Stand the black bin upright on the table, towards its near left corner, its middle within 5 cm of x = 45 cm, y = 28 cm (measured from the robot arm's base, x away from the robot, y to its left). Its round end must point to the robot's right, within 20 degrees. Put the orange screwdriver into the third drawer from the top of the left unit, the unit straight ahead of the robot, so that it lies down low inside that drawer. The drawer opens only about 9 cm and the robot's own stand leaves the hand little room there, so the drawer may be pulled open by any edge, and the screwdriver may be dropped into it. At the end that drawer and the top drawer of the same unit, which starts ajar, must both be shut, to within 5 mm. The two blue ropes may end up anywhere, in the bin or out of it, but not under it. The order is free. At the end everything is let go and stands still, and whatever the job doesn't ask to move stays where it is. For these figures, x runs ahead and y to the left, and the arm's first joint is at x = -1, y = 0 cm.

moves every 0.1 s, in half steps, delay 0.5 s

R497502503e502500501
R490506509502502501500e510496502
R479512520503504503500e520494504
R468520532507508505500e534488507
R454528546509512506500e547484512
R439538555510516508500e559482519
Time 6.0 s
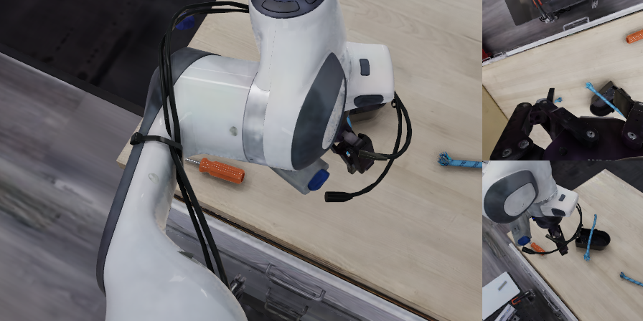C568 R529691329524597497433518571088e476626217

R426546561510518508500e566478529
R416554565507520509500e571478539
R405562565507522509500e570478550
R393570563505526509500e566478561
R381576560504528506500e560482571
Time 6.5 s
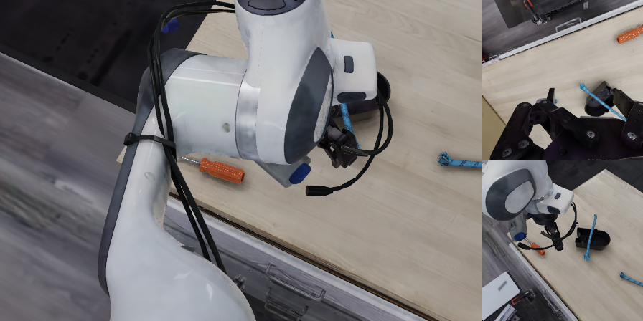C568 R523694334522598499435515574088e480625217

R371582552504530506500e550484580
R364586544503530503500e538488587
R361590535503530503500e524490590
R361592524502532501500e511494591
R363592514503532499500e497498589
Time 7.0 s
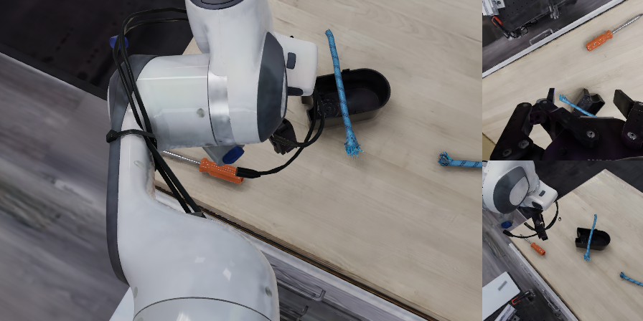C568 R504704345515599502444507582088e491621224

R369590505503530497500e484500584
R374586497504528495500e473504578
R385582491505528493500e466506568
R396576486505526493500e463508560
R409568485507524494500e460508551
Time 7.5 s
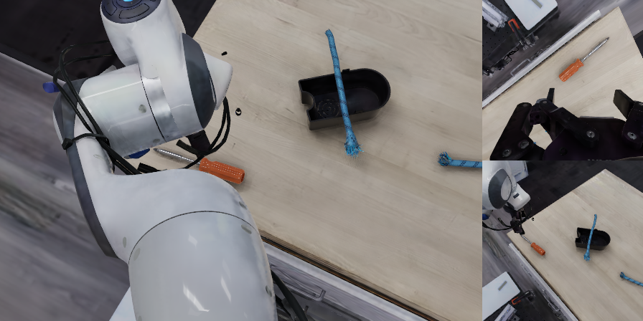C568 R479719350512599501458504590088e498619237

R423556488507520494500e461508543
R439544491507518494500e465508533
R457532495506514496500e472508526
R473520504505510498500e480506518
R487508510505506498500e489504511
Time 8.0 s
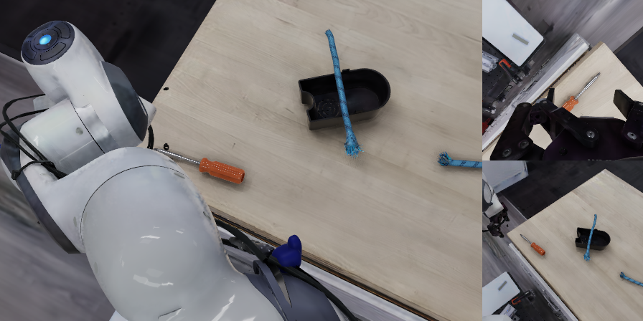C568 R453736347514599500474503596088e493619250

R498500514503504497500
R501496513
R501494513
R502496512
R503496510
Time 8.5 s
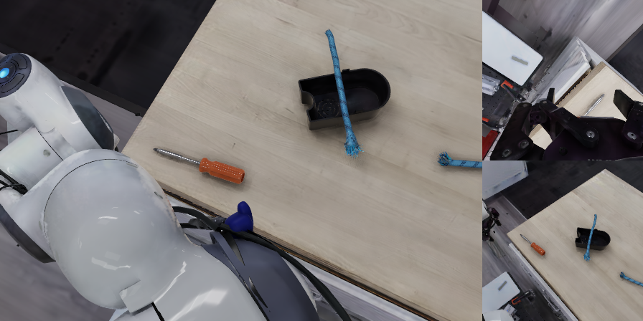C568 R440746343517599501483502599088e487621256

R501496507
R500498504
hold
hold
hold
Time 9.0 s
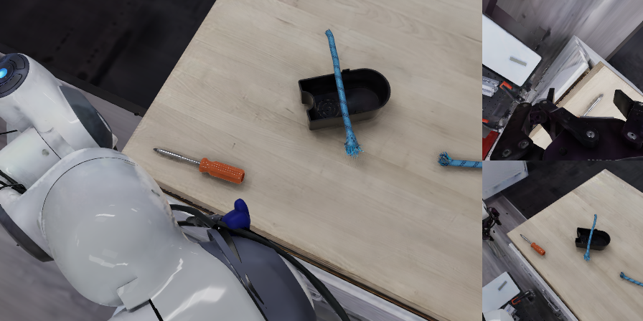C568 R440746344517598502484501599088e487621256

hold
hold
hold
hold
hold
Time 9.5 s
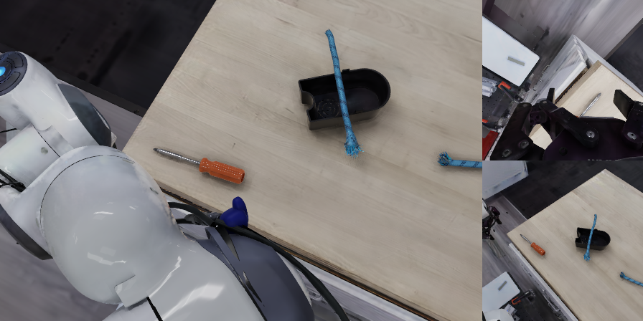C568 R440746345518598503485500599088e486621257

hold
R492526488501502498500
R483552478500504494500
R473578470502506490500
R476570475501504492500
R471576475503504493500
R471580475505506493500
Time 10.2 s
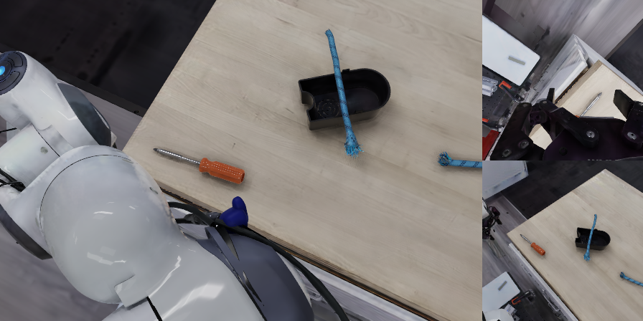C568 R440746344518598502485500599088e486621257

R469586475505506493500
R473570481504504495500
R477576482502504494500
R478580485502506494500
R478590485503506493500
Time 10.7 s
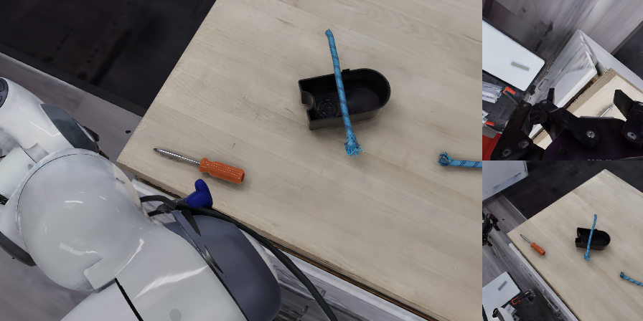C568 R437757339525597501488502599088e480623261

R480572490504504495500
R488580493503504493500
R495584496503504493500
R501596498502504490500
R499578502502502494500
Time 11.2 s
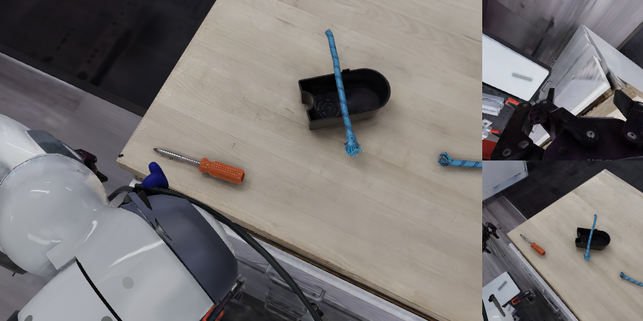C568 R434770334532595501492502600088e471628267

R503582503503502493500
R509584506503502493500
R515594506502504490500
R510576506502502494500
R512582509502502494500e443558518
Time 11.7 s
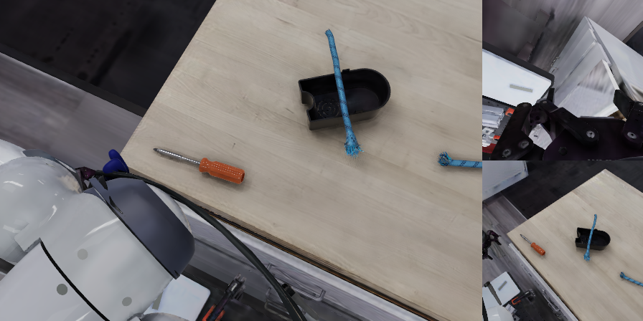C568 R435784332539592501495501600088e462634272

R514586508502502494500e439564517
R513586505
R515590506
R516584509
R513564510e467548513
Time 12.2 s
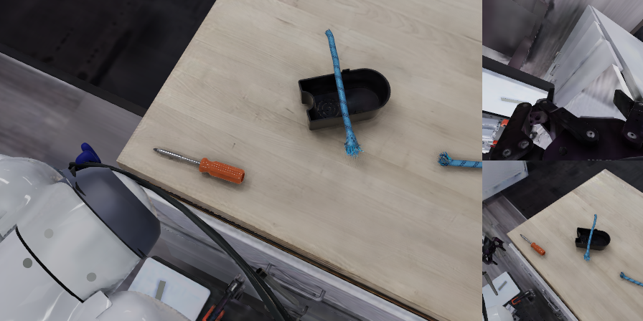C568 R438797331547588500498501600088e453643278

R509544516500504506500e475536507
R506530522
R503518525498498506500
R504514527497498507500
R507512531497498507500
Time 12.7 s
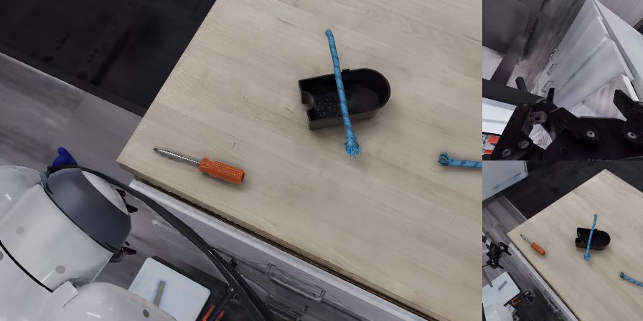C568 R443811333551586501498500600088e444653281

R507510526497498507500
R506510528497500507500
R506510528497500507500
R506510528497500507500e500510511
R508510529497498507500e502512512
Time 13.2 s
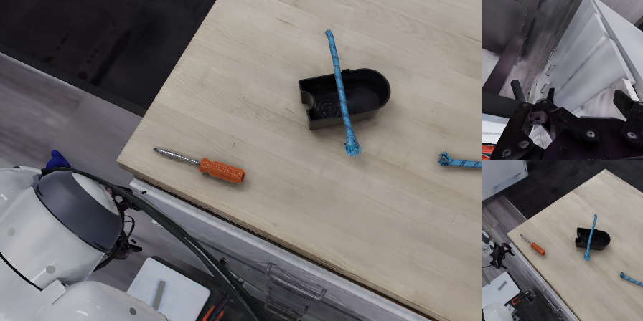C568 R445814336551586501499499600088e442657282

R507510526497498507500
R504510521497498507500
R500510515497498507500
R499510513497500507500
R499510513497500507500
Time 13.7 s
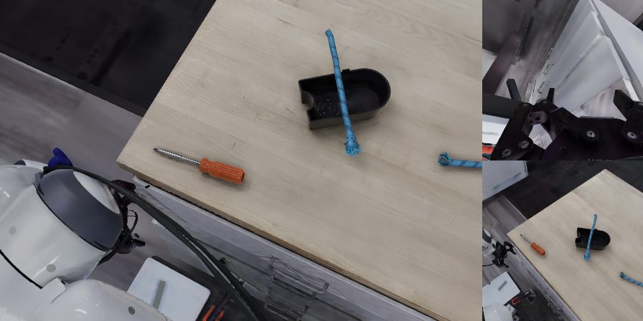C568 R446814339552586501499499600088e442658283

R499510513497498507500
R500510511498498506500
R502508512
R503508510
R504506510
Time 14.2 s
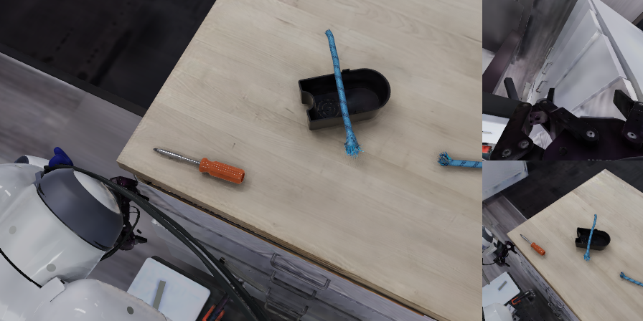C568 R447814340551586501499499600088e441658283

R504504510
R505504509
R505504509
R505504509
R505504509
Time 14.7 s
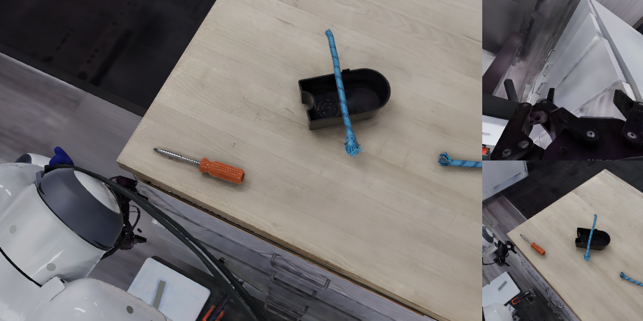C568 R446815340550587500498500600088e441659284

R505504509
R505504509
R505504509
R505504509
R499502497
R493500486
R481504482
R471510475
R457534478500506500500
R444556479499512497500
R436576483500516494500
R449592488499518491500e452602511
R459600494498520488500
R472588495498518488500
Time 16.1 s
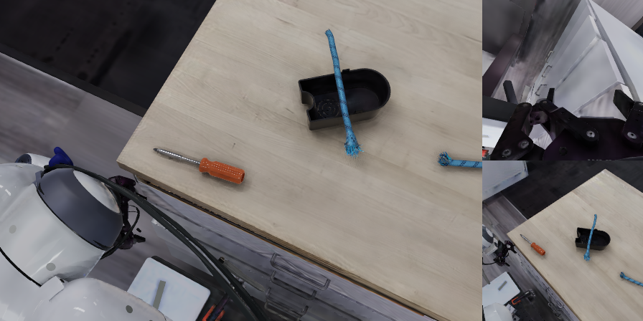C568 R445816341549587501498500600088e441660284

R475588498498516488500
R475588498498518488500
R475576497497516490500e480598507
R475582498497518490500e486606507
R475584498498518488500
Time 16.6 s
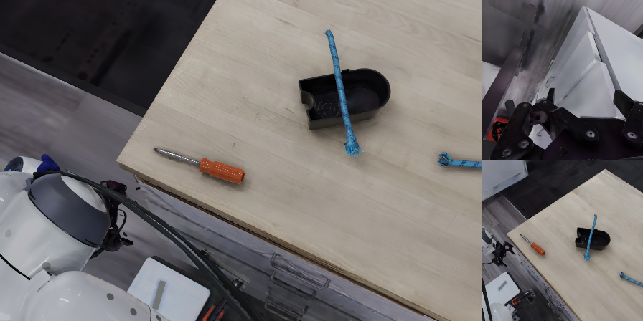C568 R438829342550587498505500600088e435673286

R477576499498514488500
R488572497497512490500
R497564497499512493500
R505554493499512493500
R502538490498510495500e501552496
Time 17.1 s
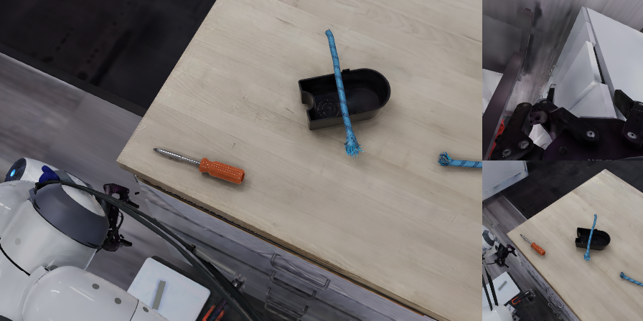C568 R435844345553585493512500599088e432691289

R502528486498510495500e497538490
R500518485498506495500
R500512483498504495500
R501510481
R502508479
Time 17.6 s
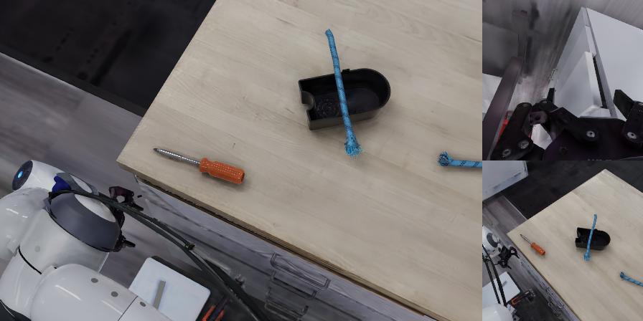C568 R436857348555583491516500599088e433706291

R504510480
R504510480
R501506481
R497502481
R492500482
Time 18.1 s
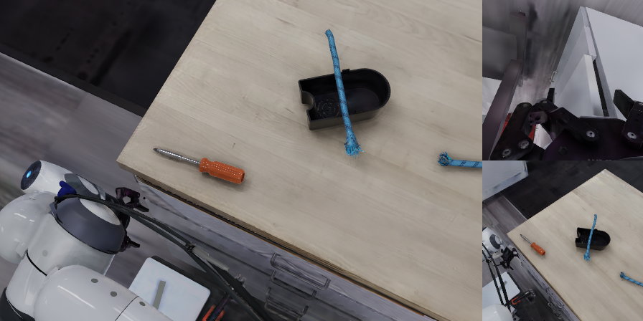C568 R438862349555583490519499598088e434711292

R490498483
R490496483
R492496482
R494496483
R495496485
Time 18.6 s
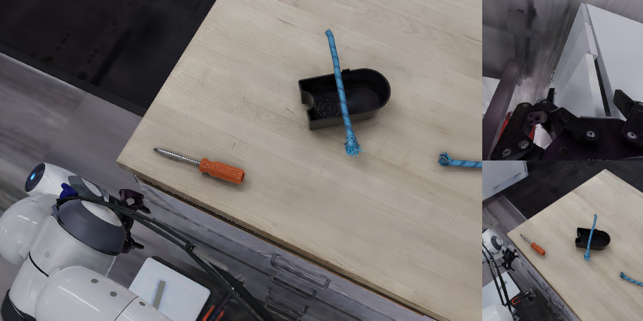C568 R440864348556582490519499598088e434713292

R497496492
R499496497
hold
hold
hold
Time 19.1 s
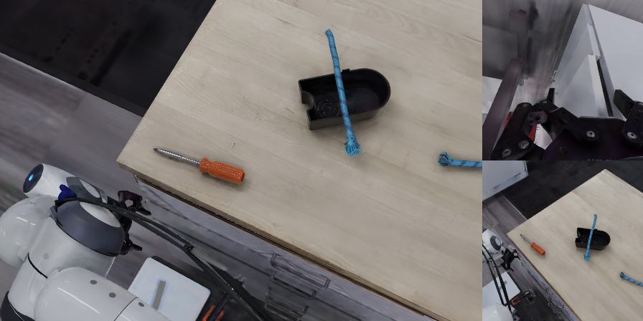C568 R439864347556582489519500598088e434713291

R511500500
R520502499
R525504497
R530506495
R529508492
R527508491
R519506495
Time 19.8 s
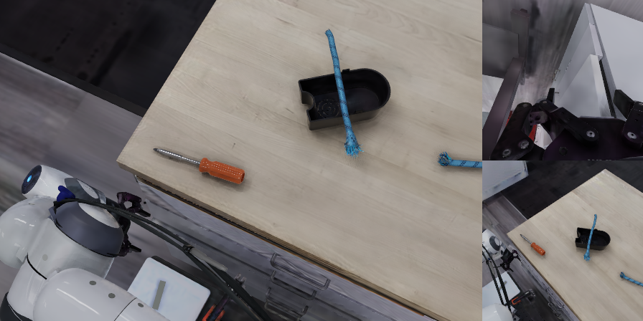C568 R439863346557582489519500598088e433713291

R512504498
R502502490
R495502481
R485500462503494503500
R477500445502492505500
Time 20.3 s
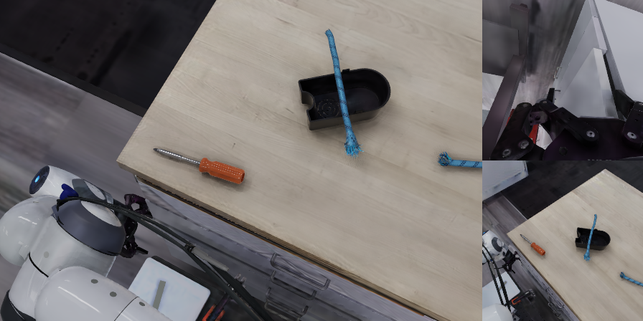C568 R443864345558581487521501598088e434713291

R472500431502492505500
R470500425502492505500
R470498430500492504500e465474454
R479498446500494504500e473480461
R484498455500496504500
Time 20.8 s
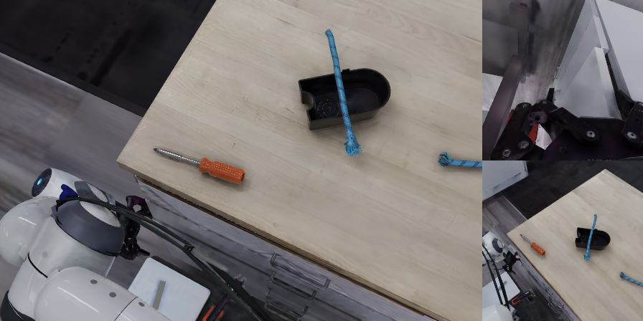C568 R444865344557581488520501598088e433713291

R490498466502494505500
R493496474502494505500
R495496474502494505500
R493496474500496504500
R492496471
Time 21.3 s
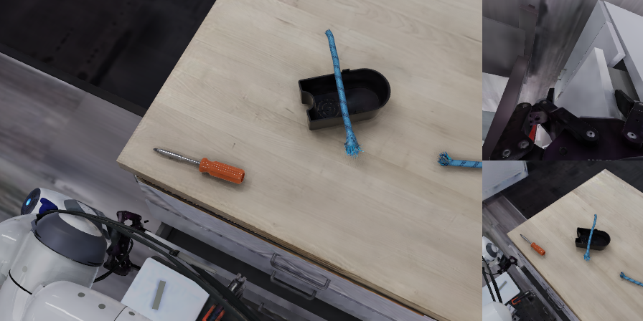C568 R439865334557581490516501599088e429710285

R491496468e483486472
R491496473e484486474
R496496477
R499496482501494503500
R503496488499494502500
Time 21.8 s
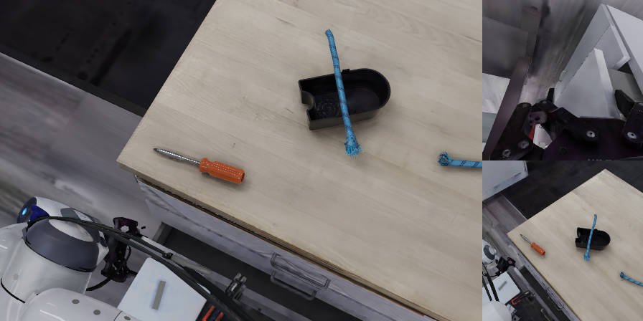C568 R438865332557582492514500599088e427710282

R504496491499494502500
R503496493
R503496493
R503496493
R502496494
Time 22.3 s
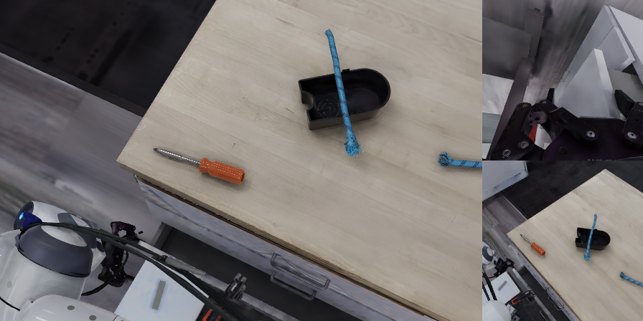C568 R437865329557582491515500599088e426709280

R502496494
R503496497
R504496500
R504496500
R504496500
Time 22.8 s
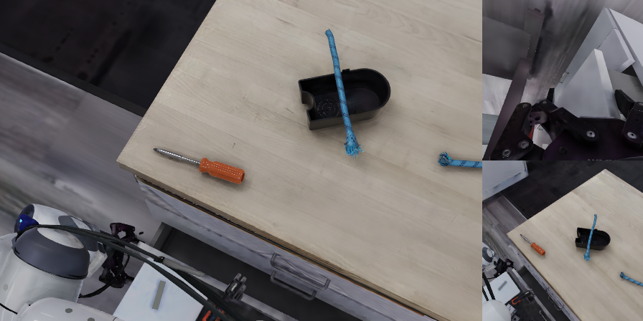C568 R437865328556583493512500599088e425709279

R504496501
R502498501
hold
hold
hold
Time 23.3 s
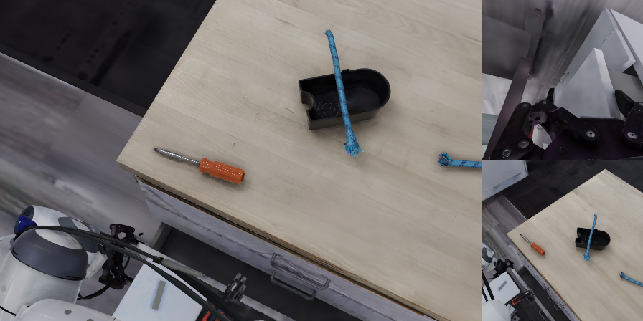C568 R437865328556583493512500599088e425708279

R482486519501500503500
R464472535
R458436541501494509463
R456404545501490513463
R469374533500486515466
R483352521501484518476
R491342512503482520487
R496336505503482520500
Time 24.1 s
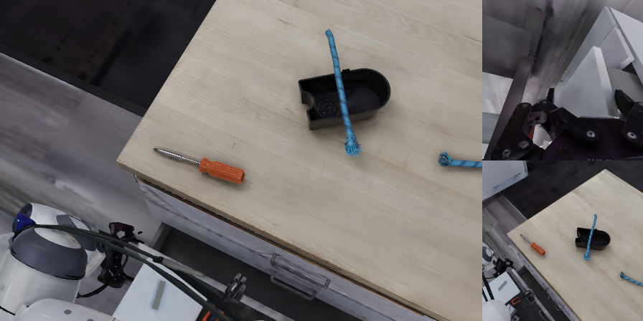C568 R436863329556583493513500599087e425705279

R497334501503480520500
R497334501504480521500
R497334503504480521500
R496334505504480521500
R495336507506480522500
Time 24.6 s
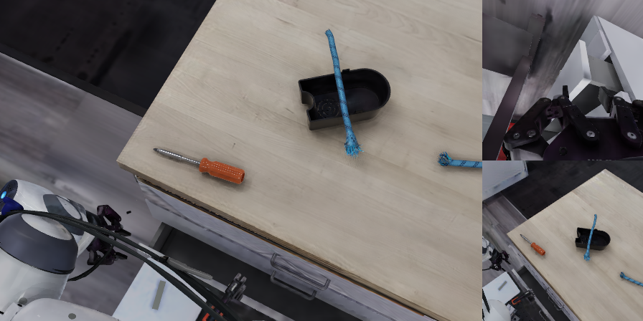C568 R431840334549587494508502600051e426685277

R494336510506480524500
R493336517505480526500
R493334523505480526500
R496334531502480527500
R498334536502480527500
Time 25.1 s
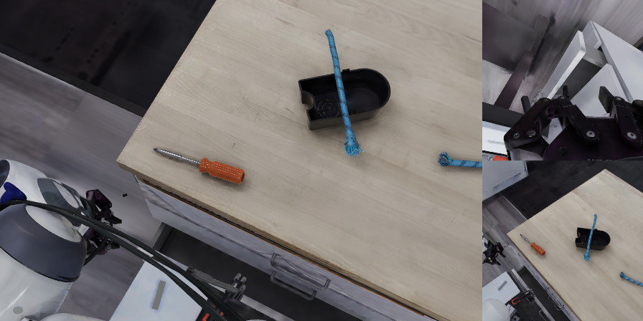C568 R431811333540591497500503600051e436657272

R501334541500482526500
R503334546502482527500
R505334552502482527500
R506334554502482527500
R531356562501492529500
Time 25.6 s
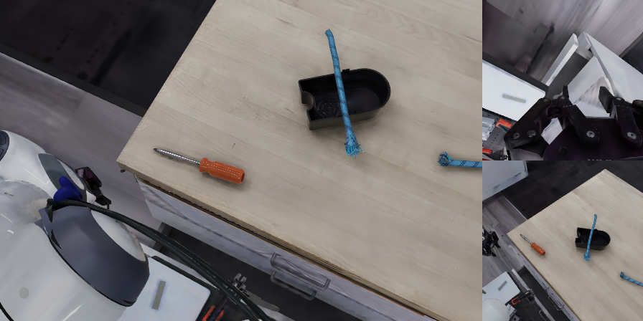C568 R431786334529596500491503600051e453637265

R553378573503502529500
R573422577504512527500
R579456571504520527500
R581482563503524525500
R553492551506518517500
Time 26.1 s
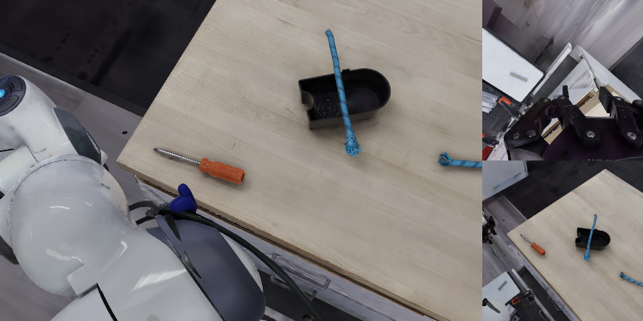C568 R432756340512599499481503598051e479623259

R553494551509518516500
R560494550510520519500
R574492551511524522500
R562488549510520517500
R567486542512520518500
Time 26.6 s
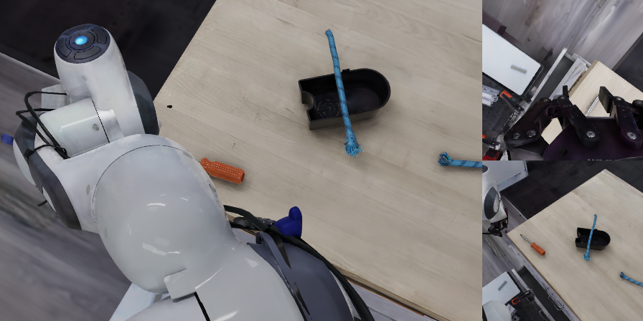C568 R447745348496600495490504599051e494620257

R571486537514522519500
R584488534514526519500
R569486532514520514500
R571484526515520517500
R575482524515522517500
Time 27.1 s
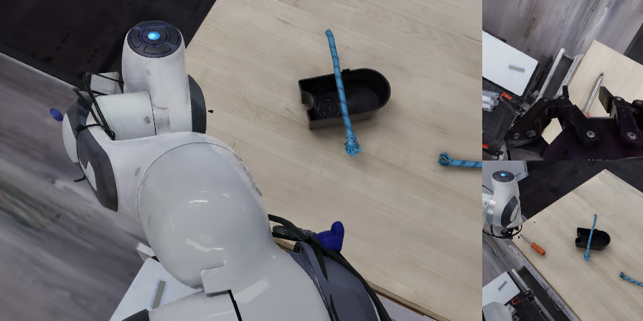C568 R460747351486599495503505600051e499620256

R582484520515524517500
R571484522516520513500
R565482522516518513500
R558482523515516510500
R555482524514514508500e524504473
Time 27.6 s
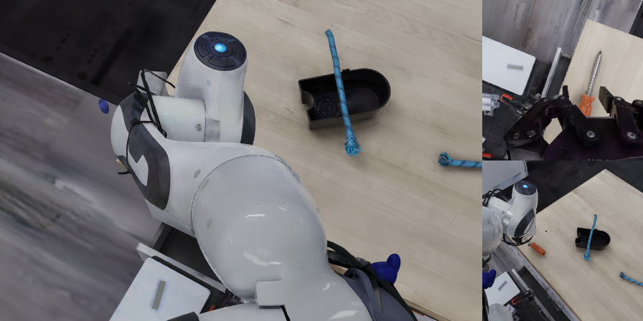C568 R472747350476597498515505599051e507620252

R552482525515512506500
R549484528514512503500
R544484531514512503500
R539484533514510502500
R539484533513510501500
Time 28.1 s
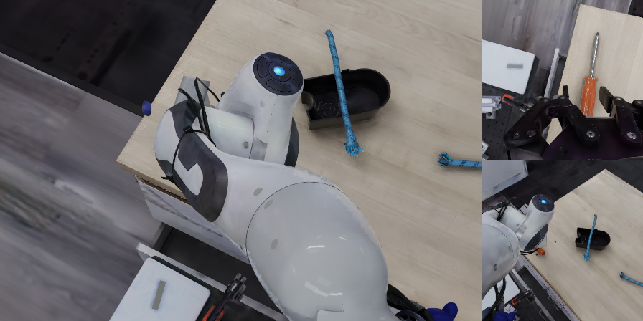C568 R483748347468595503524505597051e515621247

R540486533513510501500
R543486532513510501500
R540486535513510501500
R533484535513508499500
R528484537512506498500
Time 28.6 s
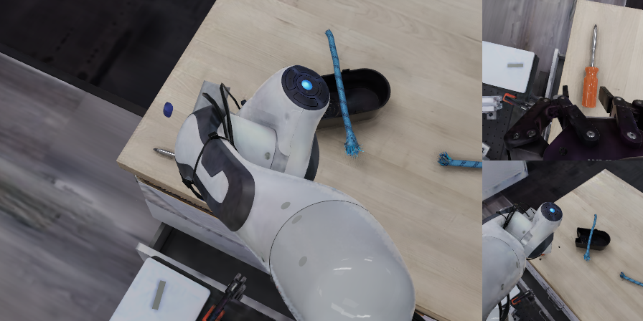C568 R488748345465594505528505596051e519622243

R526484538512506498500
R527486539512506496500
R527486539512506496500
R523488533508506497500
R519490523505504498500
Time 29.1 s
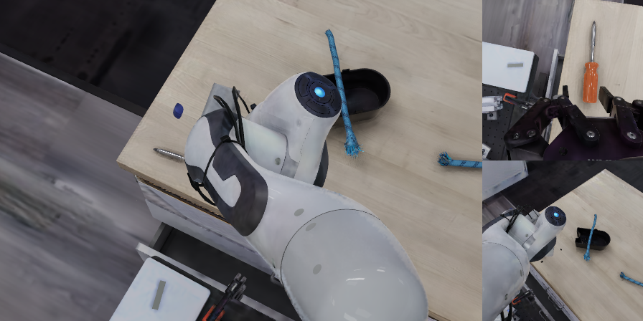C568 R490748344463593506530505595051e520622241

R511494515
R505498509
hold
hold
hold
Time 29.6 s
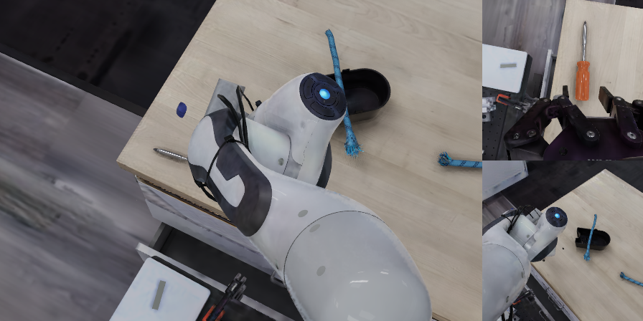C568 R492747348464593511532501595051e520622241

hold
hold
hold
hold
hold
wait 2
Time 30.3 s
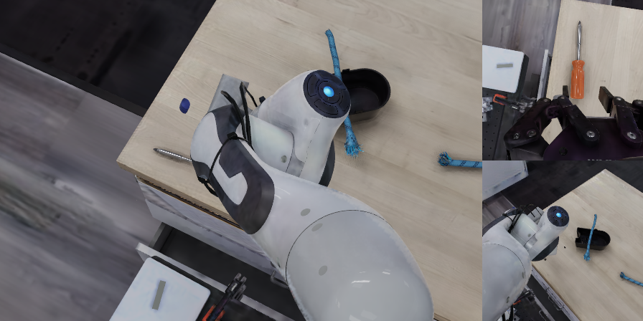C568 R494746349464593513533500594051e520622241

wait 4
R490528504
R480554507
R483560506
R483576504
R484584507
R486580507
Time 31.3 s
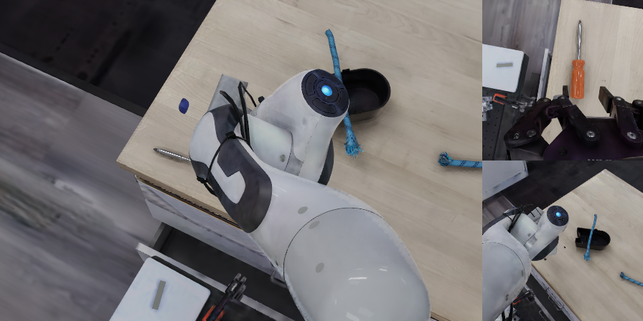C568 R493746349465593512533500595051e519622242

R493572508499498493500
R499560513500498489500
R502552516501496487500
R509538514498496488500
R512528507497496492500
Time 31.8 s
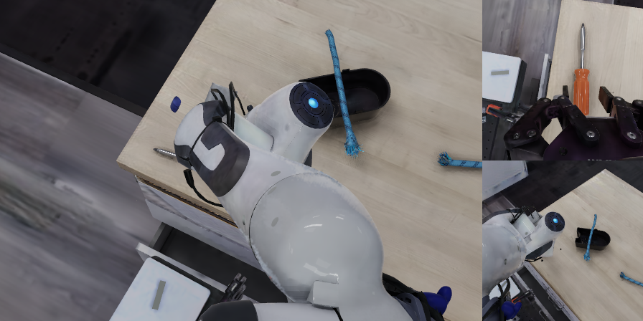C568 R487757350461591512533501594051e511621253

R514514502
R513504501
R507498499499500504460
R503496497498500506460
R501498498498500506460
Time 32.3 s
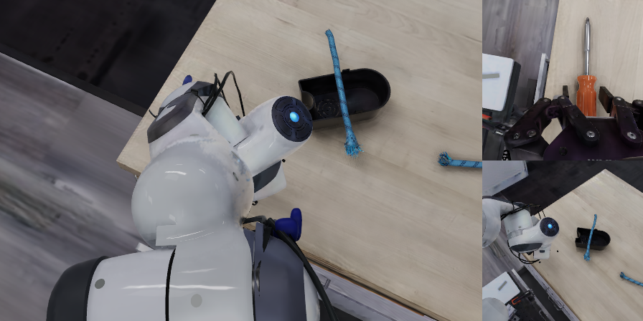C568 R484767352464592513533499594051e485623264

R497498497499500504461
R496498499499500502470
R494498498500500500470
R494498498500498500470
R496498499
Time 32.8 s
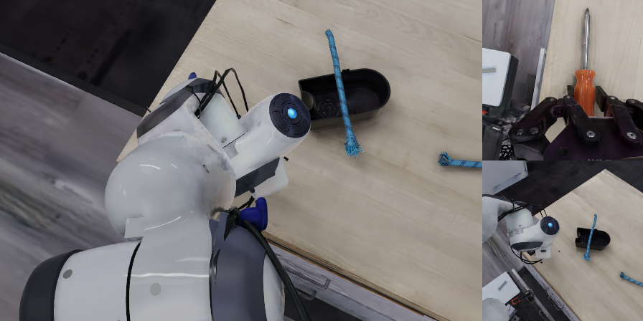C568 R486768352466593512532499595034e480625266

hold
hold
hold
R503466499
R503462499
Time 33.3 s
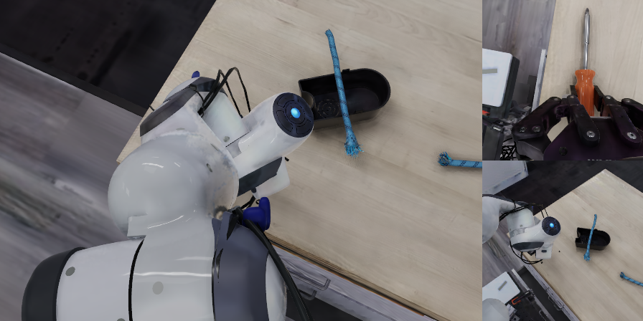C568 R485768352465593512532500595030e480625266

R494454493499504504490
R484446496503506510490
R483420495504506512490
R480388503507508516490
R484402507509508514490
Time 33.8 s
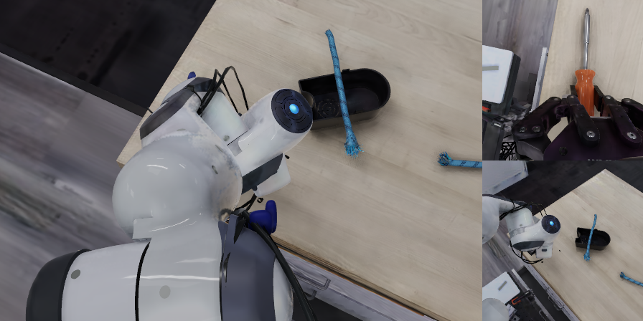C568 R487766352467594510530500595030e484624265

R487436499506506511490
R486478486499504508490
R487504478493502501490
R489516478492502499490
R493518480490502498490
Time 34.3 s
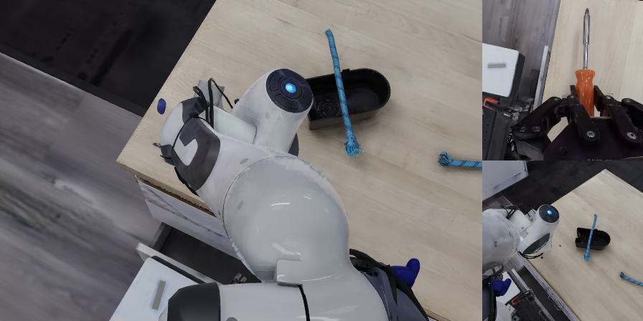C568 R487755353468594510530500595029e509621255

R497516486493502497490
R503510493494502498490
R505506498
R504504500
R503500503
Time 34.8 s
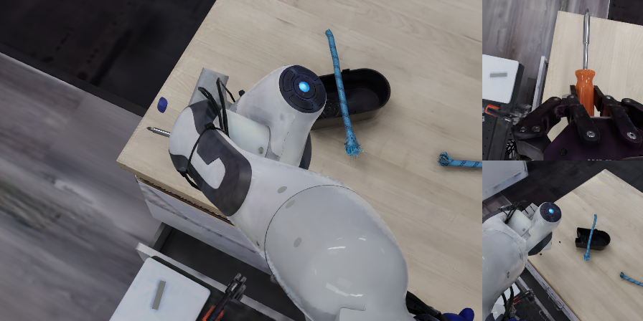C568 R485748353464592514532498595029e518622247

R503498503
R500496504
R500496504
R500496504
hold
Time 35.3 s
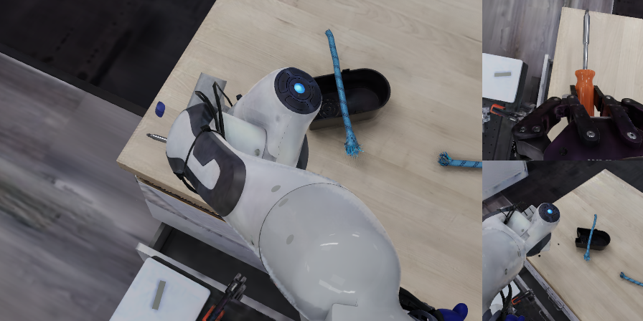C568 R485750352465593512532500595029e517622248

hold
hold
hold
hold
R467468495499492493490
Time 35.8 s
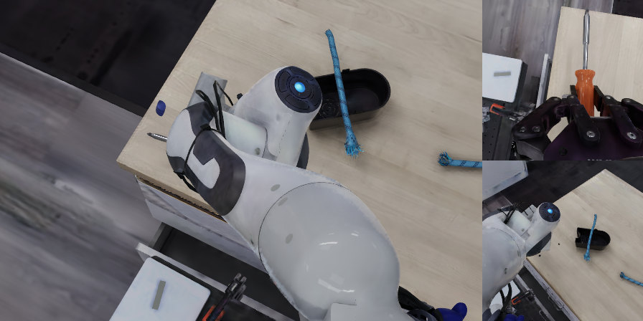C568 R485749352465593512532500595029e517622248

R435436491496486488490
R410432498496482483490
R403442506498482484490
R408460510499482482490
R441480508497486486490
R440494510498486484490
R435502513497484481490
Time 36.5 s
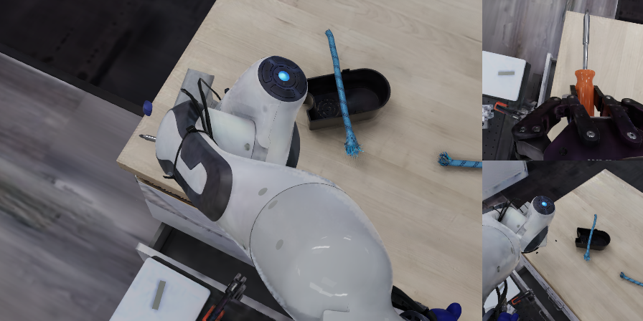C568 R480745351468594509528501596029e516621247

R419504513497482480490
R433506512499486482490
R431506505499484480490
R431506496500482478490
R420504489501480477490
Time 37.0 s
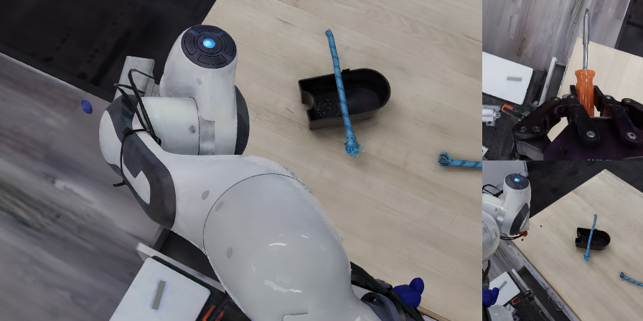C568 R464738352475597504518500598029e510620248

R437502492501484481490
R437508481500484478490
R440516474501484477490
R436518466502482475490
R450544469502490473490
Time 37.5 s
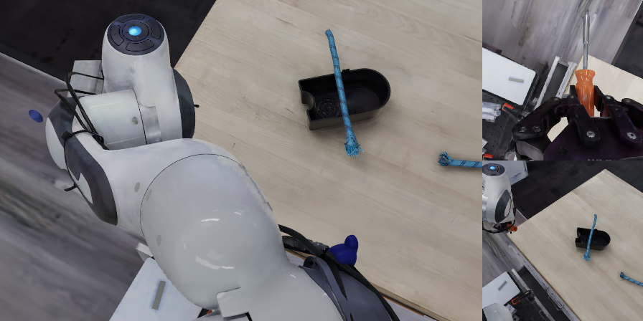C568 R450739352486599500507501600029e501620253

R467568476501498470490
R483588483502504468490
R493570495502504475490
R492574499503504475490
R491576501505506476490
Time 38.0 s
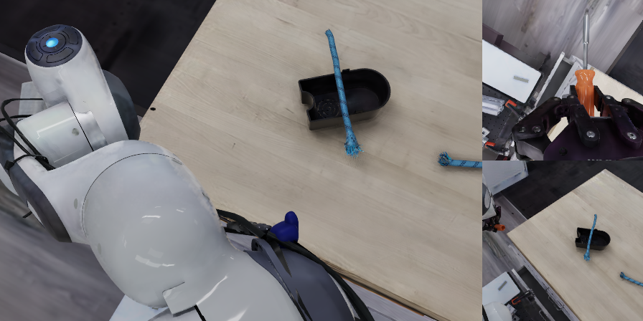C568 R438741346499600499496501600029e493620255

R489586496504506474490
R487570499506504481490
R489576500504502478490
R490580503505504476490
R492590499506504474490
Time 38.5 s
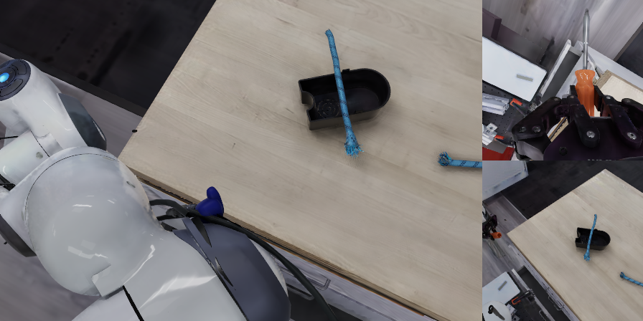C568 R435754341516599497499503600029e480623260

R492572503506502479490
R499576504505502476490
R506580507505502472490
R510574508504502474490
R518580509502502468490
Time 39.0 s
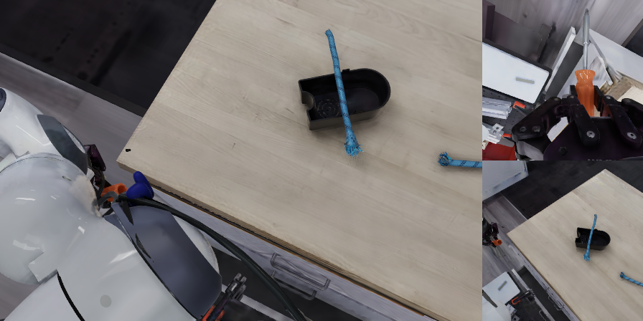C568 R435768337530595495505503600029e467628264

R524582510502502464490
R533584513500502461490
R539588516499502459490
R542588519499500459490
R543588522499500459490
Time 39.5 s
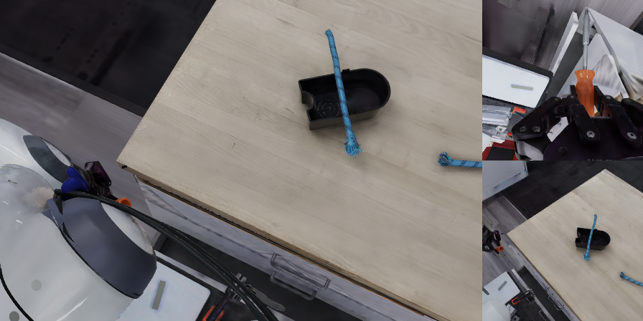C568 R437782336544590494509502600029e452638268

R543588522501500460490
R543588522501500460490
R538580518500500468490
R535572514502498475490
R530564510500498483490
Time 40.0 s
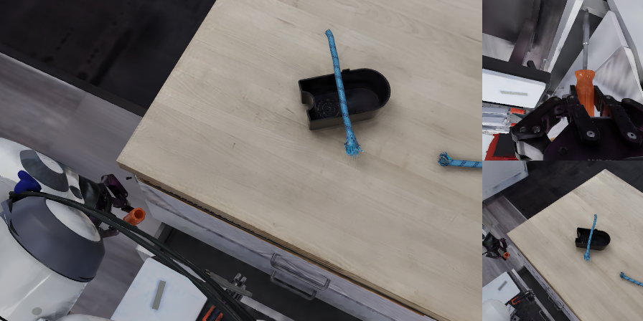C568 R444795335561578491513501599029e439652272

R528556505500498489490
R523558501501498496490e480556496
R521564496504500501490e482550491
R516574493508500507490
R517578496509498510490
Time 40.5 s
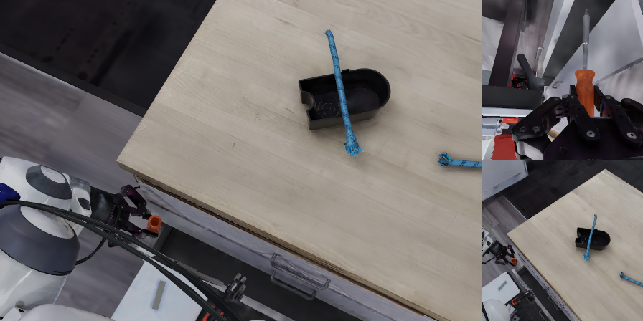C568 R454812336578562489515499599029e429674277

R510556502508498507490
R511552500508498507490e484536481
R507550499509500510490e483534478
R506548500509498510490
R507534503506496507490
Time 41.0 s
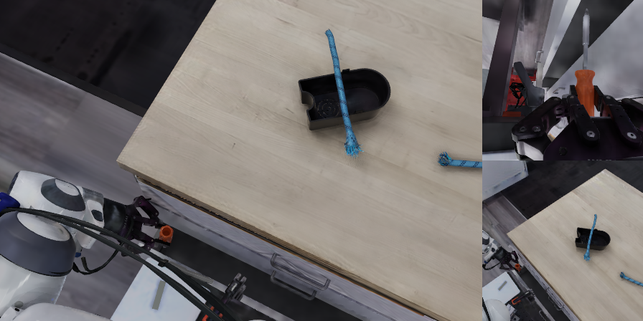C568 R459824333579560488517498599029e426684277

R509528506506496507490
R508522507506496507490
R506520507506498507490e488520476
R507520505506498507490e487520473
R508518507504496506490
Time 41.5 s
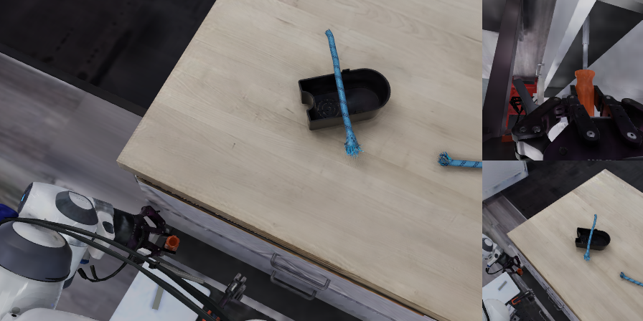C568 R461834331577563489518495598029e424691276

R508518507504494506490
R509518510504494506490
R508512512502494505490
R506506513502494505490e491510479
R504502512502494505490e491506479
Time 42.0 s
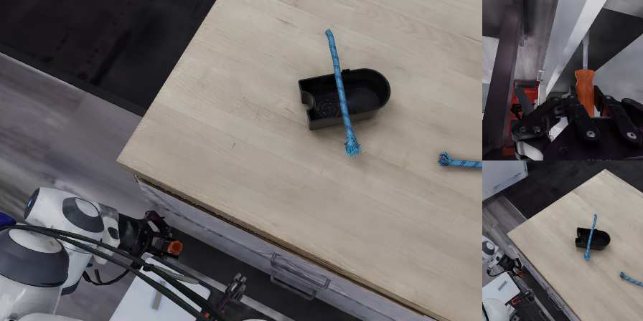C568 R462838330576564489520493598029e423694275

R501500513500494504490
R501498513500492504490
R501498513500494504514
R504496512501494503514
R504496506501496503514
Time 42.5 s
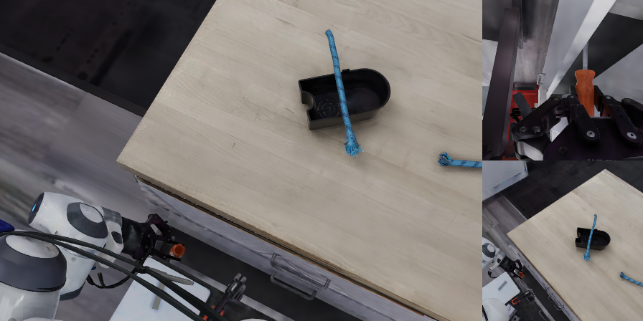C568 R463841329575565490520492598029e422697273

R502498501499498502508
hold
hold
hold
hold
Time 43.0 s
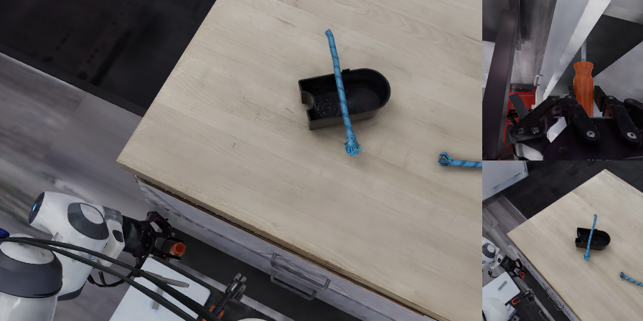C568 R463841331575566492518491598039e422698272

hold
hold
hold
hold
hold
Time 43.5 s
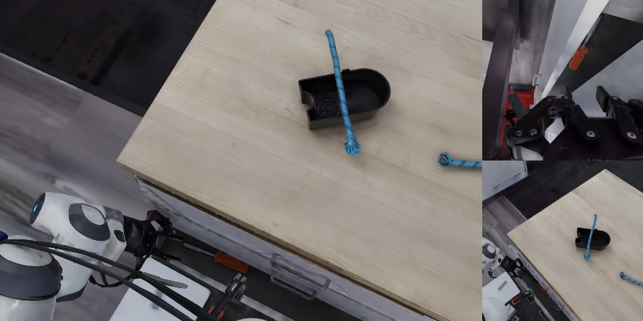C568 R463841331575566493517491598043e421698271

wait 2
R471508486497492507500
R445516476494484515500
R428520465494478519500
R421518460494474521500
R420514457494472521500
R424514459492472520500
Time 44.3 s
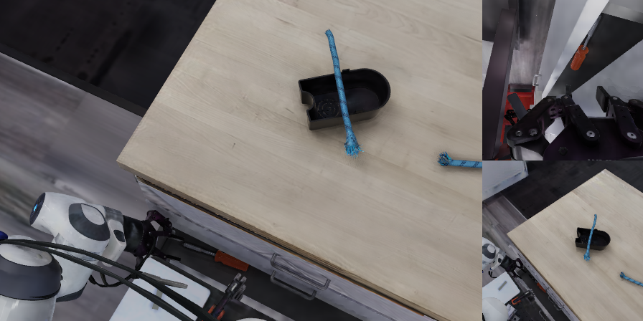C568 R462841331574567493517492598043e421697271

R432526466493474519500
R437542475494478515500
R455540484496482511500
R468558500496488505500
R474578516498492499500
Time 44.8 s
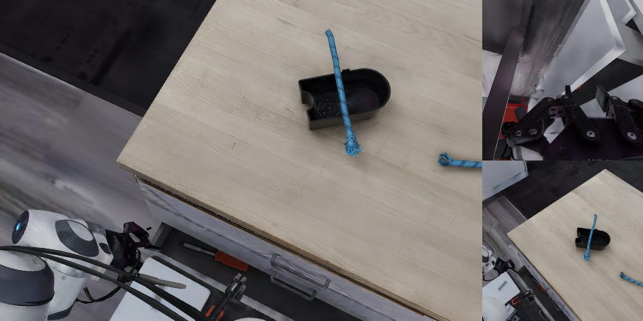C568 R449846326566575499506496600043e420695268

R483582521
R500572528
R512556529
R518538531
R518524531
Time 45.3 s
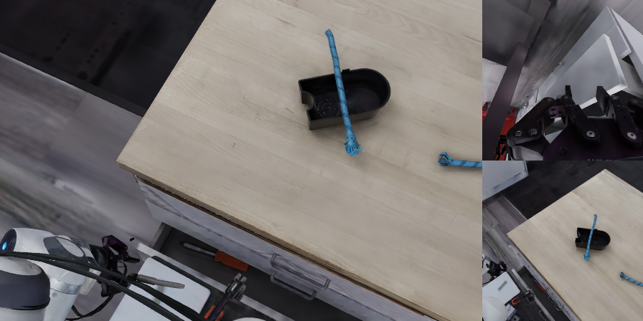C568 R436851321557582504493500600043e420694265

R520516536
R523514539
R532512554500498496500
R541512570500496494500
R548512584500496494500
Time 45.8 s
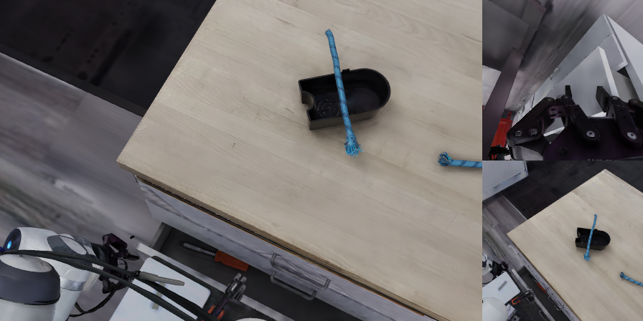C568 R435859324556583505492500600043e420702268

R549514588501496492500
R547514581503496493500
R541514570503494493500
R535514557501494492500
R531512547501494492500e516526526
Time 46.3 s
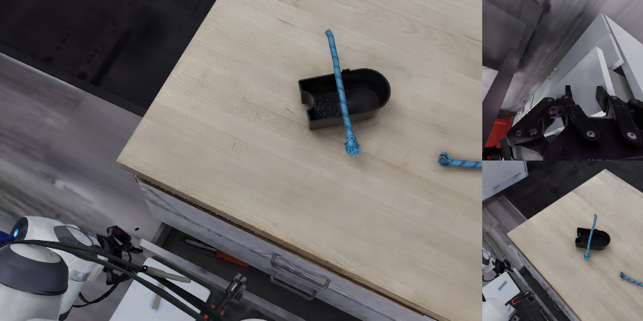C568 R437860328555583503494501600043e422703272

R526512538501494492500
R524512536501494492500
R523512533501496492500
R523512533501496492500
R523512533501494492500
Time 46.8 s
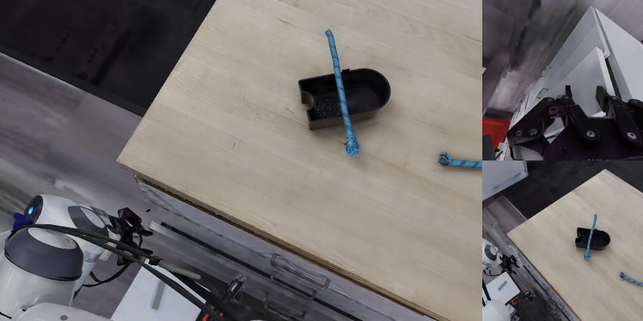C568 R442860339555584502495501600043e425705278

R522512530501494492500
R519512527501494492500
R519512523501494492500
R517512522501494492500
R518512520501494492500
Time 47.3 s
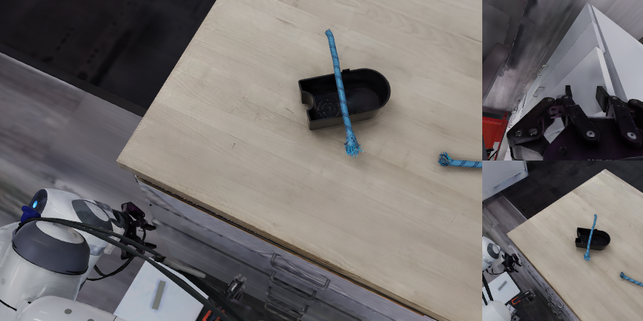C568 R444860343555584503494500600043e426706281

R518512520501494492500
R516512519501496492500
R514510514
R510506508
R507502505
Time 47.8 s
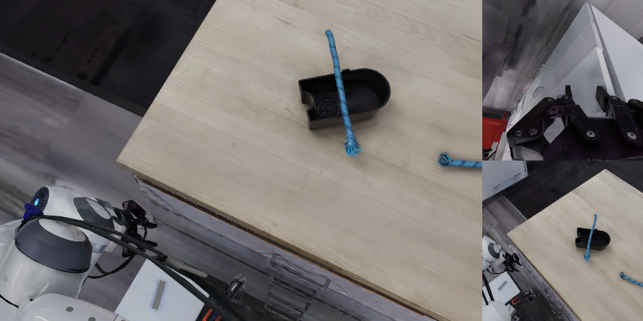C568 R444860344555584503494501600043e427706282

R504498506
R504498506
R504496506
R504496506
R504496506
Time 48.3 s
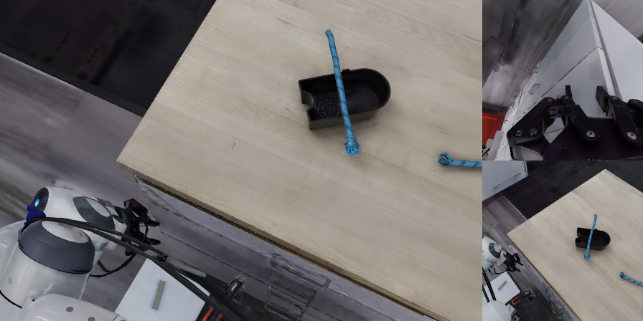C568 R446862346557582504491501600043e427709282

R504496506
R504496506
R504496506
R504496506
R500498496
R493500486
R485492479
R476484473
R457440461501500513500
R437398447499502523500
R434354439498502527494
R451370435494502521494
R460356428491502522495
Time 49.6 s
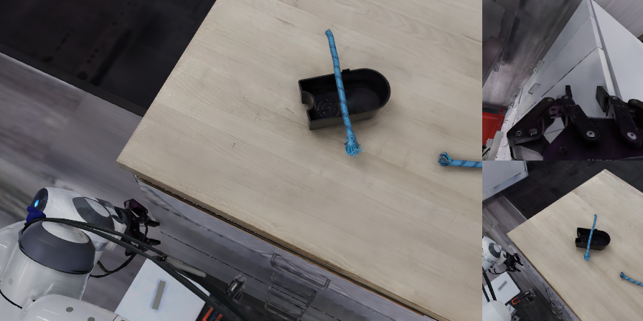C568 R446862346558581504491501600043e427708282

R472350426491500522500
R476336426491500522500
R483370431491500518500
R482360428493498519500
R480354427493496519500
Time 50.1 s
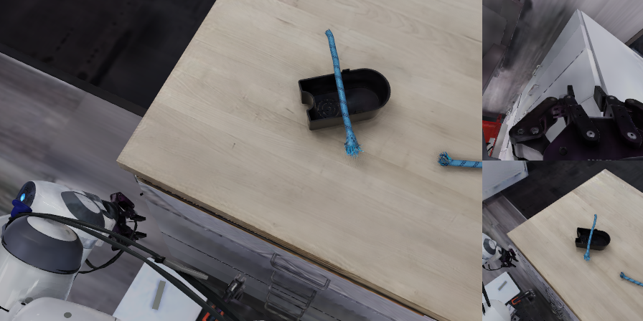C568 R438848347551586507491497600037e426694280

R480336427493496519500
R481372430493496517500e567360456
R482364426491496518500e583358454
R488356428491496518500
R488338433490498520500
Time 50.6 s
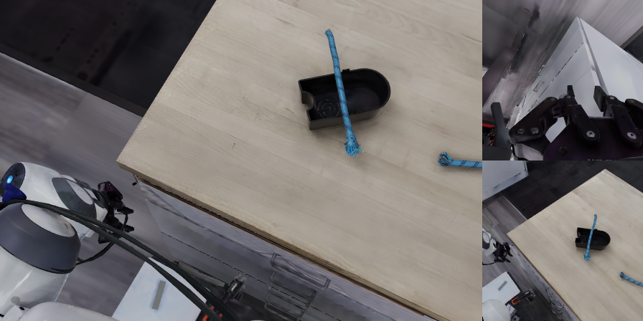C568 R435825344543590505492498600037e430671276

R490372434490498515500
R491366436488494519500
R495362442487488521500
R499348454488484525500
R500336461486484529500
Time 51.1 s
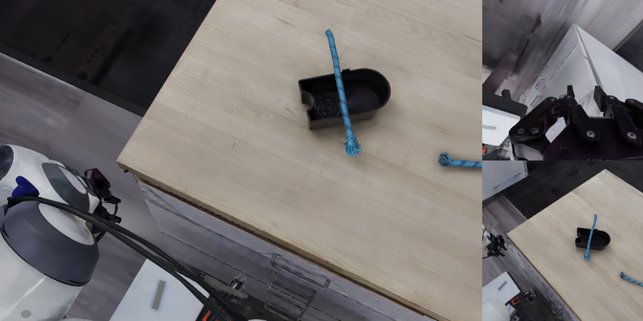C568 R432802343536593507491496600037e440651271

R502332464485482531500
R503332467485480531500
R519344473485480533500
R533356481487480533500
R549394485487484527500
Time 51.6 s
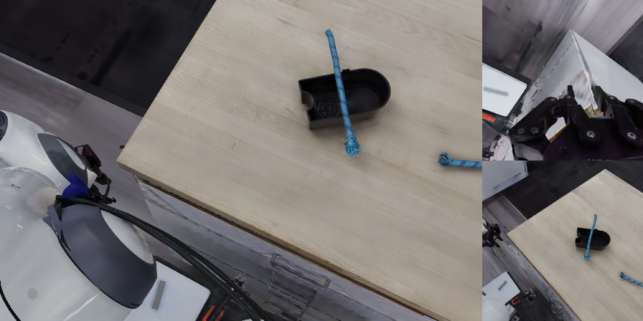C568 R431777346527596507488496599037e457635265

R555430486488488519500
R555458486488492513500
R530480478491492507500
R531492482491492505500
R533496487491494505500
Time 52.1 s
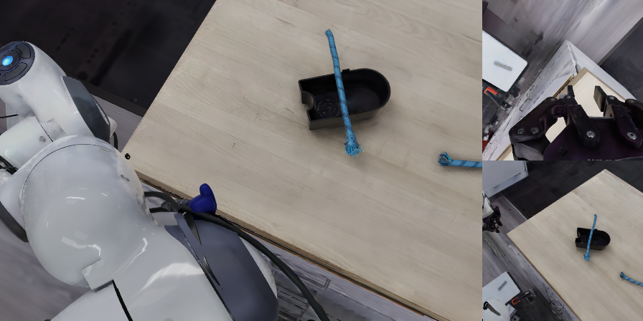C568 R438747353512599505482498598037e480623260

R545498494489494506500
R535500493491494507500
R536500495491494507500
R533502498491494507500
R540504503491496507500
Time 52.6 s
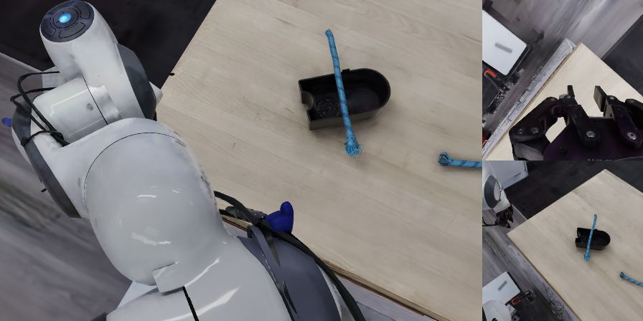C568 R452739359508600502481499598037e491621258

R524506499491496507500
R524508499490496509500
R525508503490496509500
R533508509490496509500
R520508504490496509500
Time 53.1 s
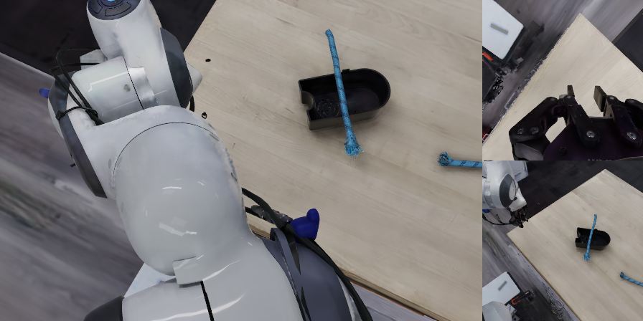C568 R466737364508600501482501598037e493621259

R523508507490496509500
R524510510490496509500
R533510515490496509500
R520510510492496510500
R521510513492496510500
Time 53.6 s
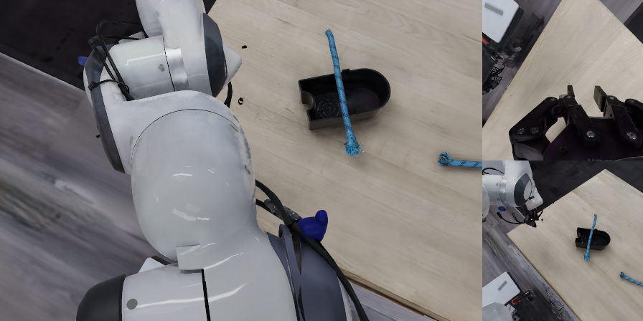C568 R482736370508600499484502599037e492622262

R524510516492498510500
R530508521492498510500
R519510516492496510500
R520510519492496510500
R523512522494496510500e487520542
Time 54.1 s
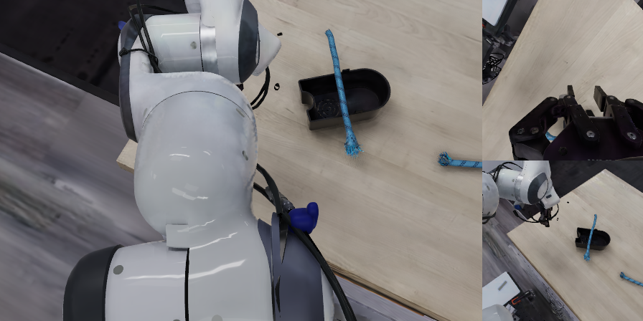C568 R496736375508600496485505599037e489623267

R532510528494498510500e489524549
R517512522494498510500
R516510524494498510500
R516512530493496512500
R523510535495496513500
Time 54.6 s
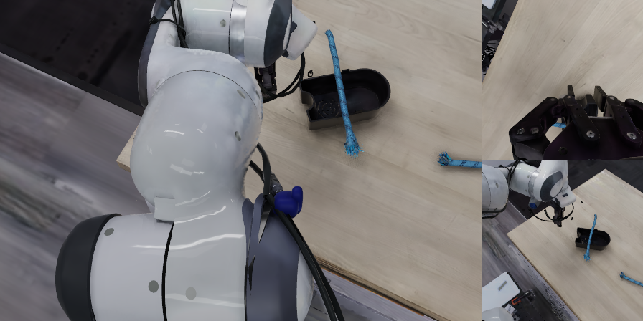C568 R510735380508600494486507599037e486626273

R511512530496496511500
R517512533496498511500
R518512535495498513500
R527510541495498513500
R514512536497496514500
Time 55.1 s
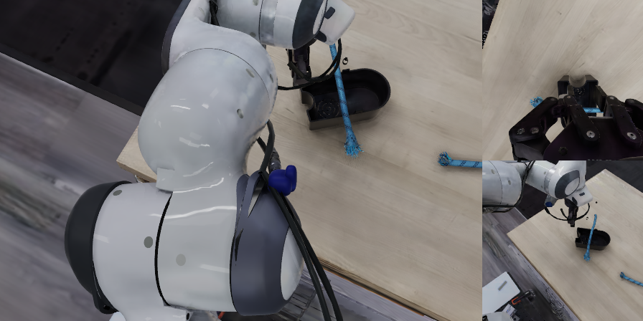C568 R524734385508599492488509599037e485630281

R517512539497496512500
R520512542497496512500
R524510546497498512500
R515510543499498513500
R509510542499498513500
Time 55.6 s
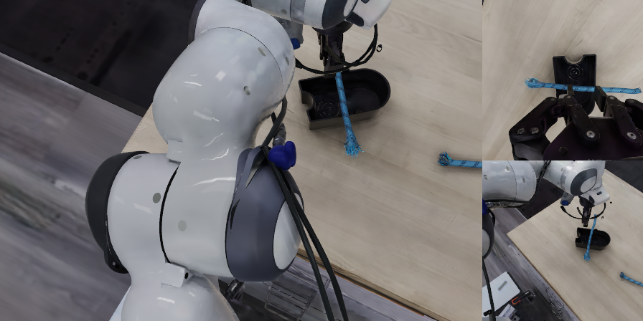C568 R539734390508599489490512599037e487636291

R500510539499496513500
R493508538499496513500
R488508536501496513500
R480508533501496513500
R475508531503496514500
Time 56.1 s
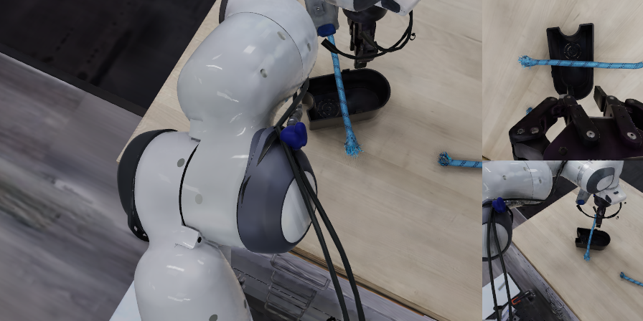C568 R552733395508599487491514599037e491643300

R471508529503496514500
R468506526503496514500
R468506526503496514500
R468506526503496514500
R464506524503496514500
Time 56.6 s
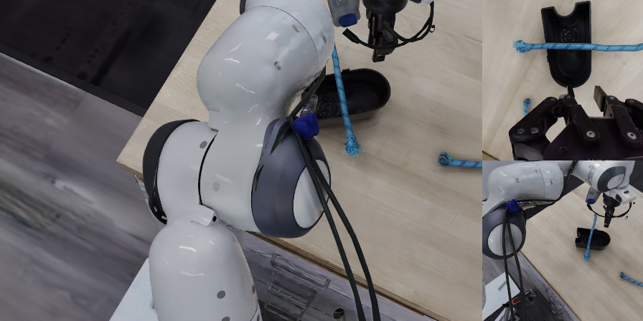C568 R560734399508599485492516598037e496649305

R459506522503496514500
R453506520503496514500
R451506519505494515500
R449506518505494515500
R450506517505496515500
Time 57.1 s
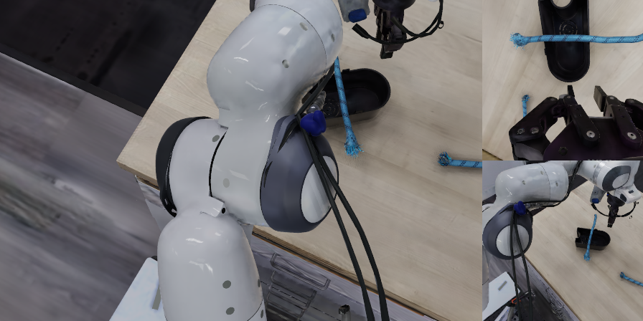C568 R564734400507598484492516598037e498652307

R459504511504496510500
R474500507501498507500
R485498500
R492496499
R499496497
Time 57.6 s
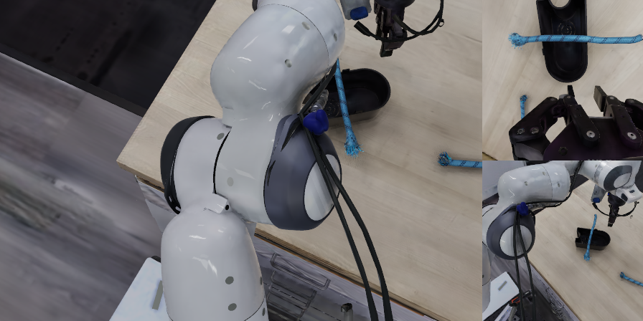C568 R562734402505599485491516598037e499653308

R499498497
hold
hold
hold
hold
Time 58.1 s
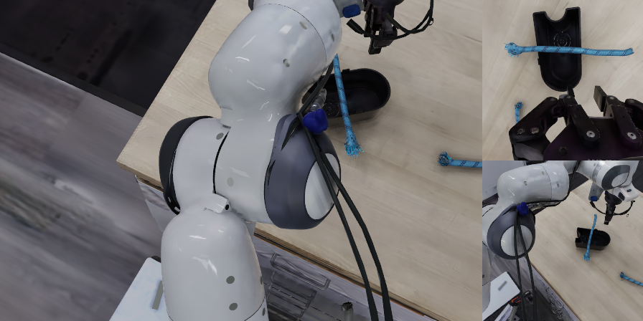C568 R558735403502599485489515598037e499654308

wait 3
R497530497500498500500
R495560496500496500500
R496566499
R497582501503494497500
R501590503504492495500
R503576503504492495500
R506574502502494494500
R507570503502496494500
R510572502502498494500
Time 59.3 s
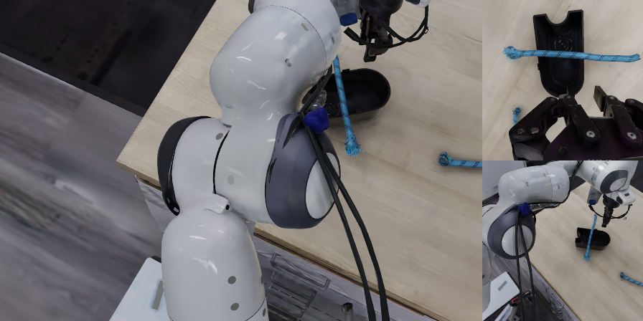C568 R557741402500599484488515598037e499654308

R513572501502498494500
R514556503502498494500
R515538506504498495500
R513520510504498495500
R513510510504500495500
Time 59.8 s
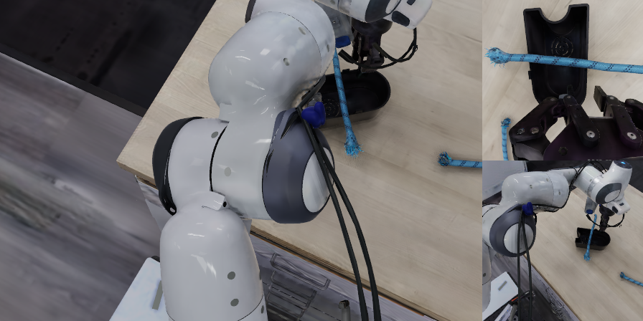C568 R555753400500599485485515598037e498656310

R513508510504500495500
R513508510504500495462
R512508507502500494462
R509508504501498496464
R506506502500498496475
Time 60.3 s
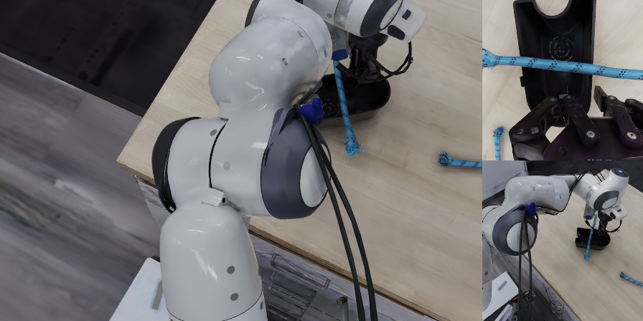C568 R555761399500599484485516598037e497658311

R504502500499500497486
R501500498499500497494
R501500498498500499494
R501500498500500500494
hold
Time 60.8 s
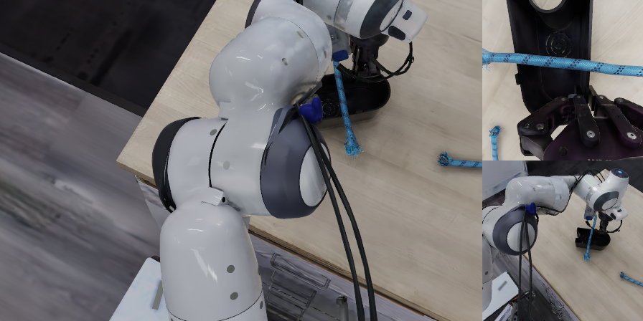C568 R557762401501599486485514598010e497658311

hold
hold
hold
R501484498
R501468498
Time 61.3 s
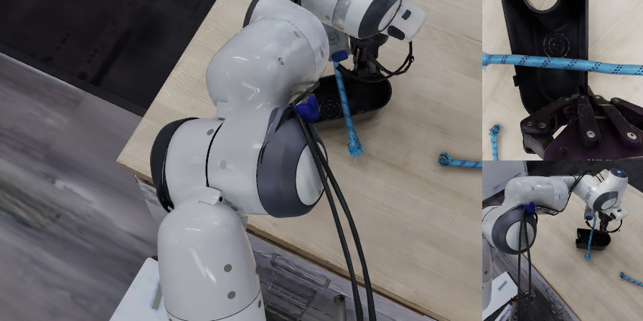C568 R557762401502599486485514598005e496658312

R500454500
R496440500
R491446501
R488454497
R490464494
R490472492
R490476492
R490476492
R491476494
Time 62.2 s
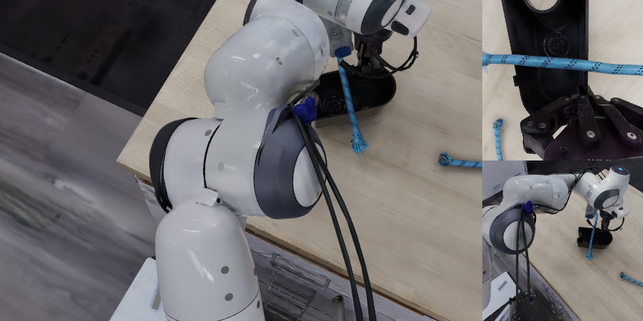C568 R558758402503599487485513598005e496658311

R494482498
R496490499
hold
R499506502
R499508502
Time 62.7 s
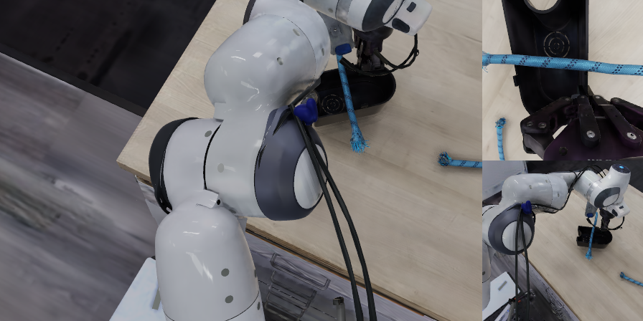C568 R557756401502599487485514598005e496657310

R502506501
R504504501
R504504501
R504502501
hold
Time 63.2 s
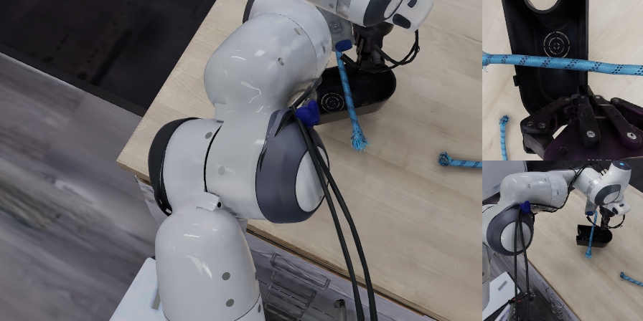C568 R557753401502599486484514598005e496655309

hold
hold
hold
R473502491501512498495
R445502480501522498495
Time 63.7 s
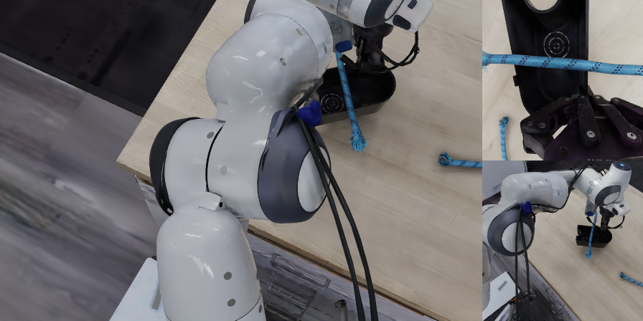C568 R557754400502599486484514598005e496655309

R436500477501524498495
R421498466500528500495
R418494458502532501495
R430492459502528501495
R425492455504530501495
R420492453504534501495
R429494456506530502495
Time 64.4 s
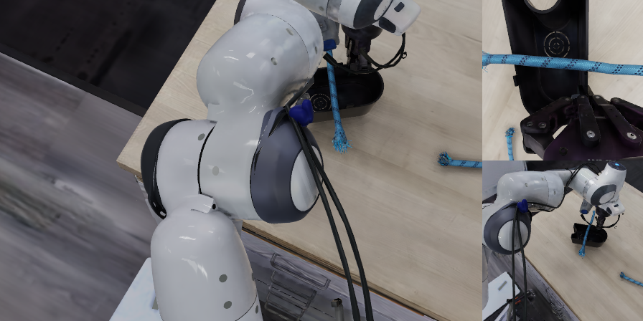C568 R551755400501599485494515599005e494654308

R423494456506532502495
R417494454506534502495
R428494458505532504495
R422498458507532505495
R418502456507534505495
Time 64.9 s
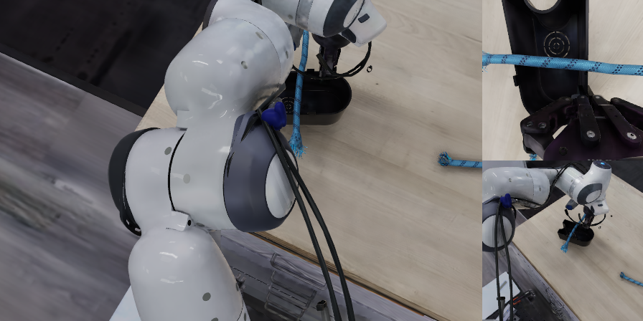C568 R537754394500599483512516598005e486649304

R428502460507530505495
R428506460506530507494e490460451
R431508462506530507495e493464454
R439510465508528507495
R448508468508522507495
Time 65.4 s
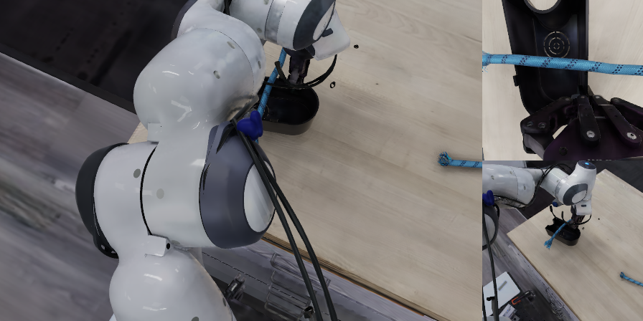C568 R523755389499599484530516594005e480643297

R455510473508518507495
R461510478506516507495
R469510481506514507494
R474510485506514507495
R477508487506512507495
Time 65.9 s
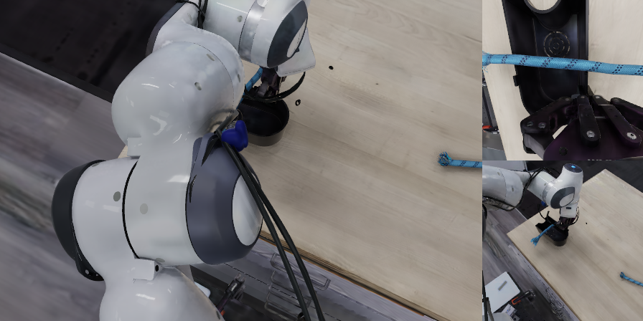C568 R511757384497599485545515588005e477640292

R483510489506508507495
R488510493506506507495
R490514494506506507495
R491514494506504507494
R491512494506504507494
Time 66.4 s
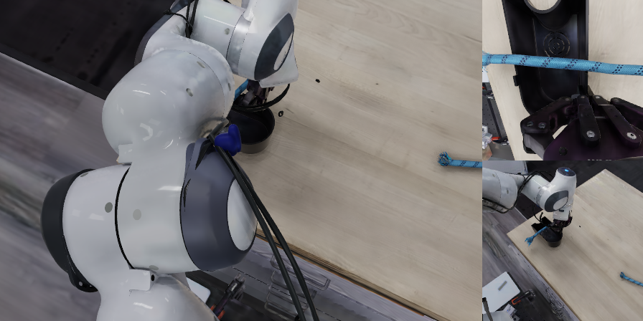C568 R506760381496599485551514585005e475638289

R491512494504504506494
R491510494504502506494
R493510495504502506494
R493510495504502506495
R495508496504502506494
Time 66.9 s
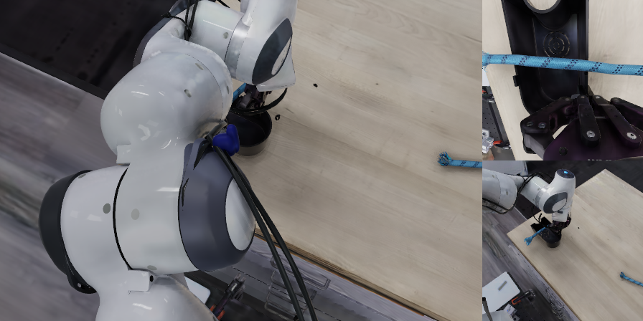C568 R505761380495599486553514584005e475638289

R495504496
R495504496
R495504496
R497504497
R497504497
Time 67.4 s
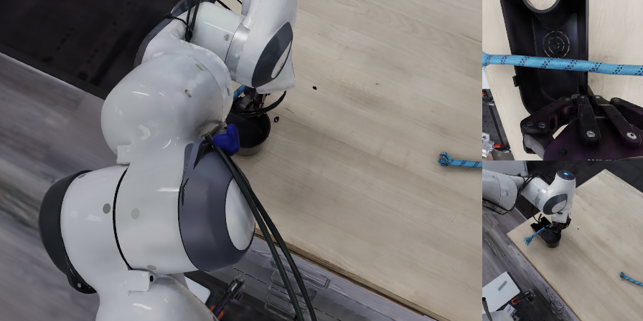C568 R505762380494599487554514583005e475638289

R497504497
R498504495
R498504495
R498504495
R498504495
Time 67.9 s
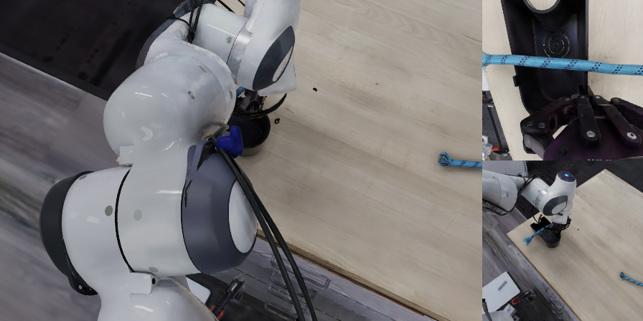C568 R505762380492599489554514583005e475638289

R498504495498500499525
R500504496498500499525
R500504496498500499524
R504498501499498497514
R507492509
R507492509
R507492509
R508492507
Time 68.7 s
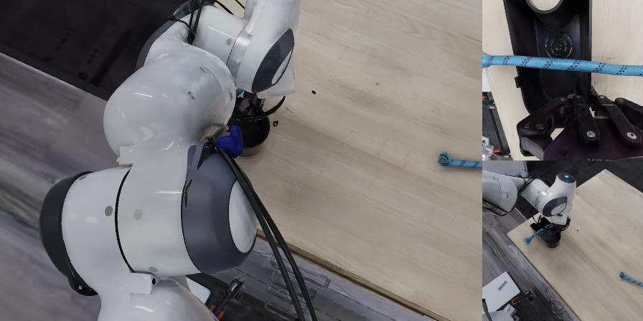C568 R504763379491599488554515583020e475638289

R507494505
R506498502
R505500498
R503502497
R506466500
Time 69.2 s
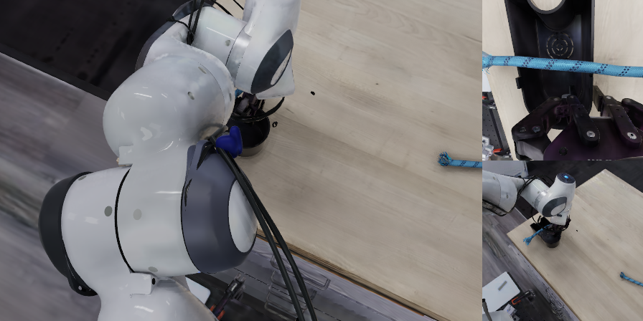C568 R503763379491599488554515583030e475638289

R507430505
R507396509
R500376511
R497368507500506504500
R496366505500506506500
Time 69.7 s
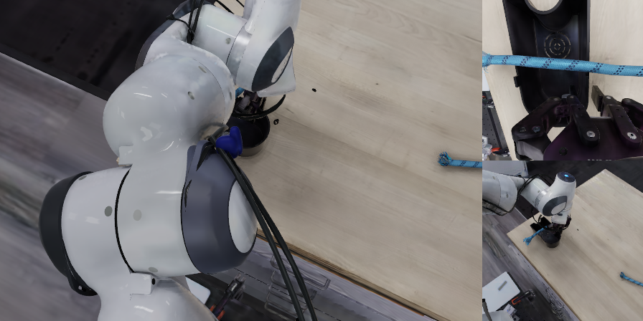C568 R504762380493599489553514584030e475637288

R493406497500506506500
R490444494499506504500
R489478489499506504500
R489496489497504501500
R488498491
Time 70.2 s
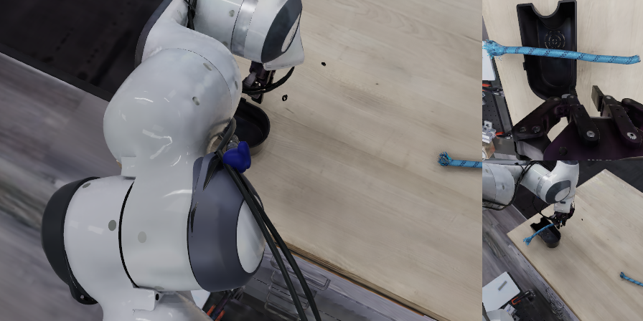C568 R507744383495599488552512585030e477634285

R489498489
R490498492
R494498493
R495498496
R497498497
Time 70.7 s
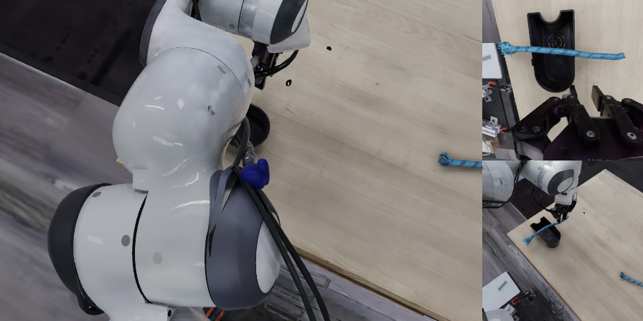C568 R508735384494599489552513584030e480631281

R497498497
hold
hold
hold
hold
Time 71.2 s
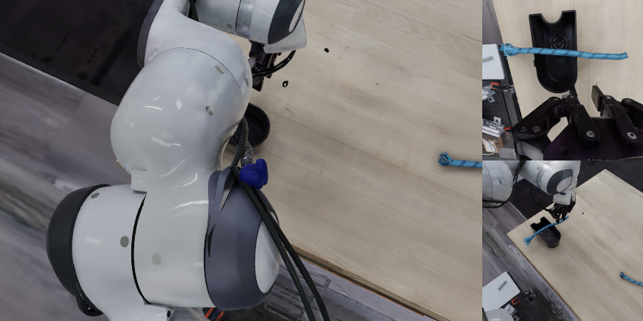C568 R507735383494599488554513583030e480631281

hold
R503502503
R503502503
R503502503
R503502503
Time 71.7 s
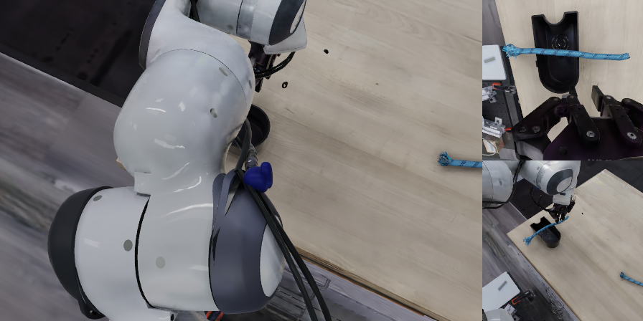C568 R506735383493599488553514583030e481631280

R503502503
hold
hold
hold
hold
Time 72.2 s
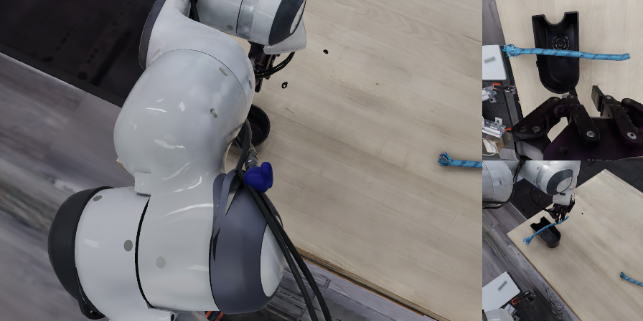C568 R506735383493599488553514583030e481631280

hold
hold
hold
hold
hold
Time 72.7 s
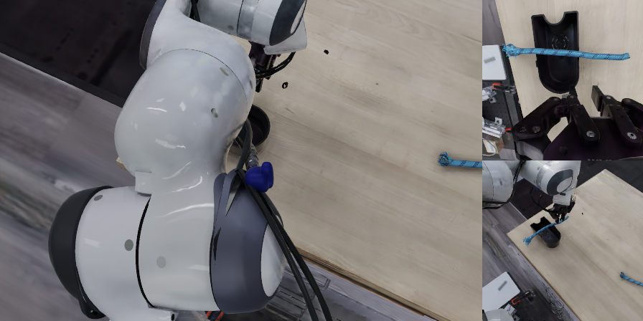C568 R506735383493599488554514583030e481631280

done
